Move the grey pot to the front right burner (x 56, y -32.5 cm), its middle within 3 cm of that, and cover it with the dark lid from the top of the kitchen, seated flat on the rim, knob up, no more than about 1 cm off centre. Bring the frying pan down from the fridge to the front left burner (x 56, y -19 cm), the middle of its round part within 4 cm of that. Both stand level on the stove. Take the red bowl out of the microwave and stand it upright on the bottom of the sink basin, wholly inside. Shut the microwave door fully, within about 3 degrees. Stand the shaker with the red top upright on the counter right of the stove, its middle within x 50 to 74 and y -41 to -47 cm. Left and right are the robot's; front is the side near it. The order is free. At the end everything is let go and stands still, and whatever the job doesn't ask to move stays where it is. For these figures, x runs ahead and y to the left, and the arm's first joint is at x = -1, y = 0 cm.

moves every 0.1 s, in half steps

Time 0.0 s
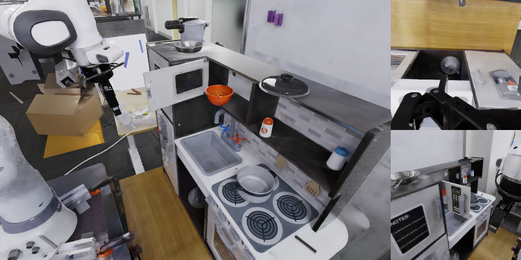C535 R433585397510599511450496586084e349503300

R517498495501500497476
R538498492502498495476
R577496483506498489479
R613494471507496484489
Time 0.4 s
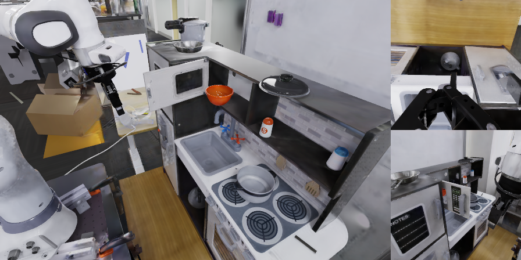C535 R438584397513598513450495586061e349502301

R645494460507494480500
R662494453508492477500
R670494452508492477500
R673494453508492477500
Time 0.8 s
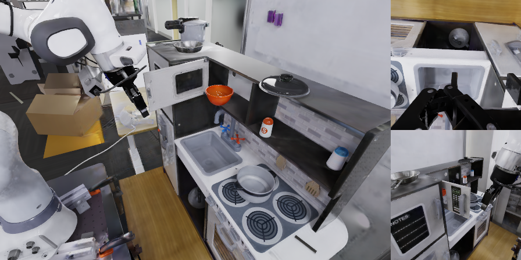C535 R461582391523595520447495585060e353498306

R674494455508492476500
R676490456508492476500
R679490458508492476500
R680490459506492478500
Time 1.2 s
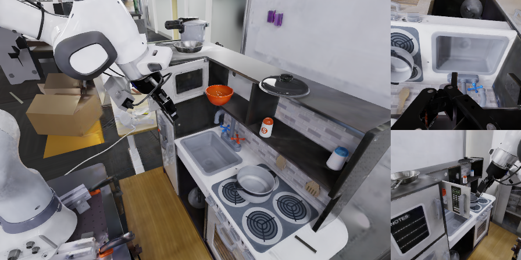C535 R482581386533590527445495584060e362493311

R681490459506492478500
R684490460506492478500
R683490467508490477500
R682492471511490479500
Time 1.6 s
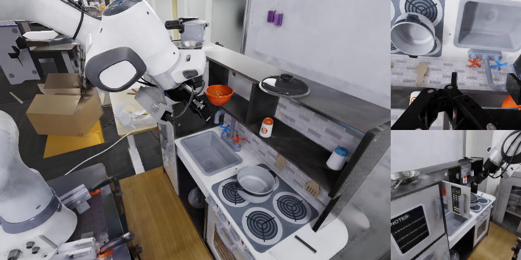C535 R507579378543584532443497582060e378488315

R681492474511490479500
R683490473510492477500
R667488475506492478500
R651488479505494479500
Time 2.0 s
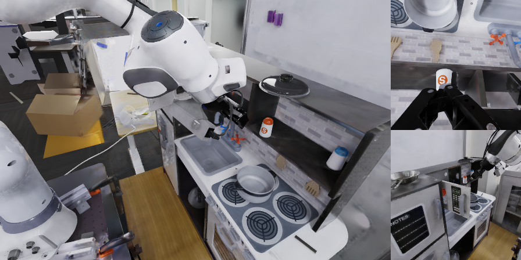C535 R533578372550576542440496580060e397487321

R622486487502494482500
R596488492499494486500
R570490498498494490500
R552490501499494492500
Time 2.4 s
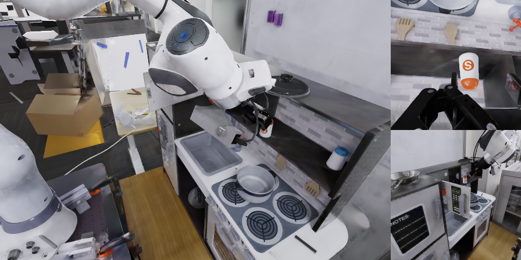C535 R546578369555572542440499580060e406488330

R534492504500494494500
R521492505500494496500
R513492506501494497500
R509490505
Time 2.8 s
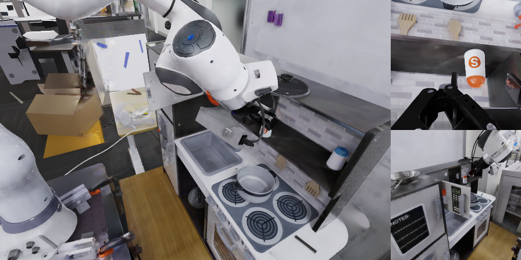C535 R548578369555572542439500580060e408488333

R508490503
R506492504
R506494504
R503496503
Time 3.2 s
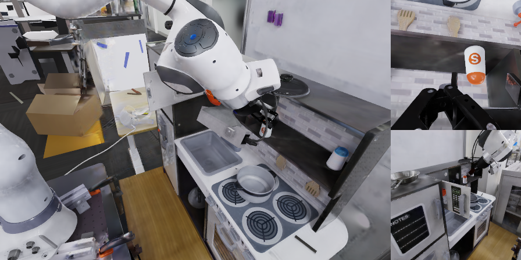C535 R549577370555571544438500578060e408488333

hold
hold
hold
hold
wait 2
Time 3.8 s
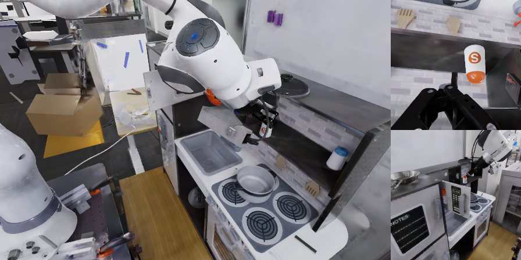C535 R549577370555571544438500578060e408488333

R509510507501500497490
R518518514504500494490
R530532522505500491491
R540542530503500492500
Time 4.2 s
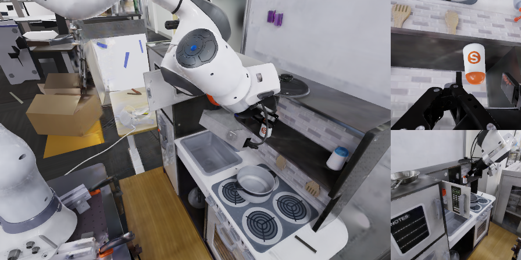C535 R551578372557567547437498578050e410489337

R544546530500500494500
R545546527
R540540521
R537536513
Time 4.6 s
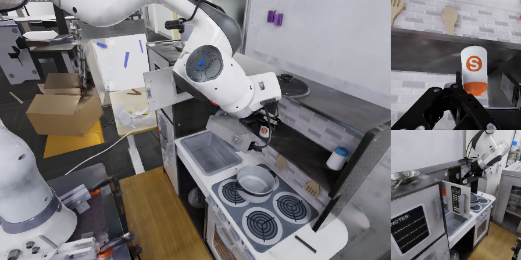C535 R556584378558566547437500578050e416492346

R527524504
R518516497
R512508493500502500460
R505504491502502499460
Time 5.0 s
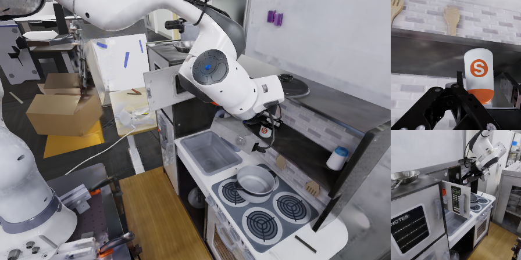C535 R558586379559566547437501578048e418494349

R503502492502502499460
R502504493502500499462
R500504494501500502469
R498504494501500502469
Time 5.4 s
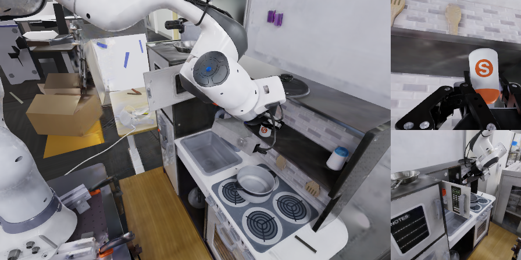C535 R559586378559566547438500578031e419494349

R497504497501500502469
R495504498
R495504498
R495504498
R495504498
R486492492
R478480487
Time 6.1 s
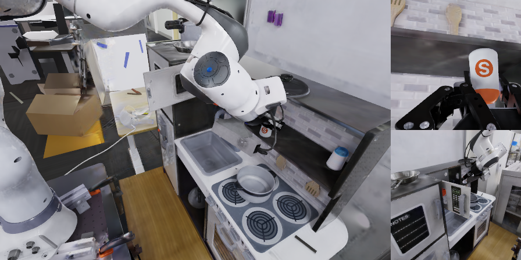C535 R559586378559566547438500578031e419494349

R460472470
R446464457
R445462453
R447464458
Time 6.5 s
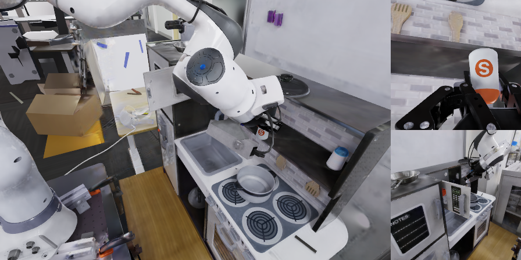C535 R554584372558567547436501577031e415492343

R460472475
R473478487
R485484495
R492488497
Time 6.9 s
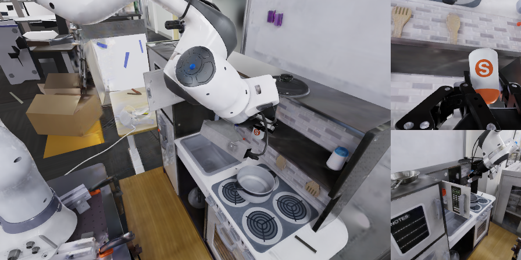C535 R551582370557566548436499577031e412490338

R497490497
R497490497
R496490500
R496490501
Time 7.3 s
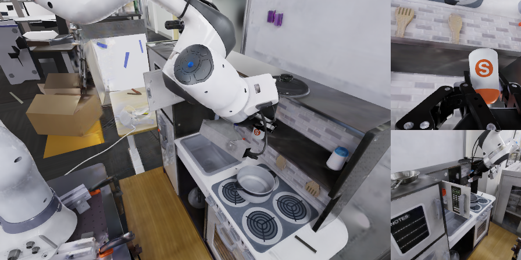C535 R551582369558566547437500578031e411490337

R497494503
hold
hold
hold
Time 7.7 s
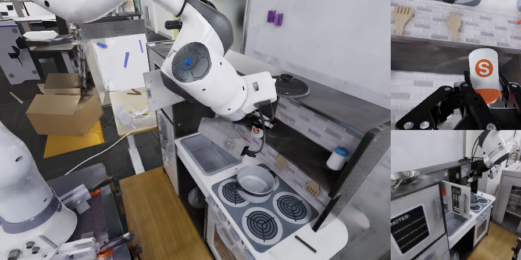C535 R550581370559566547438499578031e410489336

hold
hold
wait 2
R491500482499502498490
R479500463499504498490
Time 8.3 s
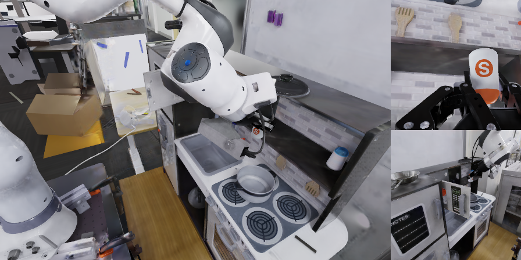C535 R550581369559566547438500578031e410489336

R462504425500510500490
R446506395500512500490
R450520367502518499490
R461532352504522499490
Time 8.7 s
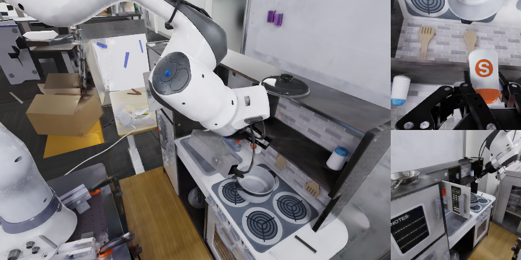C535 R546584356562568541444501583031e407488330

R493554352503524497490
R523572358502526495490
R560590375500526496490
R593606388497526497490
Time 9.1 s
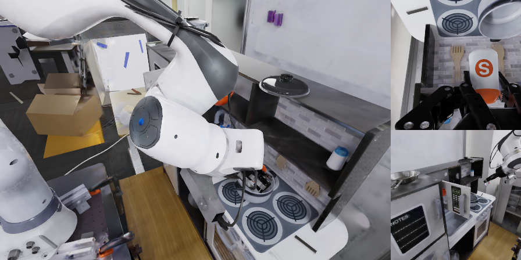C535 R544594332568565534459496591031e411489330

R622616394493526498490
R636628397488526498490
R640634402489524500490
R637636405489522500490
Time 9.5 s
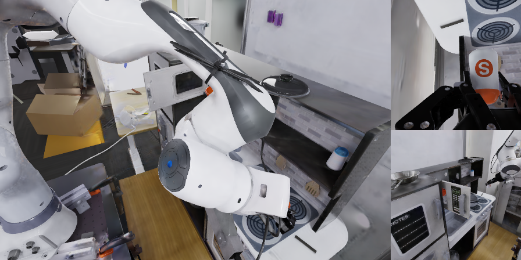C535 R558608318572566523472497596031e429499345

R619630421493520498490
R604622431495518498490
R580610453499512498490
R562600467501508497490
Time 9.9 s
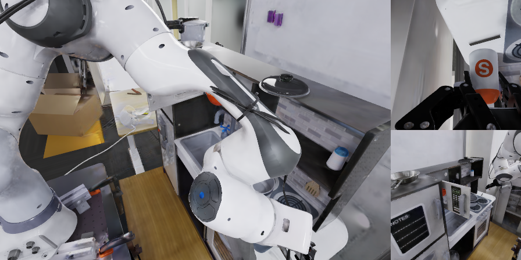C535 R569624309572567514480501598031e446514352

R546586480503504497490
R535576486
R529564491
R525556492502500495490
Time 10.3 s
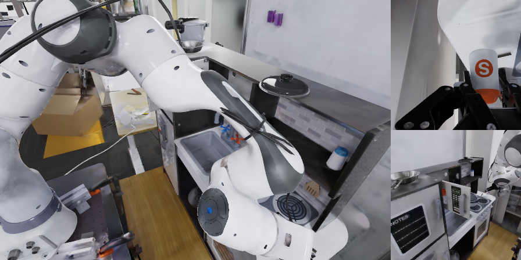C535 R571632308572568513482500598031e451521354

R523546493502498493490
R521542494500498494490
R519532493500496494490
R519526493500496494490
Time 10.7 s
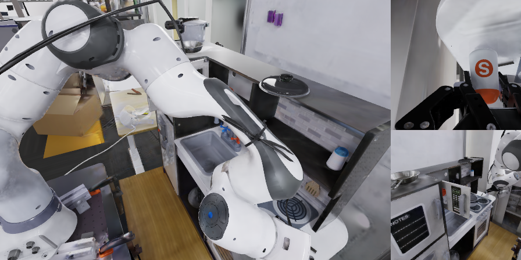C535 R571636308572568512483500599031e453524355

R517520493502496493526
R517518493502498493526
R517518493502498493526
R515518494502498495519
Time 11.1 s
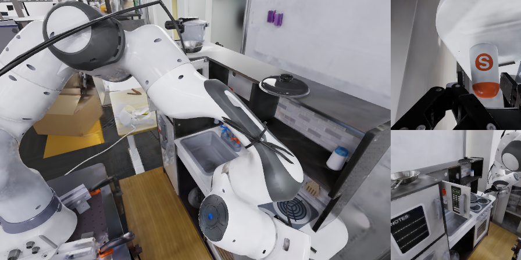C535 R572637308573567513483500599047e453524354

R512518493500496496510
R509514494
R506508498
R503502501
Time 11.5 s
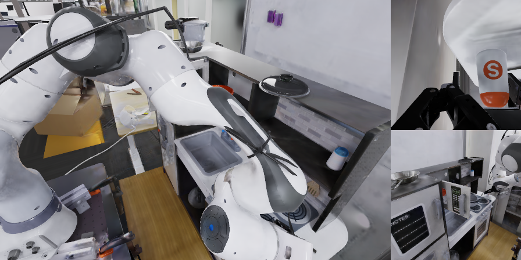C535 R574639306574566514481500598057e455526352

R500498504
R500498504
R497498503
R496498501
R496498501
R496498501
R496498501
R496498501
R496500501
R496500500
R496500500
R495500498
R495500498
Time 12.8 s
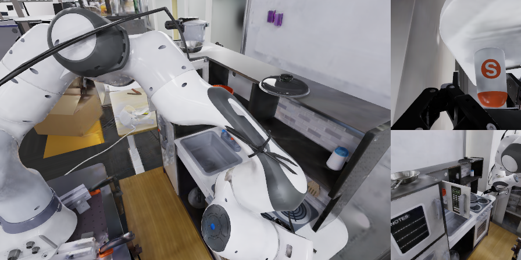C535 R574639307574566514481500598057e455526353

R495498498
R497498497
hold
hold
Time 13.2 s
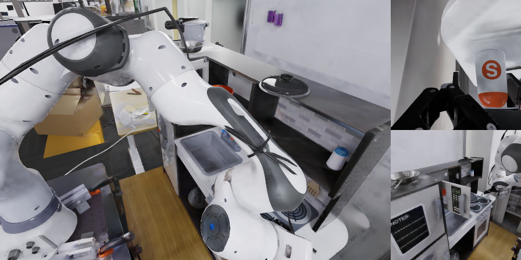C535 R574639307574566514481501598057e455525353

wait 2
R487484499
R473470496
R448446503501500502489
R427426511501500504489
R420424538501496508491
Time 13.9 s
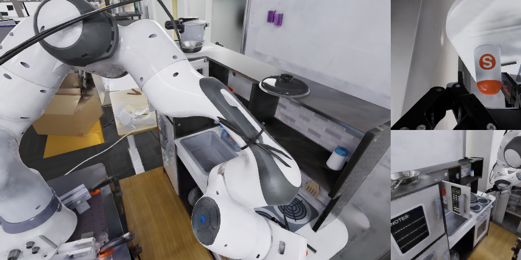C535 R569635305574567512483502598046e452522353

R418430565502496510500
R420444602502494516500
R421458628502494521500
R426466651499494526500
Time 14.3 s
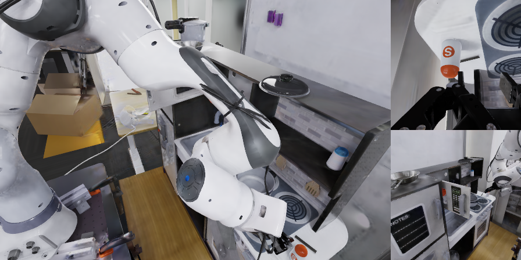C535 R559627316568572512481502598046e441510354

R433472662498494527500
R440476665498494527500
R449478664498494527500
R455484659498496527500
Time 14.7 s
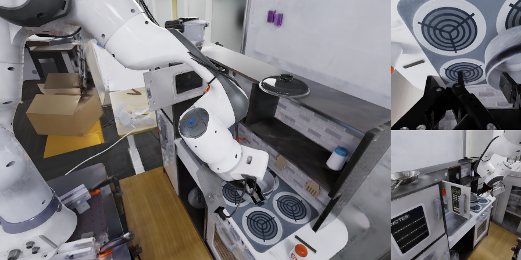C535 R550624342557582512476502597046e430503358

R461488657497498525500
R469494639498500522500
R476498619497500520500
R484500584498502516500
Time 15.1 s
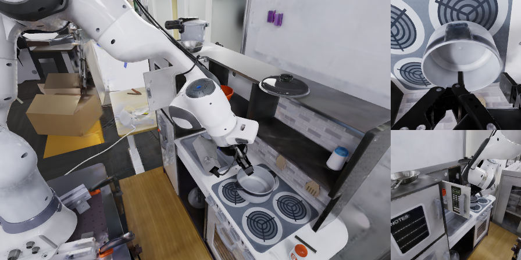C535 R544622369546588512472501596046e423502364

R492504557500502515500
R497508531499502513500
R503510518498502512500
R509508507498504507500
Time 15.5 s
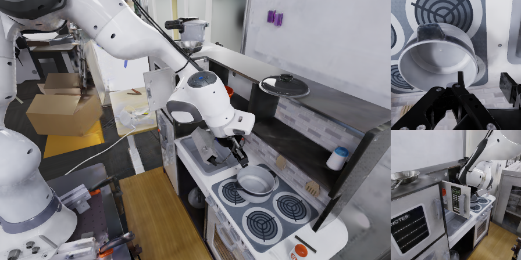C535 R541622375542590513472500596046e420502366

R512508504498504505500
R513508501
R513506501
R513506501
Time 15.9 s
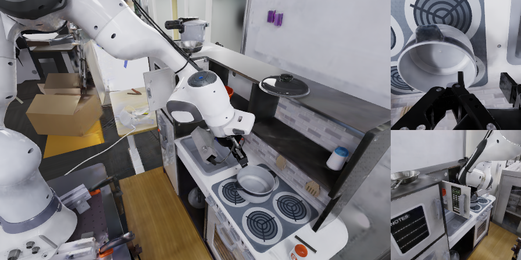C535 R541622375542590512473500596046e420502367

R513504501
R513504501
R511504500
R506504500
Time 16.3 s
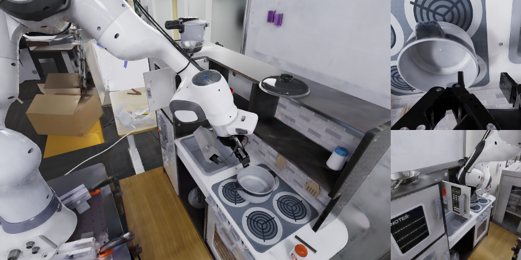C535 R543623375541591511473500596046e421503368

hold
hold
hold
hold
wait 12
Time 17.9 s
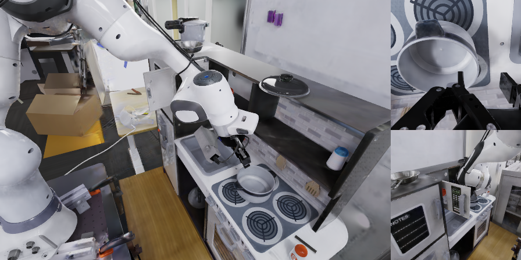C535 R543623375541591511474501596046e421504369

hold
hold
R496502500
R496502500
hold
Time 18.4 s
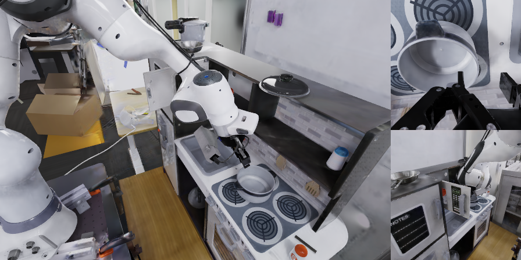C535 R543623375541591511474500597046e421504368

hold
hold
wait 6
R512518502
R524536506
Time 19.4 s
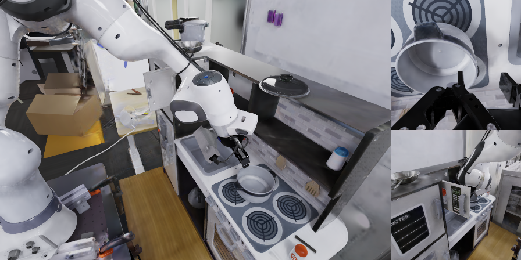C535 R542624376540591511473500596046e422504368

R533550506
R545558506
R549562504
R550564502496502495500
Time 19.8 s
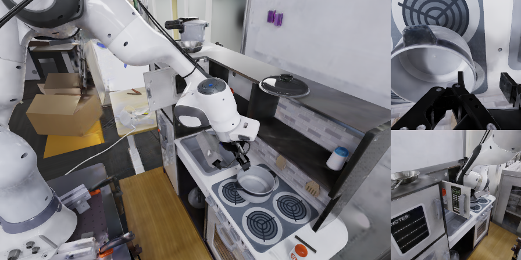C535 R544628377538591513472497596046e425506368

R543550500496502495500
R535536497496502495500
R529524497496502495460
R525518497496502495460
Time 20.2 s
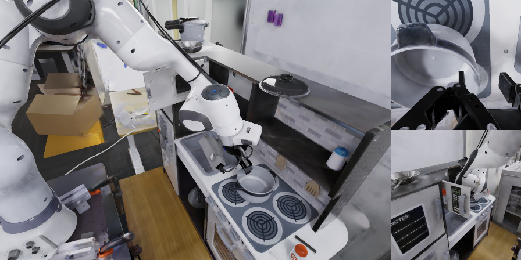C535 R547633378538591513472498596039e429510370

R523516498496502495460
R520516496496502495466
R517516495496502495475
R514514497497502497485
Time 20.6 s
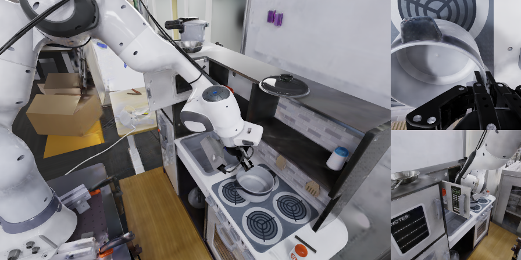C535 R548634377540591512473499596006e430511371

R508510499499502498494
R502504499500502500495e500506506
R502504499498502501495
R502504499
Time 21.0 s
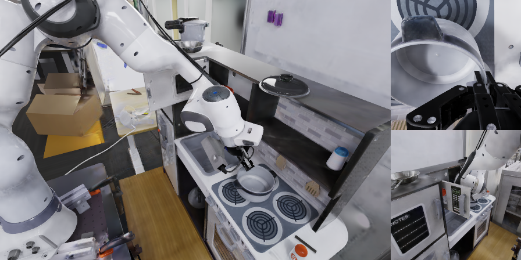C535 R549634378540591512473499596005e430511372

R499504498
R499504498
R499504498
R499492496
R497478493
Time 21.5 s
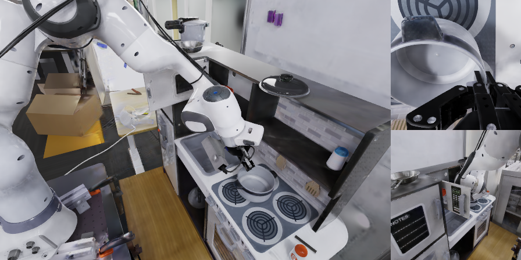C535 R550634377541591512473500596005e430512372

R495470493
R492462497
R489468500
R486476503
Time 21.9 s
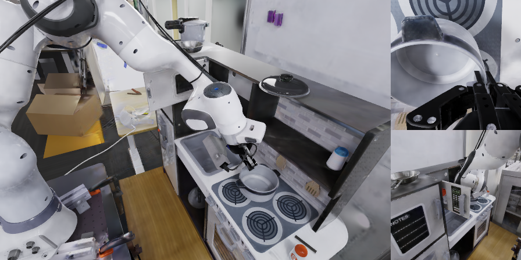C535 R551631376542590510473502596005e429512373

R483482507
R483484507
R483484507
R483484505
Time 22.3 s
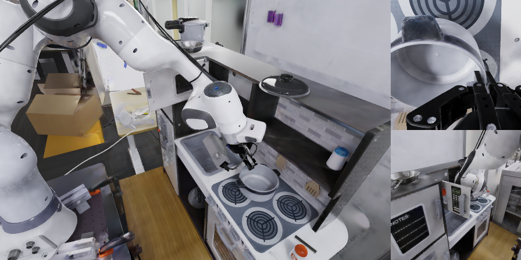C535 R551630376541591509473502596005e429511373

R484484504
R484486504
R487492501
R491496499
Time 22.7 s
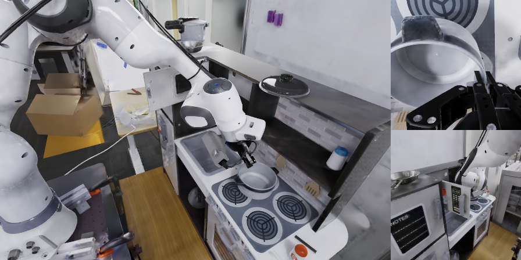C535 R549628377540591511474500596005e427509372

R496500500
hold
R503504501
R504502500
R504502500
R506502498
R506502498
R506502498
R506502500
R506502498
R506502498
R504502500
R504502500
R506502500
R506502500
R505502481
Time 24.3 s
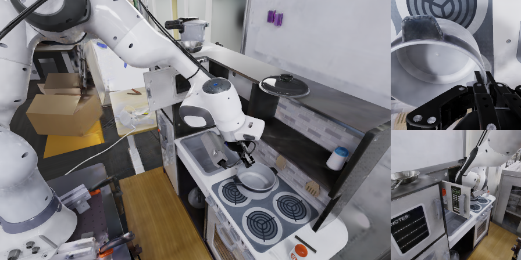C535 R548628377540591511473500596005e427509371

R507502463499502498495
R509502430499504498495
R511502401499506498495
R510502382501508497495
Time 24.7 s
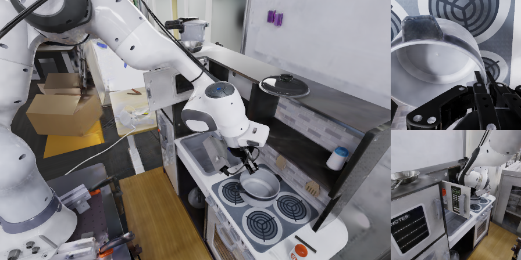C535 R550629367540591509477501597005e429509369

R505502376501508497495
R501500383503506497495
R498498396504506499495
R495506427
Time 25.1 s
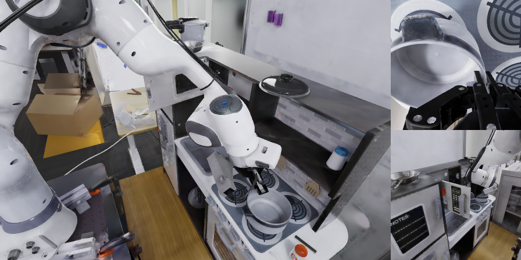C535 R553630348541591505482503598005e434509364

R492512454
R489520483e513496473
R489528500
R491522506
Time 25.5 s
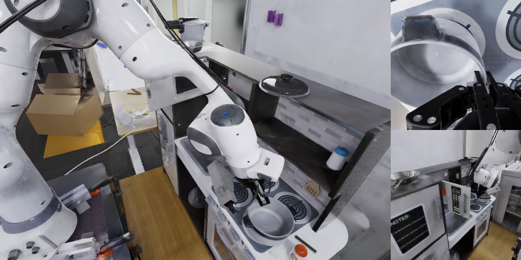C535 R552633343540591506482501598005e436509362

R495510504
R499502503500500496528
R497502503500500496528
R497502503501500497527
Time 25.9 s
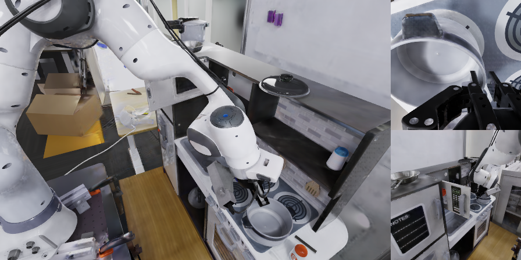C535 R552634344540591506482501598020e436510362

R496504501501500497518
R496502500501500497509
R497502497
R495500498
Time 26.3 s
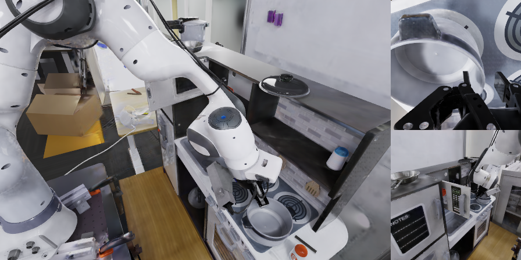C535 R552634344541591507482501598033e437510361

R495500498
R496498500
R496498501
R497496503
R497496503
R496496501
R498496501
R498496501
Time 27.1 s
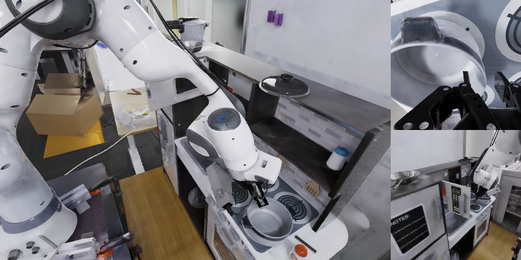C535 R552634343541591507482501598033e437510361

R499496503
hold
hold
hold
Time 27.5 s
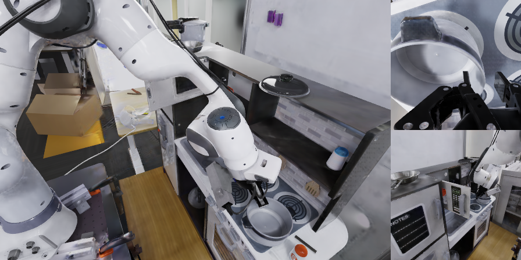C535 R552634344542591507482500598033e436509360

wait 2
R493484498
R486466497503498501500
R473432496513498501500
R459404495522498502500
R442376499536498503533
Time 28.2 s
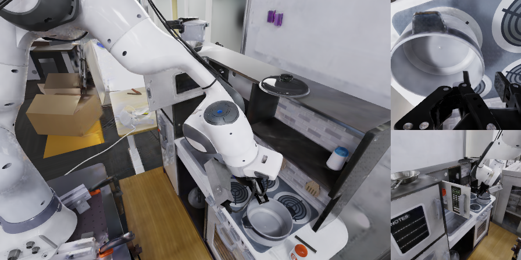C535 R550626342543590511482497598034e431504356

R430360502545496506533
R419344506548494507531
R411336509547494510522
R404332512534494510513
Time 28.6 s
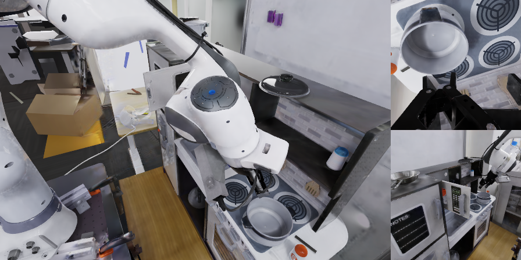C535 R544607340542587526479481596063e419493341

R403332517523492510500
R404332518504494511500
R410332516490494513500
R428332513473498513500
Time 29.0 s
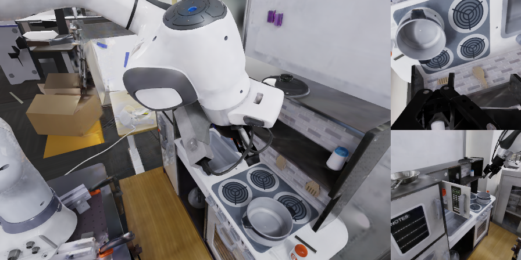C535 R531578343536588531472478594067e395487316

R446336510462500513500
R484350519456502515500
R515366528457504517500
R560390543464506518500
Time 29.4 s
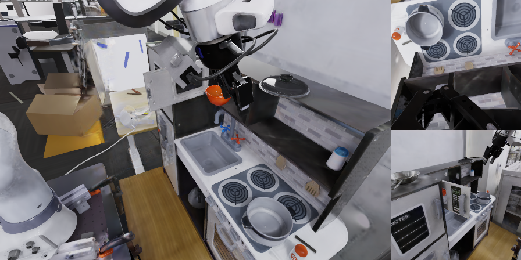C535 R524551350533592519467492594067e386488314

R595408555473508519500
R628436568478508520500
R649454583484508519500
R648474586486506518500
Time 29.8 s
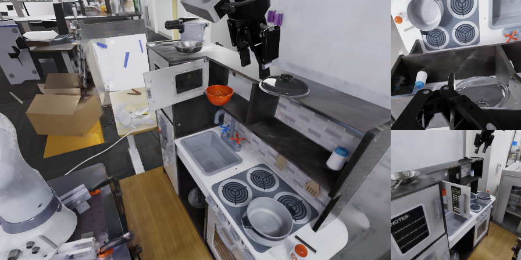C535 R534538358530594514467496594067e398487324

R639484581487504516500
R615494562485504512500
R593498545487504511500
R569502529488504509500
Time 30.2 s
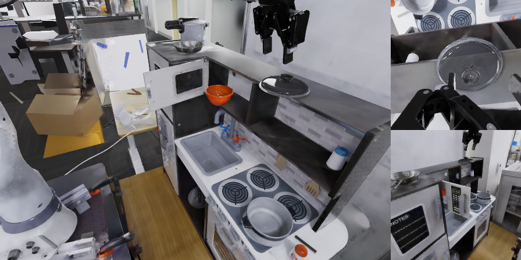C535 R550533370526596512467498594067e417492339

R553506516490504508500
R539510506492504507500
R527514502493504509500
R520518501495504509500
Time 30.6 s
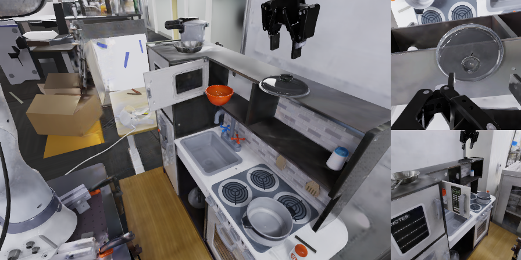C535 R554531372525596511467498594067e422494342

R515522500494504507500
R513524501494504507500
R513524499494504507500
R513522501494504507500
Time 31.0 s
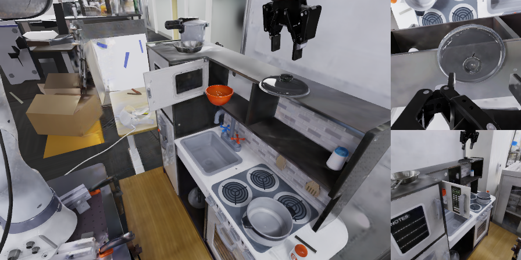C535 R555533371524597509467499594067e424495343

R512516504495502504500
R509508505
R503502503
hold
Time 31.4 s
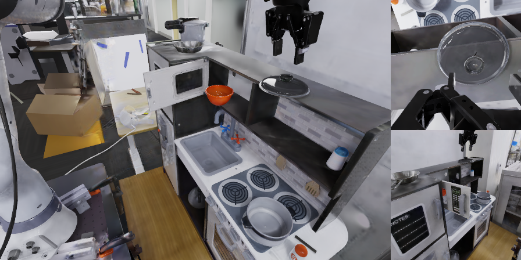C535 R557535372522597507467501595067e427497345

R496494500
R495496498
R494498500
R494500500
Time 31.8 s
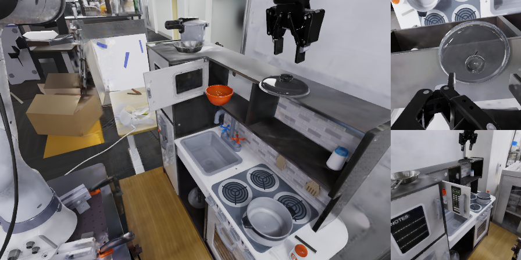C535 R557534371523597507468501595067e427497345

R494500502
R494500502
R494500502
R494500500
R494500500
R494502500
R494502502
R496504501
R497502503
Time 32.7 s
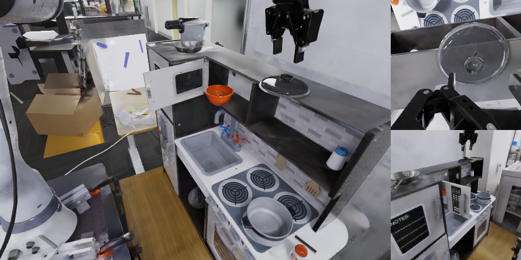C535 R556534371522597508468500595067e427497345

hold
hold
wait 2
R504500499
R509518496
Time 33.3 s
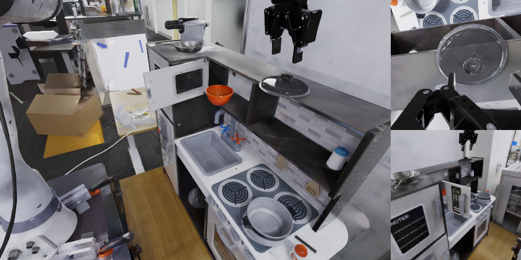C535 R555534372522597508468500595067e426497345

R514534497
R518548497
R519556499
R518554502
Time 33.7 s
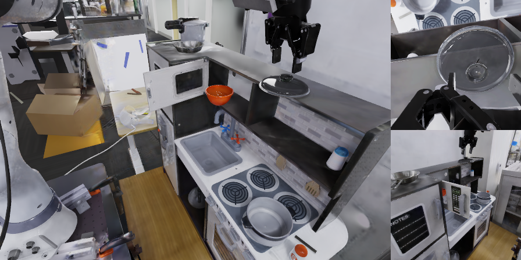C535 R557541371522597508469500595067e426497345

R519548503
R516532502
R513516501
R513506501501498497460
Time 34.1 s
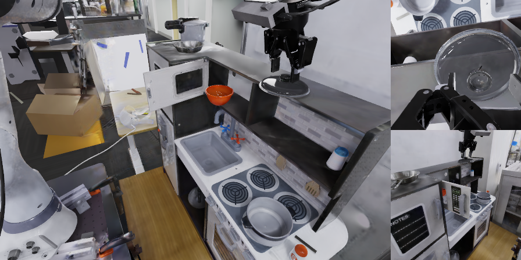C535 R557546372521597507469500595067e426497345

R513502499501498497460
R513500499501498497460
R513500499501498497460
R511502500499498498460
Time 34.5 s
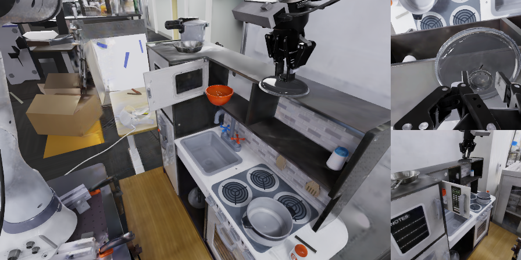C535 R558545372522597508469499595033e426497345

R510502498499498498465
R508502499499498498469
R507502497499498498469
R506502498498500501469
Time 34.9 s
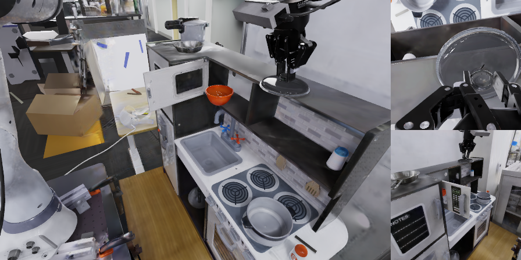C535 R558545372523597508468499595031e426497345

R503502497
R503502497
R503502497
R503502497
R498490494
R493476492
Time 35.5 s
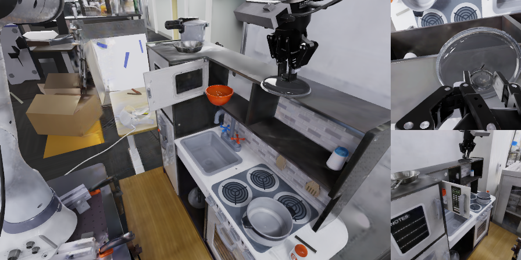C535 R559545372523597508469500595031e427497346

R480464478
R468452468
R462454463
R458458465
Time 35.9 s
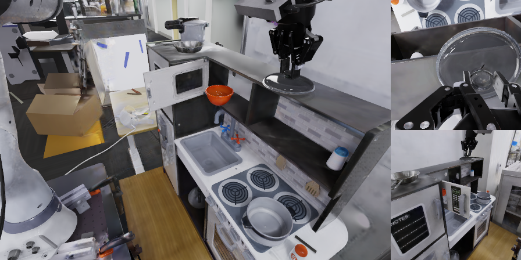C535 R558541368523597508469500595031e426497345

R463468476
R466480485
R470490490
R471494492
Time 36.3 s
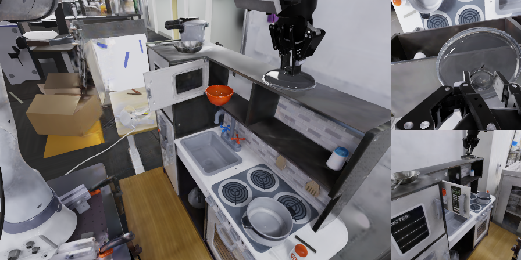C535 R557539366523597508469499595031e425496343

R472494494
R474492493
R475492497
R478492500
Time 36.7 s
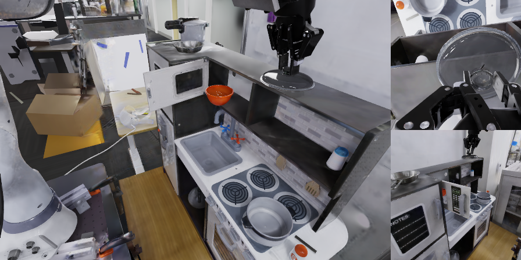C535 R556539365522597507469500595031e424495343

R486496503
R493500503
hold
R504504500
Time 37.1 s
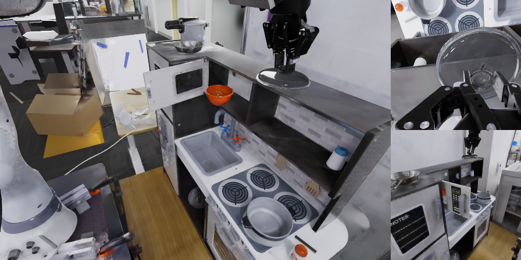C535 R553538365522597508467500595031e422494342

R506502500
R507500502
R507498502
R507498502
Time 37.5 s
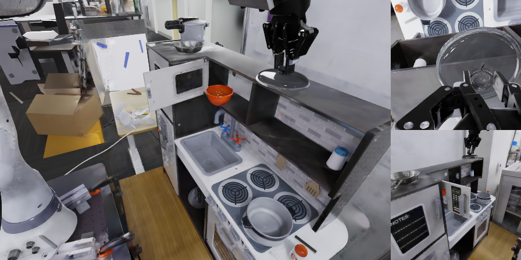C535 R553538365522597508468500595031e422494342

R507498502
R506498500
R506498500
R506498500
R506498500
R506498500
R506500500
R506500500
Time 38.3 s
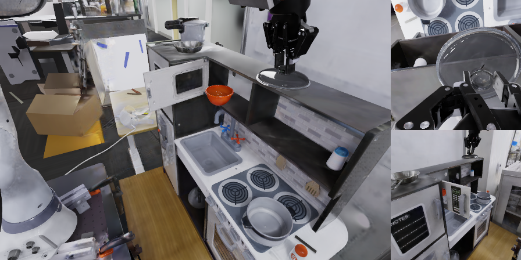C535 R553538365522597508469500595031e422494342

R506502500
R504502500
R504500499
hold
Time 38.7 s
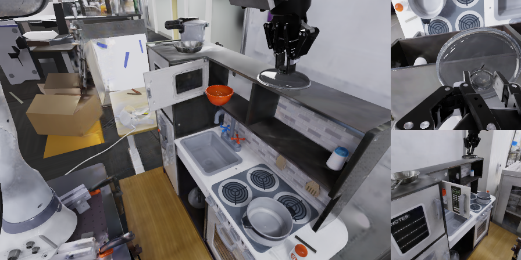C535 R554538366522597507469500595031e422494342

hold
hold
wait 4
R483498485
R467494472
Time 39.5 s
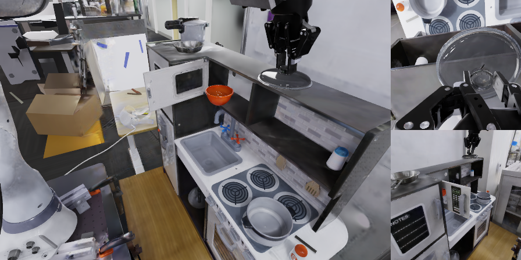C535 R554538364522597507469501595031e422494342

R438498441502502499490
R409504417503504501490
R397528407504504500490
R396552410507504502490
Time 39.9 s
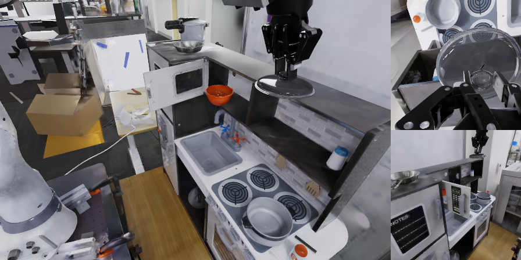C535 R549537353523597503472503596031e416491337

R416596423509504501490
R439632434509506501490
R469664450506506500490
R493682460504506500490
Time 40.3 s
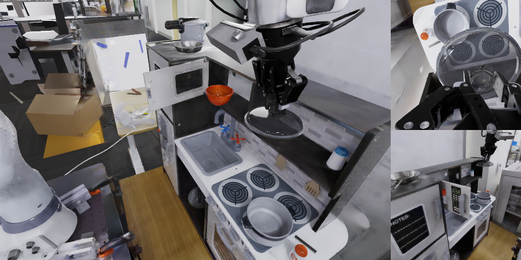C535 R543555339523597504477501597031e408488329

R511686468504506500490
R525686471504506500490
R534678472504504500490
R539672468504504500490
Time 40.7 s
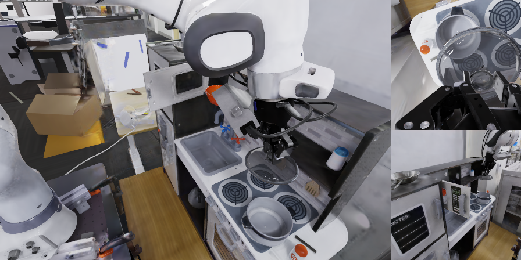C535 R546582334523597504482500598031e415491334

R536650471
R532632472502502499490
R524606480
R517588489
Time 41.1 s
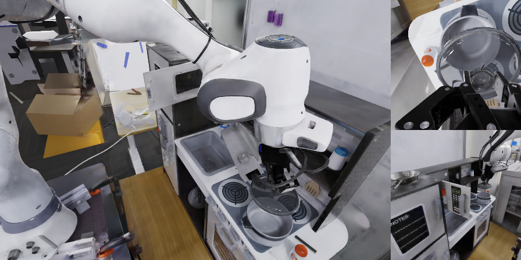C535 R551601330522597503485501599031e426496340

R511570496504498499490
R508558499e528516495
R504546500e520512492
R501538502506498498490
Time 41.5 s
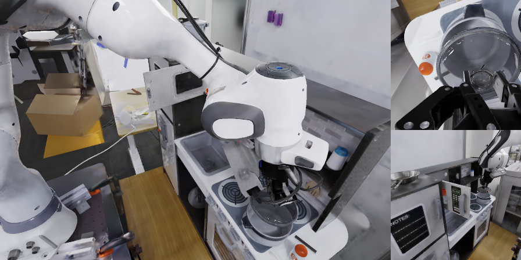C535 R553611329522597502486501599031e431499342

R499528503506498498490
R498524505506498498490
R496516506506496498490
R495510504506496498490
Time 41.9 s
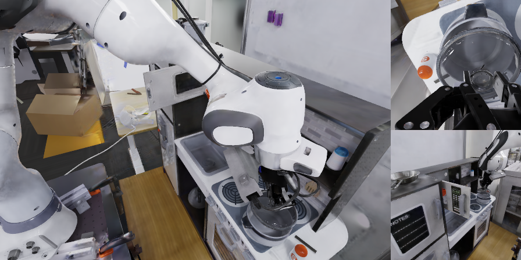C535 R553615328523597502487501599031e434500342

R495504504506496498490
R493502503506496498490
R493502505504496499490
R493502505
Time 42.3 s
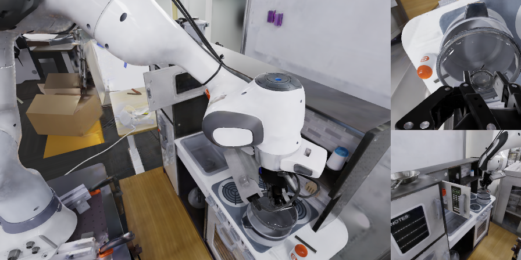C535 R554615328523597503486501599031e434501342

R493502503
R493500503
R492498501
R493496503
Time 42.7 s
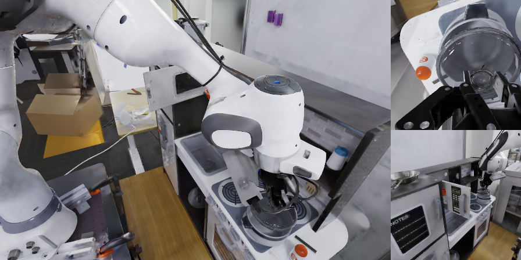C535 R553616328523597503485500599031e434501342

R494494502
R495494504
R496494501
R496496501
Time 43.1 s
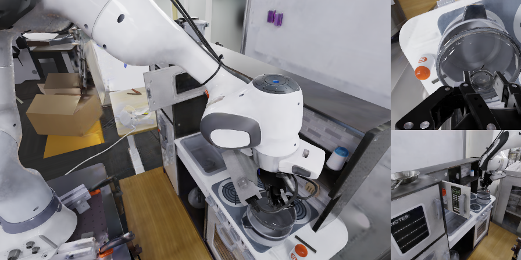C535 R553615329523597504485500599031e433500341

hold
hold
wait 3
R502512499
R502520499
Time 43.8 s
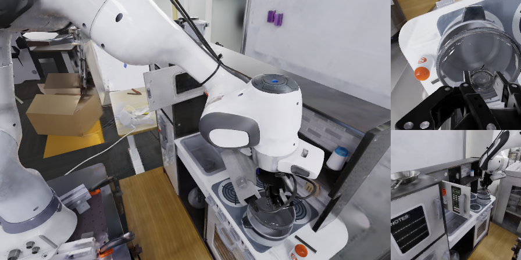C535 R552615329523597504485499599031e433500341

R503530497
R505536496
R509536494
R510534494
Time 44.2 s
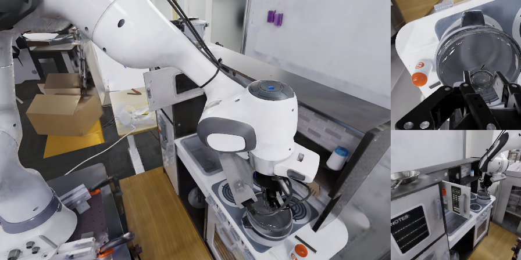C535 R551618329523597505484499599031e434500341

R512526493
R512520493
R512514493
R511512496
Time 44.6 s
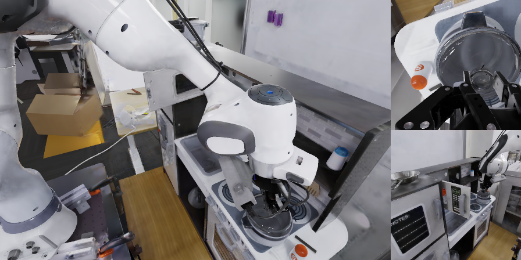C535 R551620329523597505484499599031e435501342

R511510496
R511510496
R511510496
R511508496
R510504498
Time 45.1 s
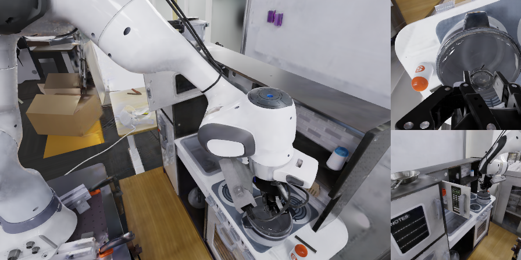C535 R552622329523597504485499599031e435502342

R508500499
R506498500
R503496501
hold
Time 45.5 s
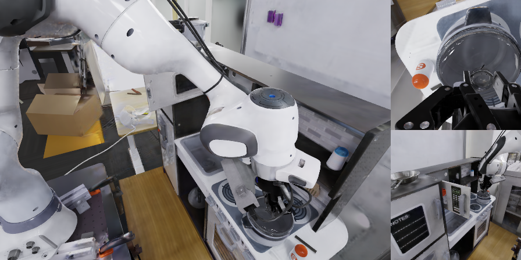C535 R553621328524597504485500599031e436502342

hold
hold
R496500501
R496500501
R496500501
R496500501
R496500501
R496500501
R496500501
R496500501
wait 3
R498498501501500502523
R498498501501500502523
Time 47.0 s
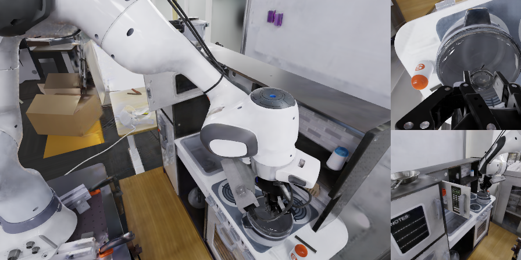C535 R553622329523597504485499599034e436502342

R500498500500500500523
R502496499500502500517
R501498497500502500507
R501498497
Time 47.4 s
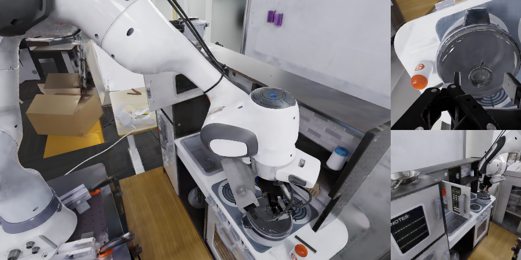C535 R553622329523597504485499599054e436502342

hold
hold
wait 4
R496478500
R491458499
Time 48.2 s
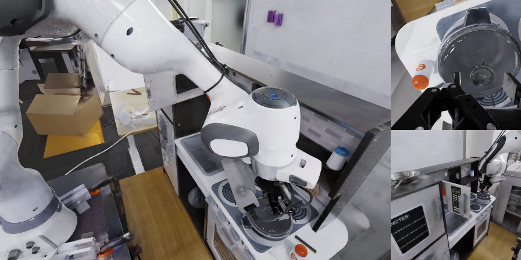C535 R553621328523597504486499599054e435502342

R480424510501498497484
R469398521501496497484
R457394555506494493486
R445404584509492490500
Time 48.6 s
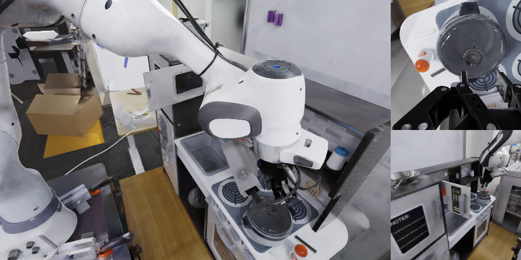C535 R553609330524597505485498599038e430498340

R433422619514490486500
R426436641517488483500
R427442653517486478500
R427444658518486476500
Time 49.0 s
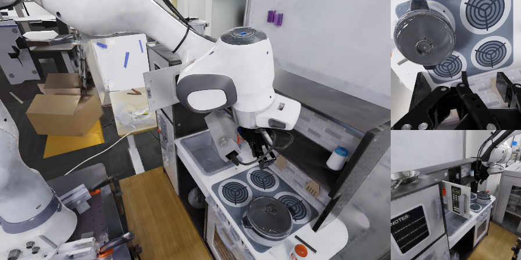C535 R545596352531594516479490597038e416491336

R427444658519486473500
R428442655519486473500
R430440654522484474500
R432440654522484474500
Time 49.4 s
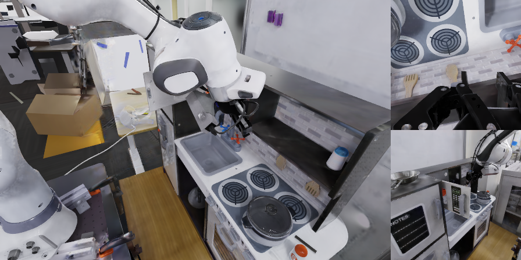C535 R537587377540587528469483594038e406488333

R435440652522484474500
R436442650520484475500
R441448633518484476500
R447454617515484477500
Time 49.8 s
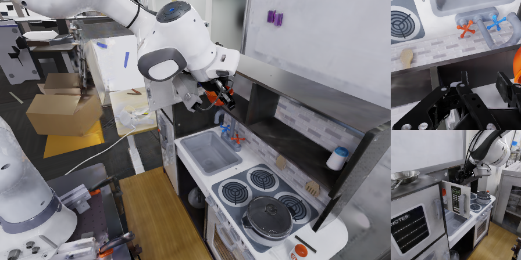C535 R529578398545580540462477590038e401487332

R460466584510488481500
R470476561507490484500
R479486539504492488500
R484492526502494488500
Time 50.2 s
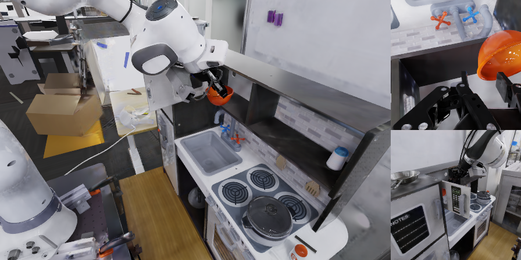C535 R524573411548574547456474586038e400487332

R490496513501496491500
R491498506501496491500
R494500500499498492500
R495500498499498492500
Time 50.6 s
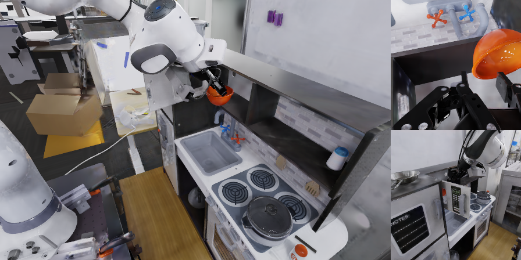C535 R524572413548574548455474586038e399487332

R495502498499498492500
R493502498499498492500
R493504498
R493502498
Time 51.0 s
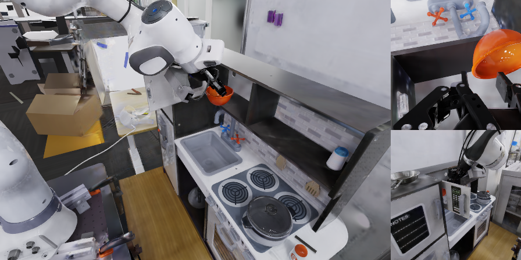C535 R524573413550572548454476585038e399487332

R497500497
hold
hold
hold
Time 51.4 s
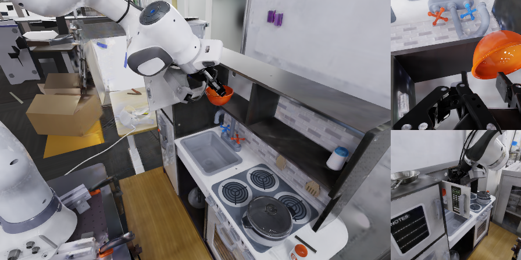C535 R523573413551572548454476585038e399487332

hold
hold
hold
R510512509
R519522516
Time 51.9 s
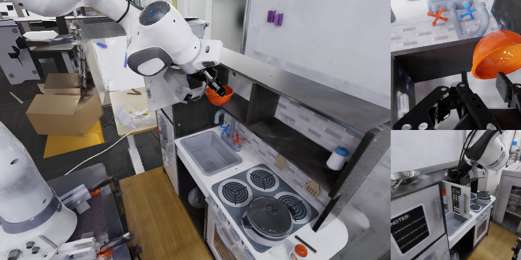C535 R523573413550572548454476585038e399487332

R534534525
R548544535
R558546537
R560546539
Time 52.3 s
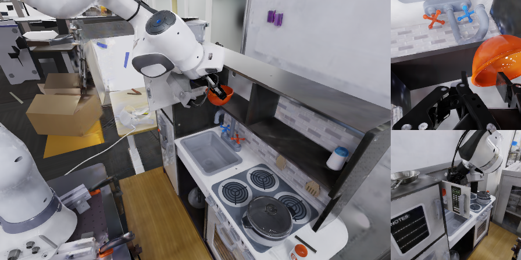C535 R525578416549572549453474585038e403488337

R556542534
R551536531
R542524524
R533514519
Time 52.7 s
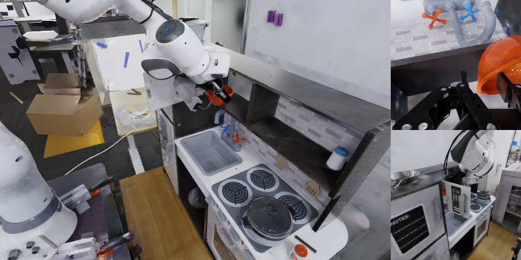C535 R529582418549572548454475585038e407489343

R525508514497500499462
R520504512499500498462
R517504510499500498464
R514504509500500500474
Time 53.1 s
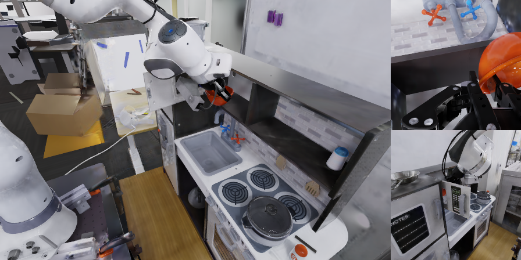C535 R531583420550572548453475585012e408490345

R511506506498500501484
R507506502498500501492
R504506499499502503492
R500506496499502503492
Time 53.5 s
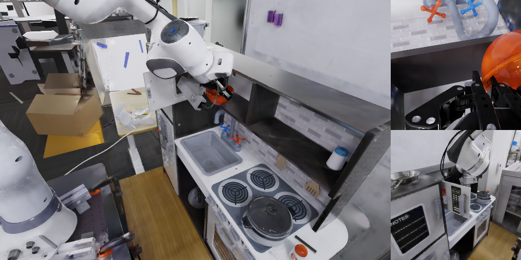C535 R532583421550572548453476585009e409490347

R499506496
R499506496
R497506497
R496506495
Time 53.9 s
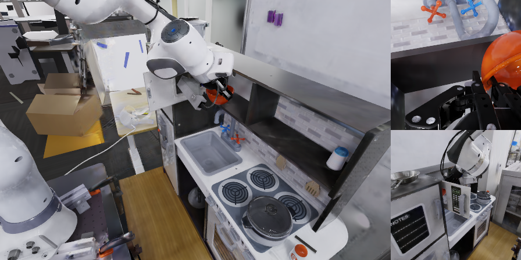C535 R533583421550572548454476585009e409490347

R487496488
R476488482
R456482466
R438476451
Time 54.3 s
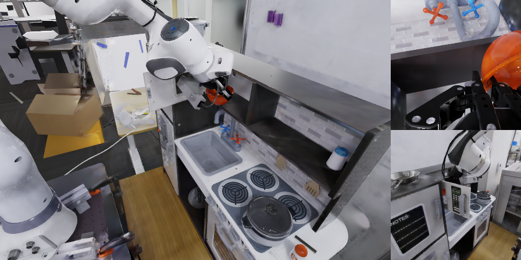C535 R532583419550573546454477586009e408490345

R423470442
R415466437
R420464445506498498492
R430464454507498497492
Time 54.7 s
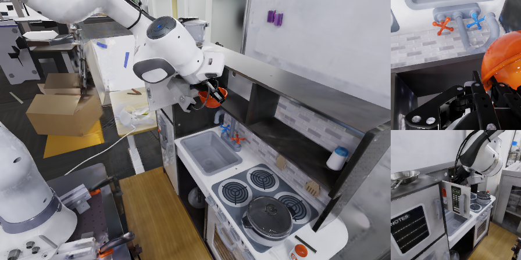C535 R525582413550574545455478586009e403488338

R448468471507498497492
R464472484506498498492
R475476491
R481480495
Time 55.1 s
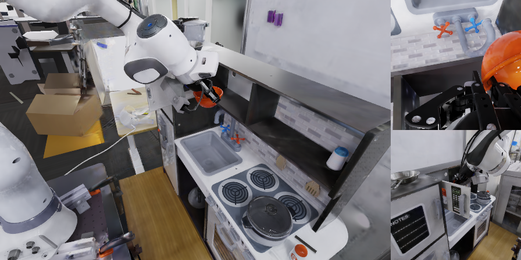C535 R520580410549574547454477586009e399487332

R485482495
R486482497
R488482496
R490486497
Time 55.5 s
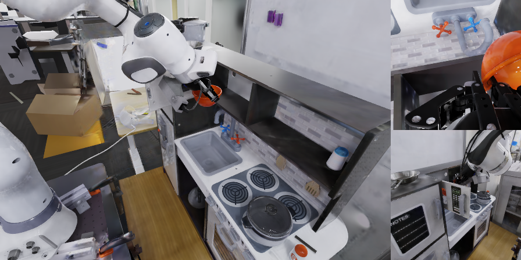C535 R519578409550573547453476585009e398487330

R493492498
R496498500
hold
R503504503
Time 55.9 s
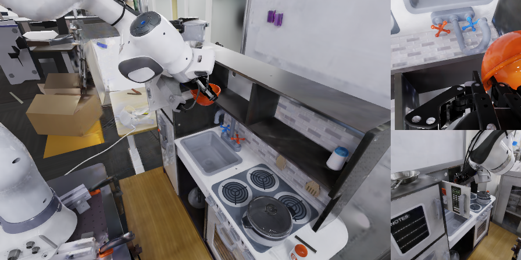C535 R518577409550572548453475585008e397486329

R503502503
R503502503
R503502503
R505502502
R505502502
R505502502
R505502502
R505502502
R505502502
R503500503
R503498503
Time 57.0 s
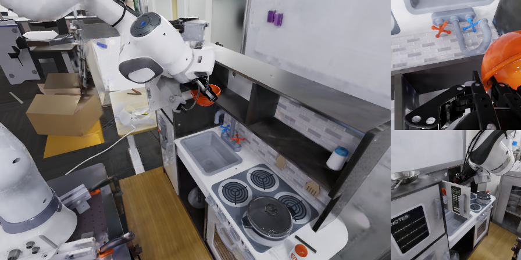C535 R518578409550572548453476585008e397486329

R503498503
hold
hold
hold
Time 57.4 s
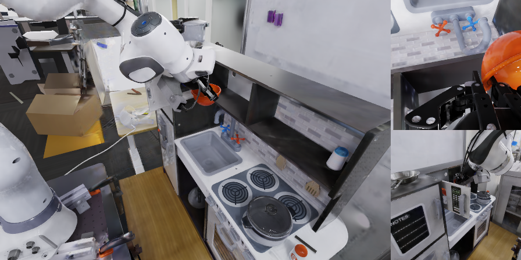C535 R518578409550572548453476585008e397486330

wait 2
R496518495500500504492
R491536495500500506492
R484576491500500517492
R477610490500498528492
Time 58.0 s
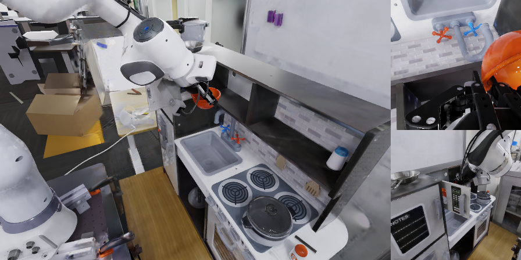C535 R517583408547574547456473586008e400487332

R474644489500496539492
R479660491500496545492
R490666497502496542492
R499670503500494539492
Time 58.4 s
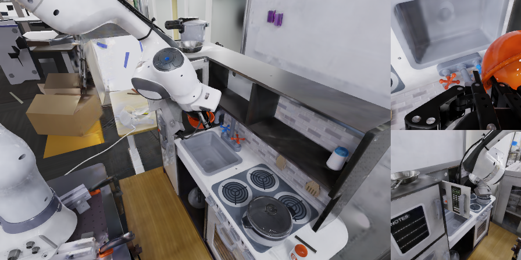C535 R512607406529583547464464586008e407489342

R511670511499494524492
R523672515498496512492
R533656519499496496492
R536642525499494486492
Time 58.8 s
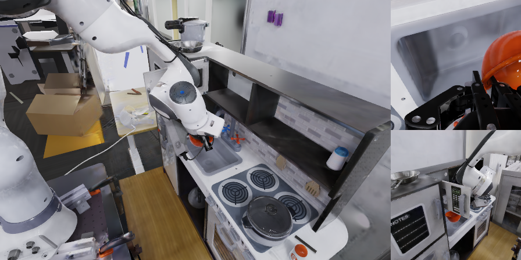C535 R513631407524586546466463586008e418497358

R537614524499494475492
R539592517498496468492
R535570512497498471492
R531556507497498475492
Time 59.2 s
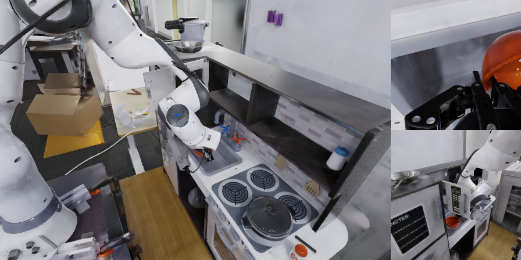C535 R517645410533583546461468586008e425507369

R526544505498498484492
R519536505497498488492
R515528505499498492492
R510522505
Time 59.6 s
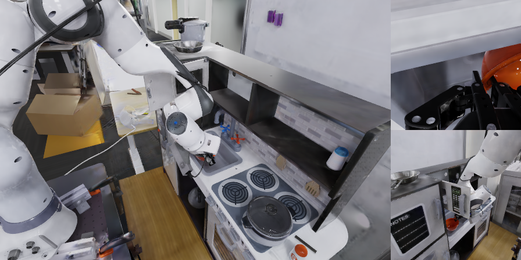C535 R519651410537582545459471587008e428511373

R506514504
R503506503
R501504502501498497521
R500504500501500497521
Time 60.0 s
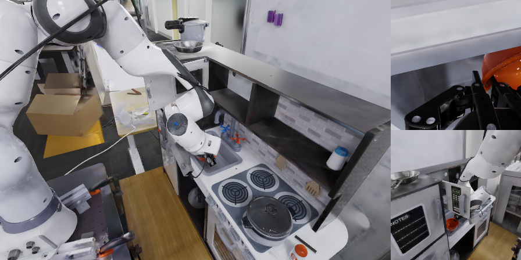C535 R520652410538581544459472587013e429512374

R500504500502500499520
R498504501502500499512
hold
hold
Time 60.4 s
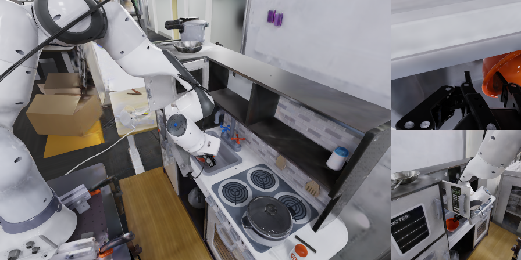C535 R520653410538581544459472587029e429513375

hold
hold
hold
hold
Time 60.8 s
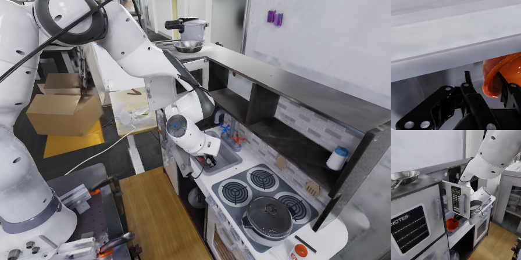C535 R520653410538581545459472587029e429513374

hold
R499496503
R499496503
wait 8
R490480491
R483462483
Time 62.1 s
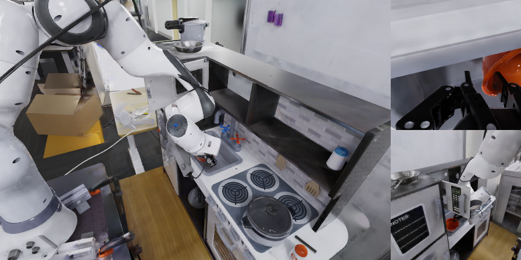C535 R520652411538581545459471586029e429512373

R469430469503498503470
R457402457507498506470
R445368457508500510472
R436344463510502515482
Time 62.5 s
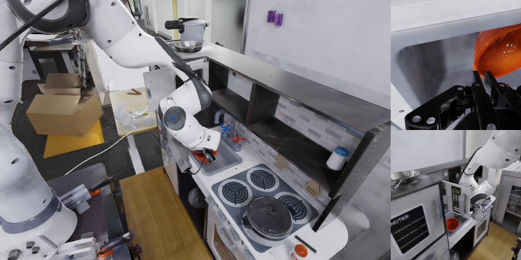C535 R518643408536580547457469585008e425505367

R427326473511500517492
R420316482509500518500
R417314485507500519500
R415318486507502517500
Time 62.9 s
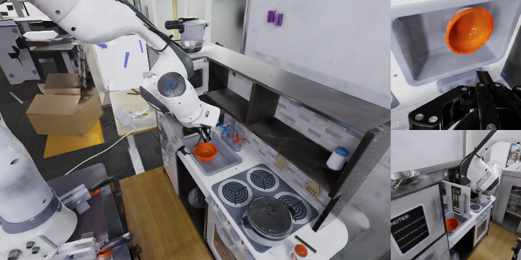C535 R511617406528581551458463583000e412491348

R415322486504502516500
R413326487501500514500
R415330486495500510500
R419332485488500509500
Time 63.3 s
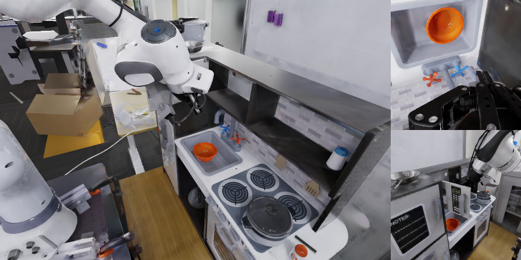C535 R501586406523583551457462582000e392487324

R421336486480500504500
R427338488472500500500
R427346505466502496500
R427354522462502496500
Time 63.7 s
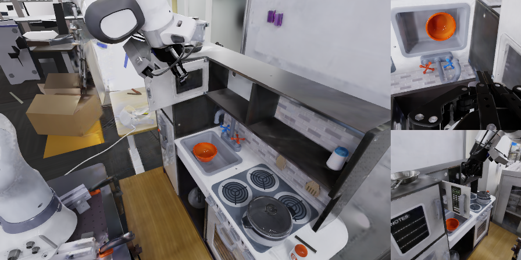C535 R491563406524587543454471584000e376488315

R421382550461504494500
R419406573462504496500
R421444595465506499500
R425470611468506500500
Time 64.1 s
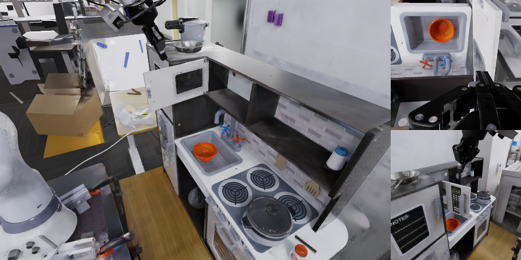C535 R474545417528593525451491587000e369490317

R445504601475506501500
R464528589481506505500
R489560560488506507500
R505582535492506507500
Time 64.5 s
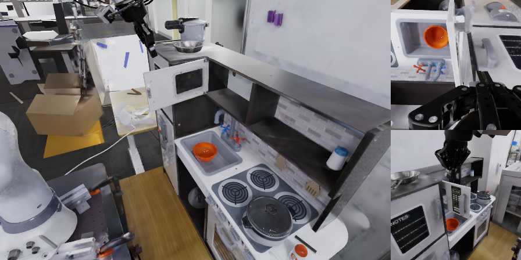C535 R465548428528595516451499587000e371488323

R516582518496506506500
R518576508499506503500
R514552508
R511530506
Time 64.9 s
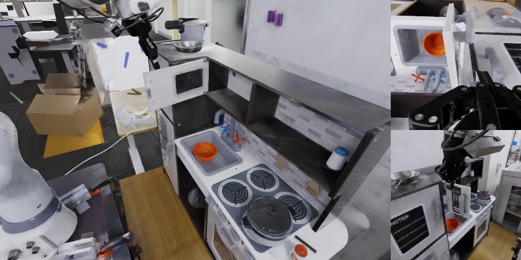C535 R466557428526596514452500588000e374487325

R509512507
R508506510
R508506510
R507508508
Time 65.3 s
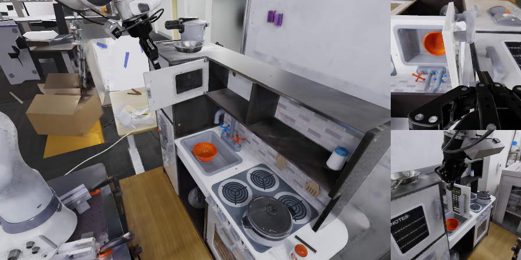C535 R467558428527595514453500588000e374487325

R505508507
R502506506
R500504504
hold
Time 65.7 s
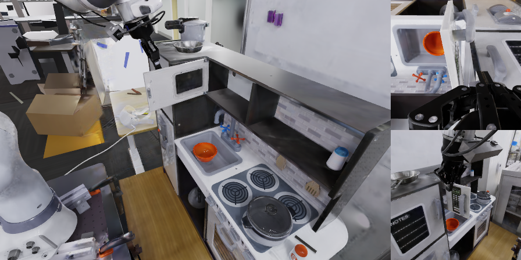C535 R468559429527595514454500589000e375487326

R497498503
R496496501
R498496501
hold
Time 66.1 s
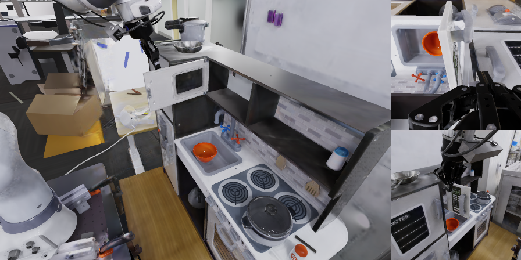C535 R467559429527595514454500589000e375487326

hold
hold
hold
hold
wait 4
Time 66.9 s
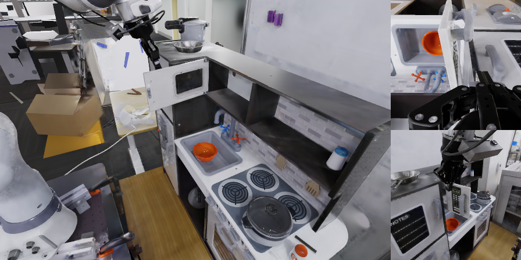C535 R468559429527595515454500589000e376487326

R510502483499500498500
R524504467501500497500
R549508438503500492500
R569514413505498490500
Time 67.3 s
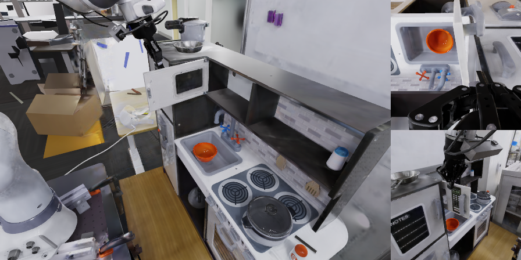C535 R472559426528595515455499589000e376487325

R586516397508496486500
R599518390507496484500
R611516400508496482500
R619516414507496480500
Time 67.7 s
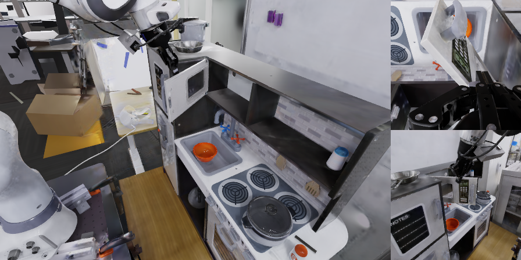C535 R488560412535592519455498589000e376487322

R627516435507496480500
R634516454505496481500
R643520476505496481500
R651520490505496481500
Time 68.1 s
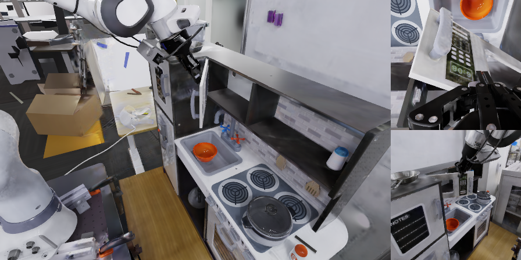C535 R506561405543587524455498589000e381487324

R647518509504496483500
R643514519504496483500
R617512525504496488500
R596510525503498490500
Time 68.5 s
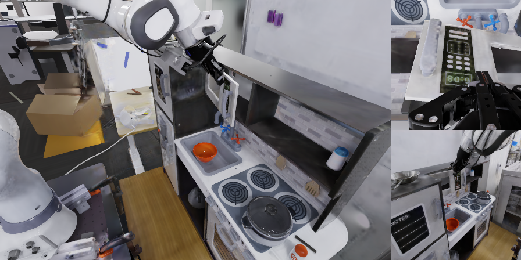C535 R524563407550583526455499589000e393486331

R573506521502498493500
R559502518502498495500
R542500509
R531500503
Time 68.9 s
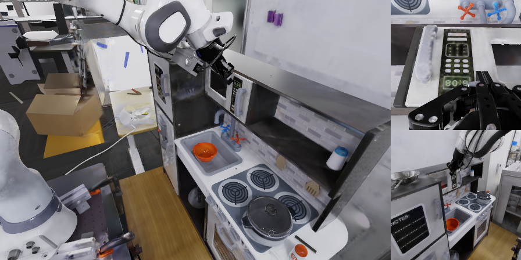C535 R530563410551582526455499589000e399487334

R521502498
R516502496
R514502497
R514502497
R514502497
R514502497
R497492493
R482480488
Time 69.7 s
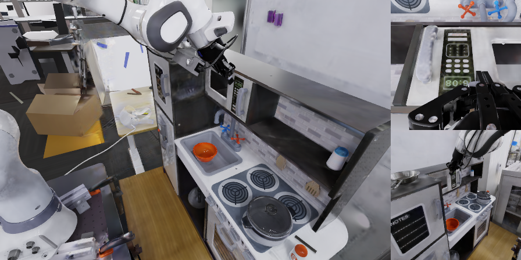C535 R531563410551582526455500589000e399487334

R446460489500500500540
R413442491499504503540
R380436511497514508540
R360434527495522510532
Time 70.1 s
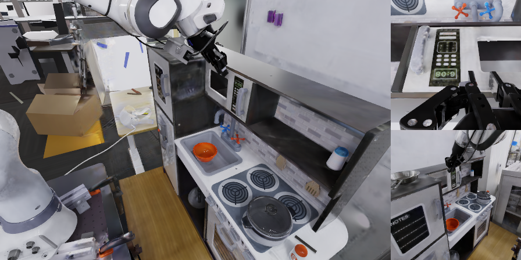C535 R522555413551582525457499590025e392486332

R356440548496528512523
R362446559495532515514
R377452570495536515505
R391454579496538517500
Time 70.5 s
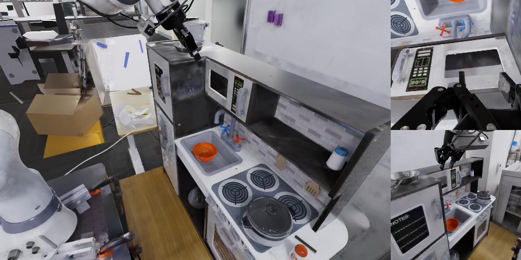C535 R500546424548586517471497596043e383486330

R407458592496540517500
R416462604497540519500
R429468620499540520500
R439476634500540522500
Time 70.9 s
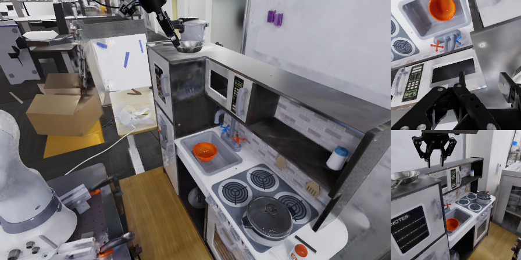C535 R484539439545589507490497599043e385487336

R452484646502538523500
R459488654502538523500
R471494645502534523500
R478498635502532523500
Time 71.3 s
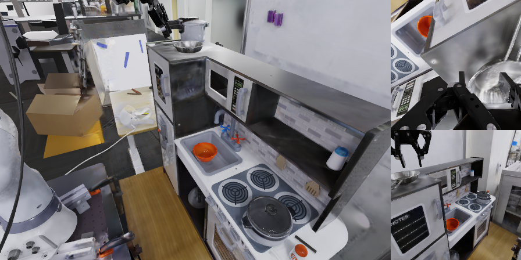C535 R475535458539592501509495599043e398489348

R489502610503524518500
R494504588502520516500
R496504562501514514500
R494502545501510513500
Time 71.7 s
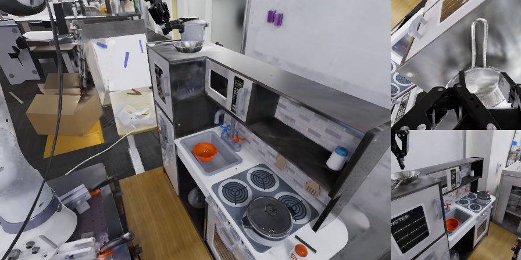C535 R474535470534594499519494598043e408495360

R495500530501506508500
R495502519500502506500
R495504510
R493504505
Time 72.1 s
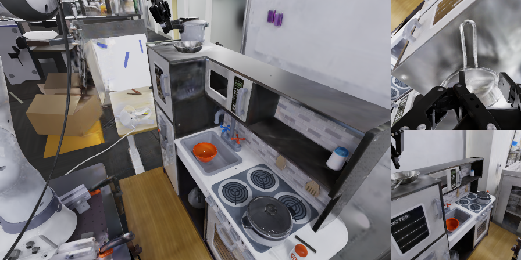C535 R474535472533594500521493598043e410496363

R494506502
R493506503
R495508504
R497506503
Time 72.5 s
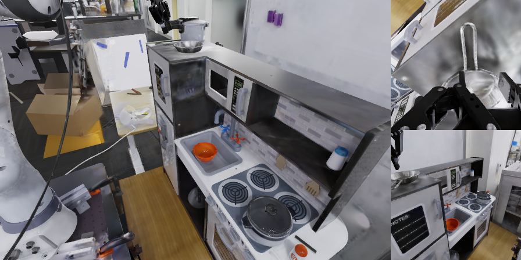C535 R473535473532595499521494598043e411497364

R501504502
hold
hold
hold
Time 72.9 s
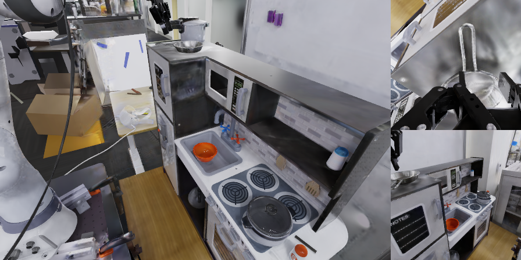C535 R473536473531595499521494598043e411497364

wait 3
R498510494500494500500
R496520491500488500500
R495536487500480500500
R493548483500474500500
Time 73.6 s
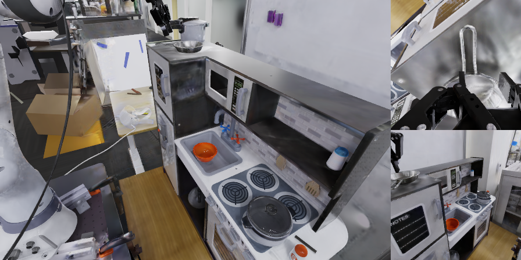C535 R473538473531595500517495599043e411497363

R493552481500476500500
R492554480502482499500
R493548481501488497500
R493544483501492497500
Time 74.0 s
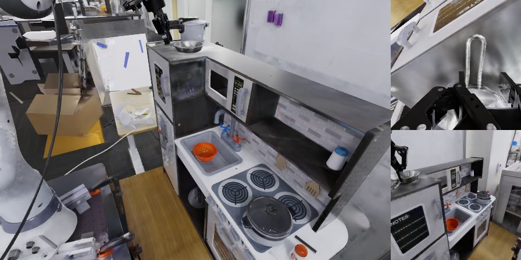C535 R473546473530595501510496599043e410495360

R493530483502494499500
R497516486504494499500
R497504486504496499460
R497500488504496499460
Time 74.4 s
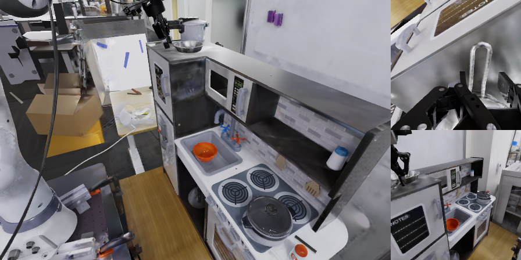C535 R473549472530595501509496599041e410495360

R497498488504496499460
R498500490504496499469
R498502490502496499478
R498502490502496499479
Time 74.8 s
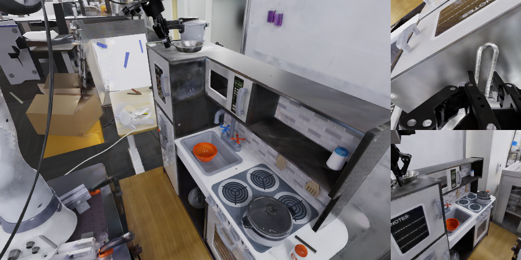C535 R472548471531595503508495600021e408494358

R500502494500498500479
hold
hold
R500502504
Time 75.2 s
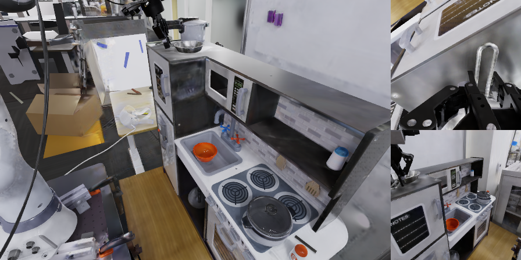C535 R472549470531595503507495600021e407493357

R500502504
R498488501
R499476496
R493460483
R490444469
R487446462
R486454458
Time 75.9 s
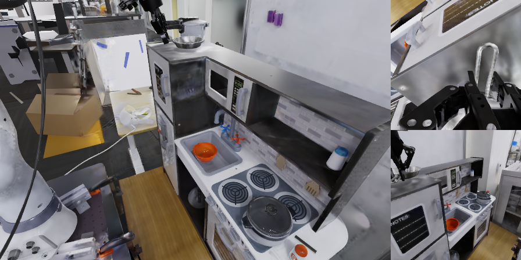C535 R471543468531595504507493600021e405492355

R489470468
R493486477
R496496484
R497500488
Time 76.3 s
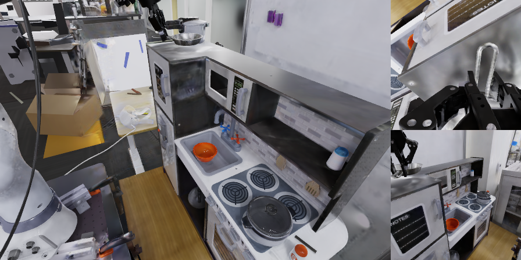C535 R471541466531595504507493600021e403491353

R497498488
R498496490
R497494493
R498494494
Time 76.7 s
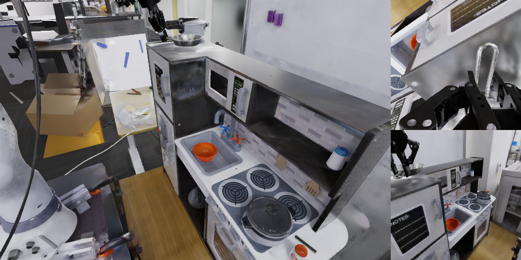C535 R471541464531595503507495600021e403491353

R497494499
R498496501
R499496503
R500498504
R500498504
R500500504
R500500504
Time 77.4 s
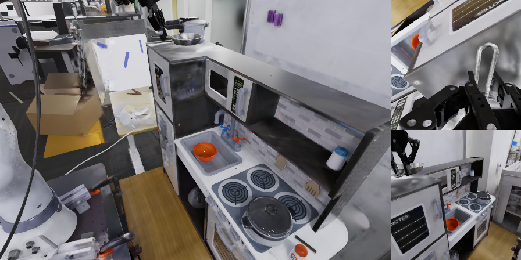C535 R470540464531595503507495600021e402491352

R500502504
R500502504
R501502504
R501502504
R501502504
R501502504
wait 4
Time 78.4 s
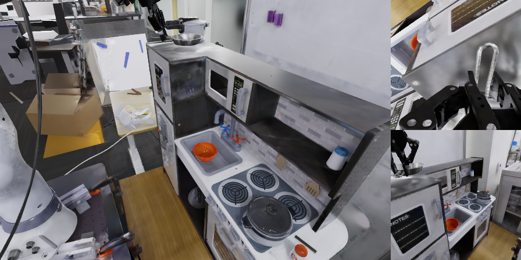C535 R470540465530595503507495600021e403491352

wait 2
R502500478
R503500458
R504498412
R504498369
R505494328
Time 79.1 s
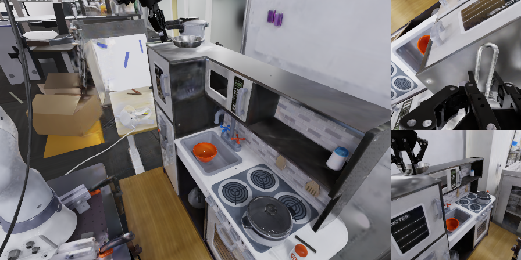C535 R471540456528596502507496600021e398489348

R505494305503500492490
R504502292503500492490
R503510288505502491490
R509532292505502491490
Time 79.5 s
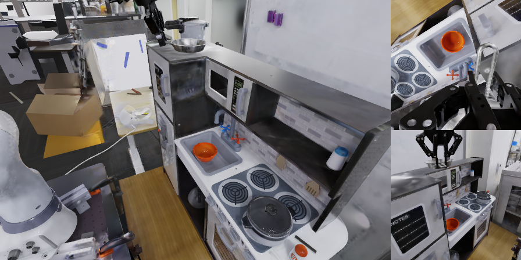C535 R474538429528596500507498600021e383487333

R516550300506500493490
R526580316506500493490
R534600330506500493490
R542624355509500494490
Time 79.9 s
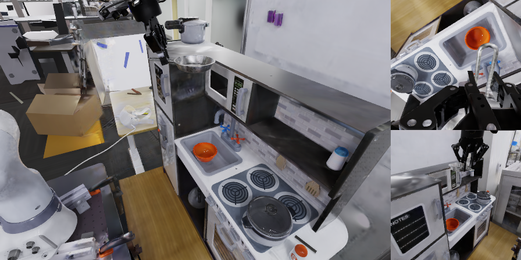C535 R479548403528596500508498600021e371488323

R547640374507500495490
R554652397506498493490
R559658410506498493490
R563658419503498492490
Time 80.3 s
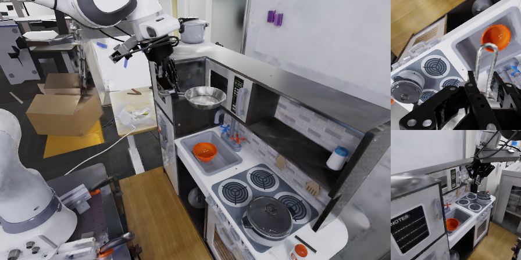C535 R486567389528596502508495600021e370489320

R567660424502498493490
R570660427500498494490
R571660429
R574662430
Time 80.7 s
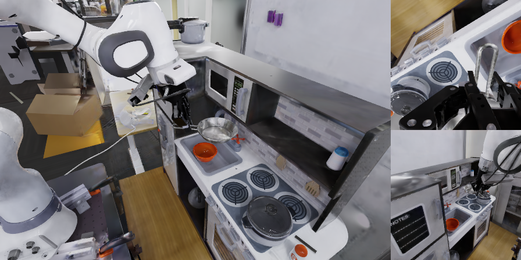C535 R497593377529596503508495600021e381487325

R574662430
R571656435
R566648439
R554632453
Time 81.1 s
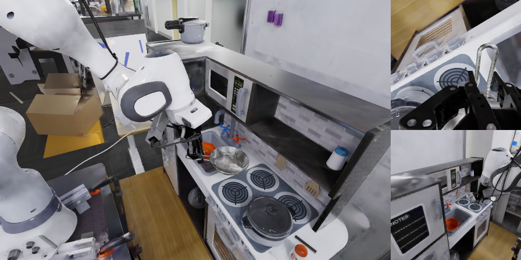C535 R507616367529596502508495600021e401487332

R544616463
R534596478
R525580488
R519564493
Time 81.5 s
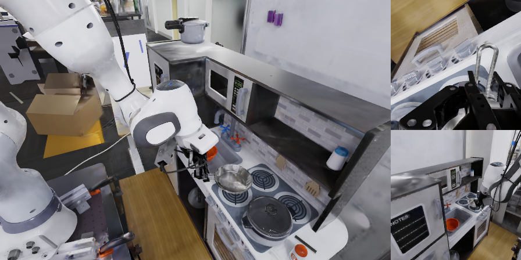C535 R511630364528596502508496600021e415491336

R512552497
R508540499
R505532502502502495490
R504524505504502494490
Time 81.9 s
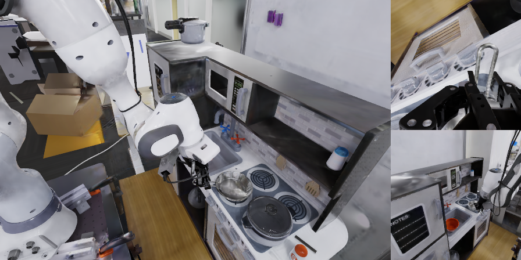C535 R512639362528596502506496600021e423494339

R502520506504502494490
R500510506504502494490
R500504504502504495490
R497500503503504497519
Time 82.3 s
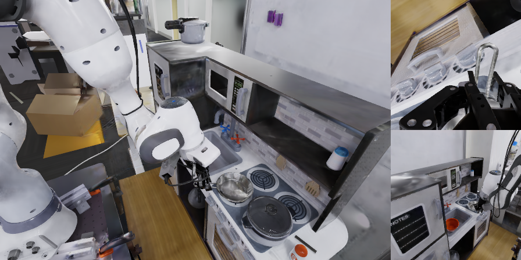C535 R513641363529596503506495600021e425495340

R495500504503504497519
R493500505503502497519
R493500503503502497512
R493500503
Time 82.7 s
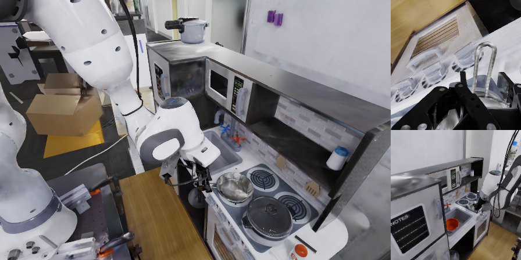C535 R513641363530595503507495600041e425495340

R492500501
R491500499
R493498498
R496498500
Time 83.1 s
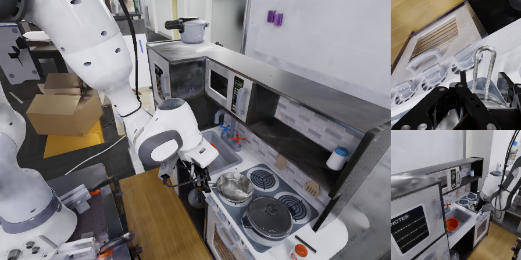C535 R512641363530595504507494600041e425495340

R497496499
R500496500
R500496500
R500496500
R500496500
R500496500
R500496500
R499496498
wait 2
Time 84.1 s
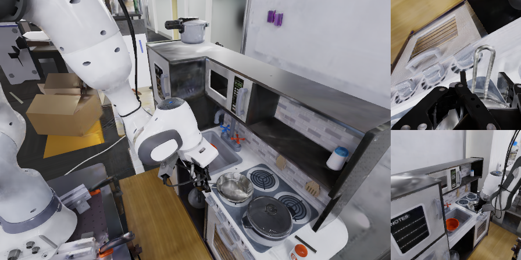C535 R513641363531595504507494600041e425495340

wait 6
R496484500
R491468499
R482438498
R473414498
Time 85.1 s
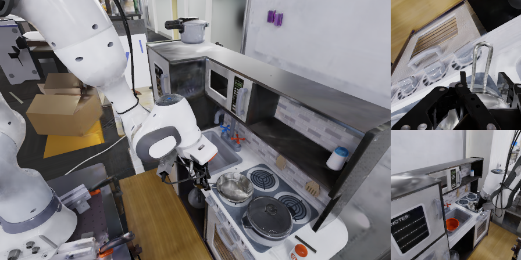C535 R512637363531595503507494600040e421493338

R467392498499500503540
R463378498499500503540
R463378498501498502540
R463384499501498502532
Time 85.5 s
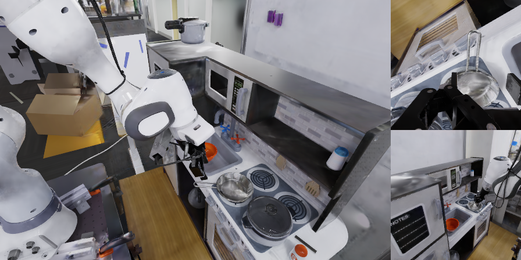C535 R509620363531595502508495600065e405488333

R468410502501498502523
R474432504501498502513
R481464507501498502505
R486486508
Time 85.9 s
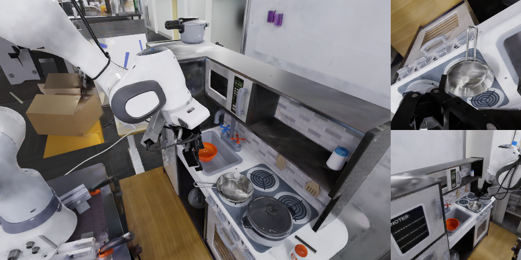C535 R506609362532595502508495600083e393486328

R493498509
R495504509
R497502510
R499502509
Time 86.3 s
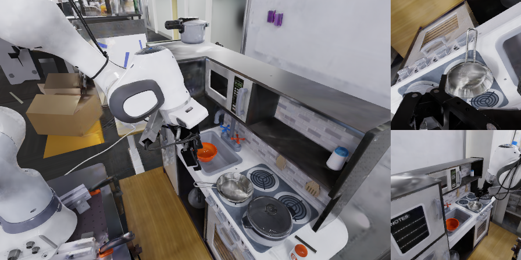C535 R505609362531595502508495600083e393486328

R501502508
R502500506
R505500502
R506500500
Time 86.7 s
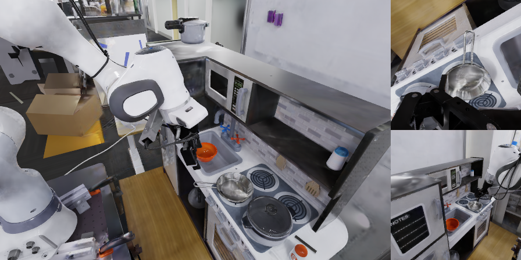C535 R504610363530595503507495600083e392486328

R506500498
R506500498
R506500498
R504502499
R504502499
R504504499
R504504499
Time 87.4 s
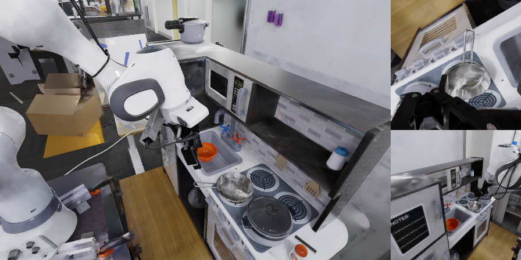C535 R505609363530595503507495600083e393486328

R502502499
hold
hold
hold
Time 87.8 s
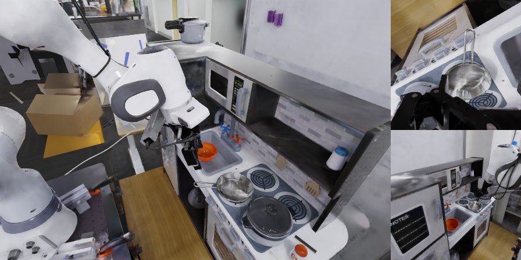C535 R505610363530595503507495600083e393486329

hold
hold
hold
hold
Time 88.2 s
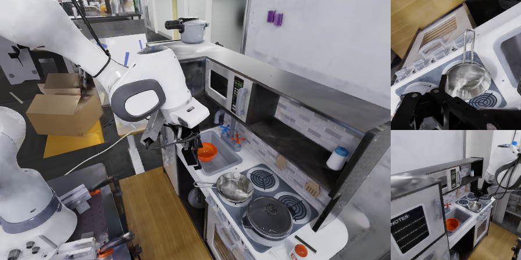C535 R505610363530595503507495600083e393486329

hold
hold
hold
hold
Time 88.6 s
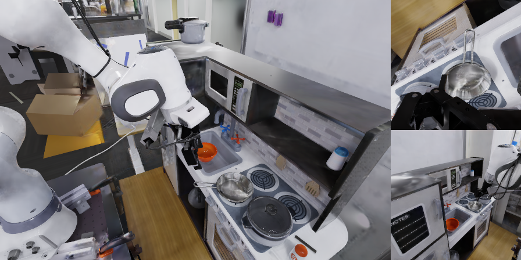C535 R505610363530595503507495600083e393486329

hold
hold
hold
hold
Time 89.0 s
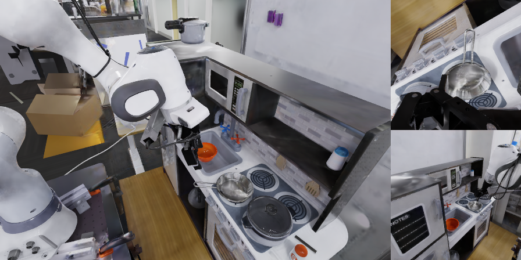C535 R505610363530595503507495600083e393486329

done
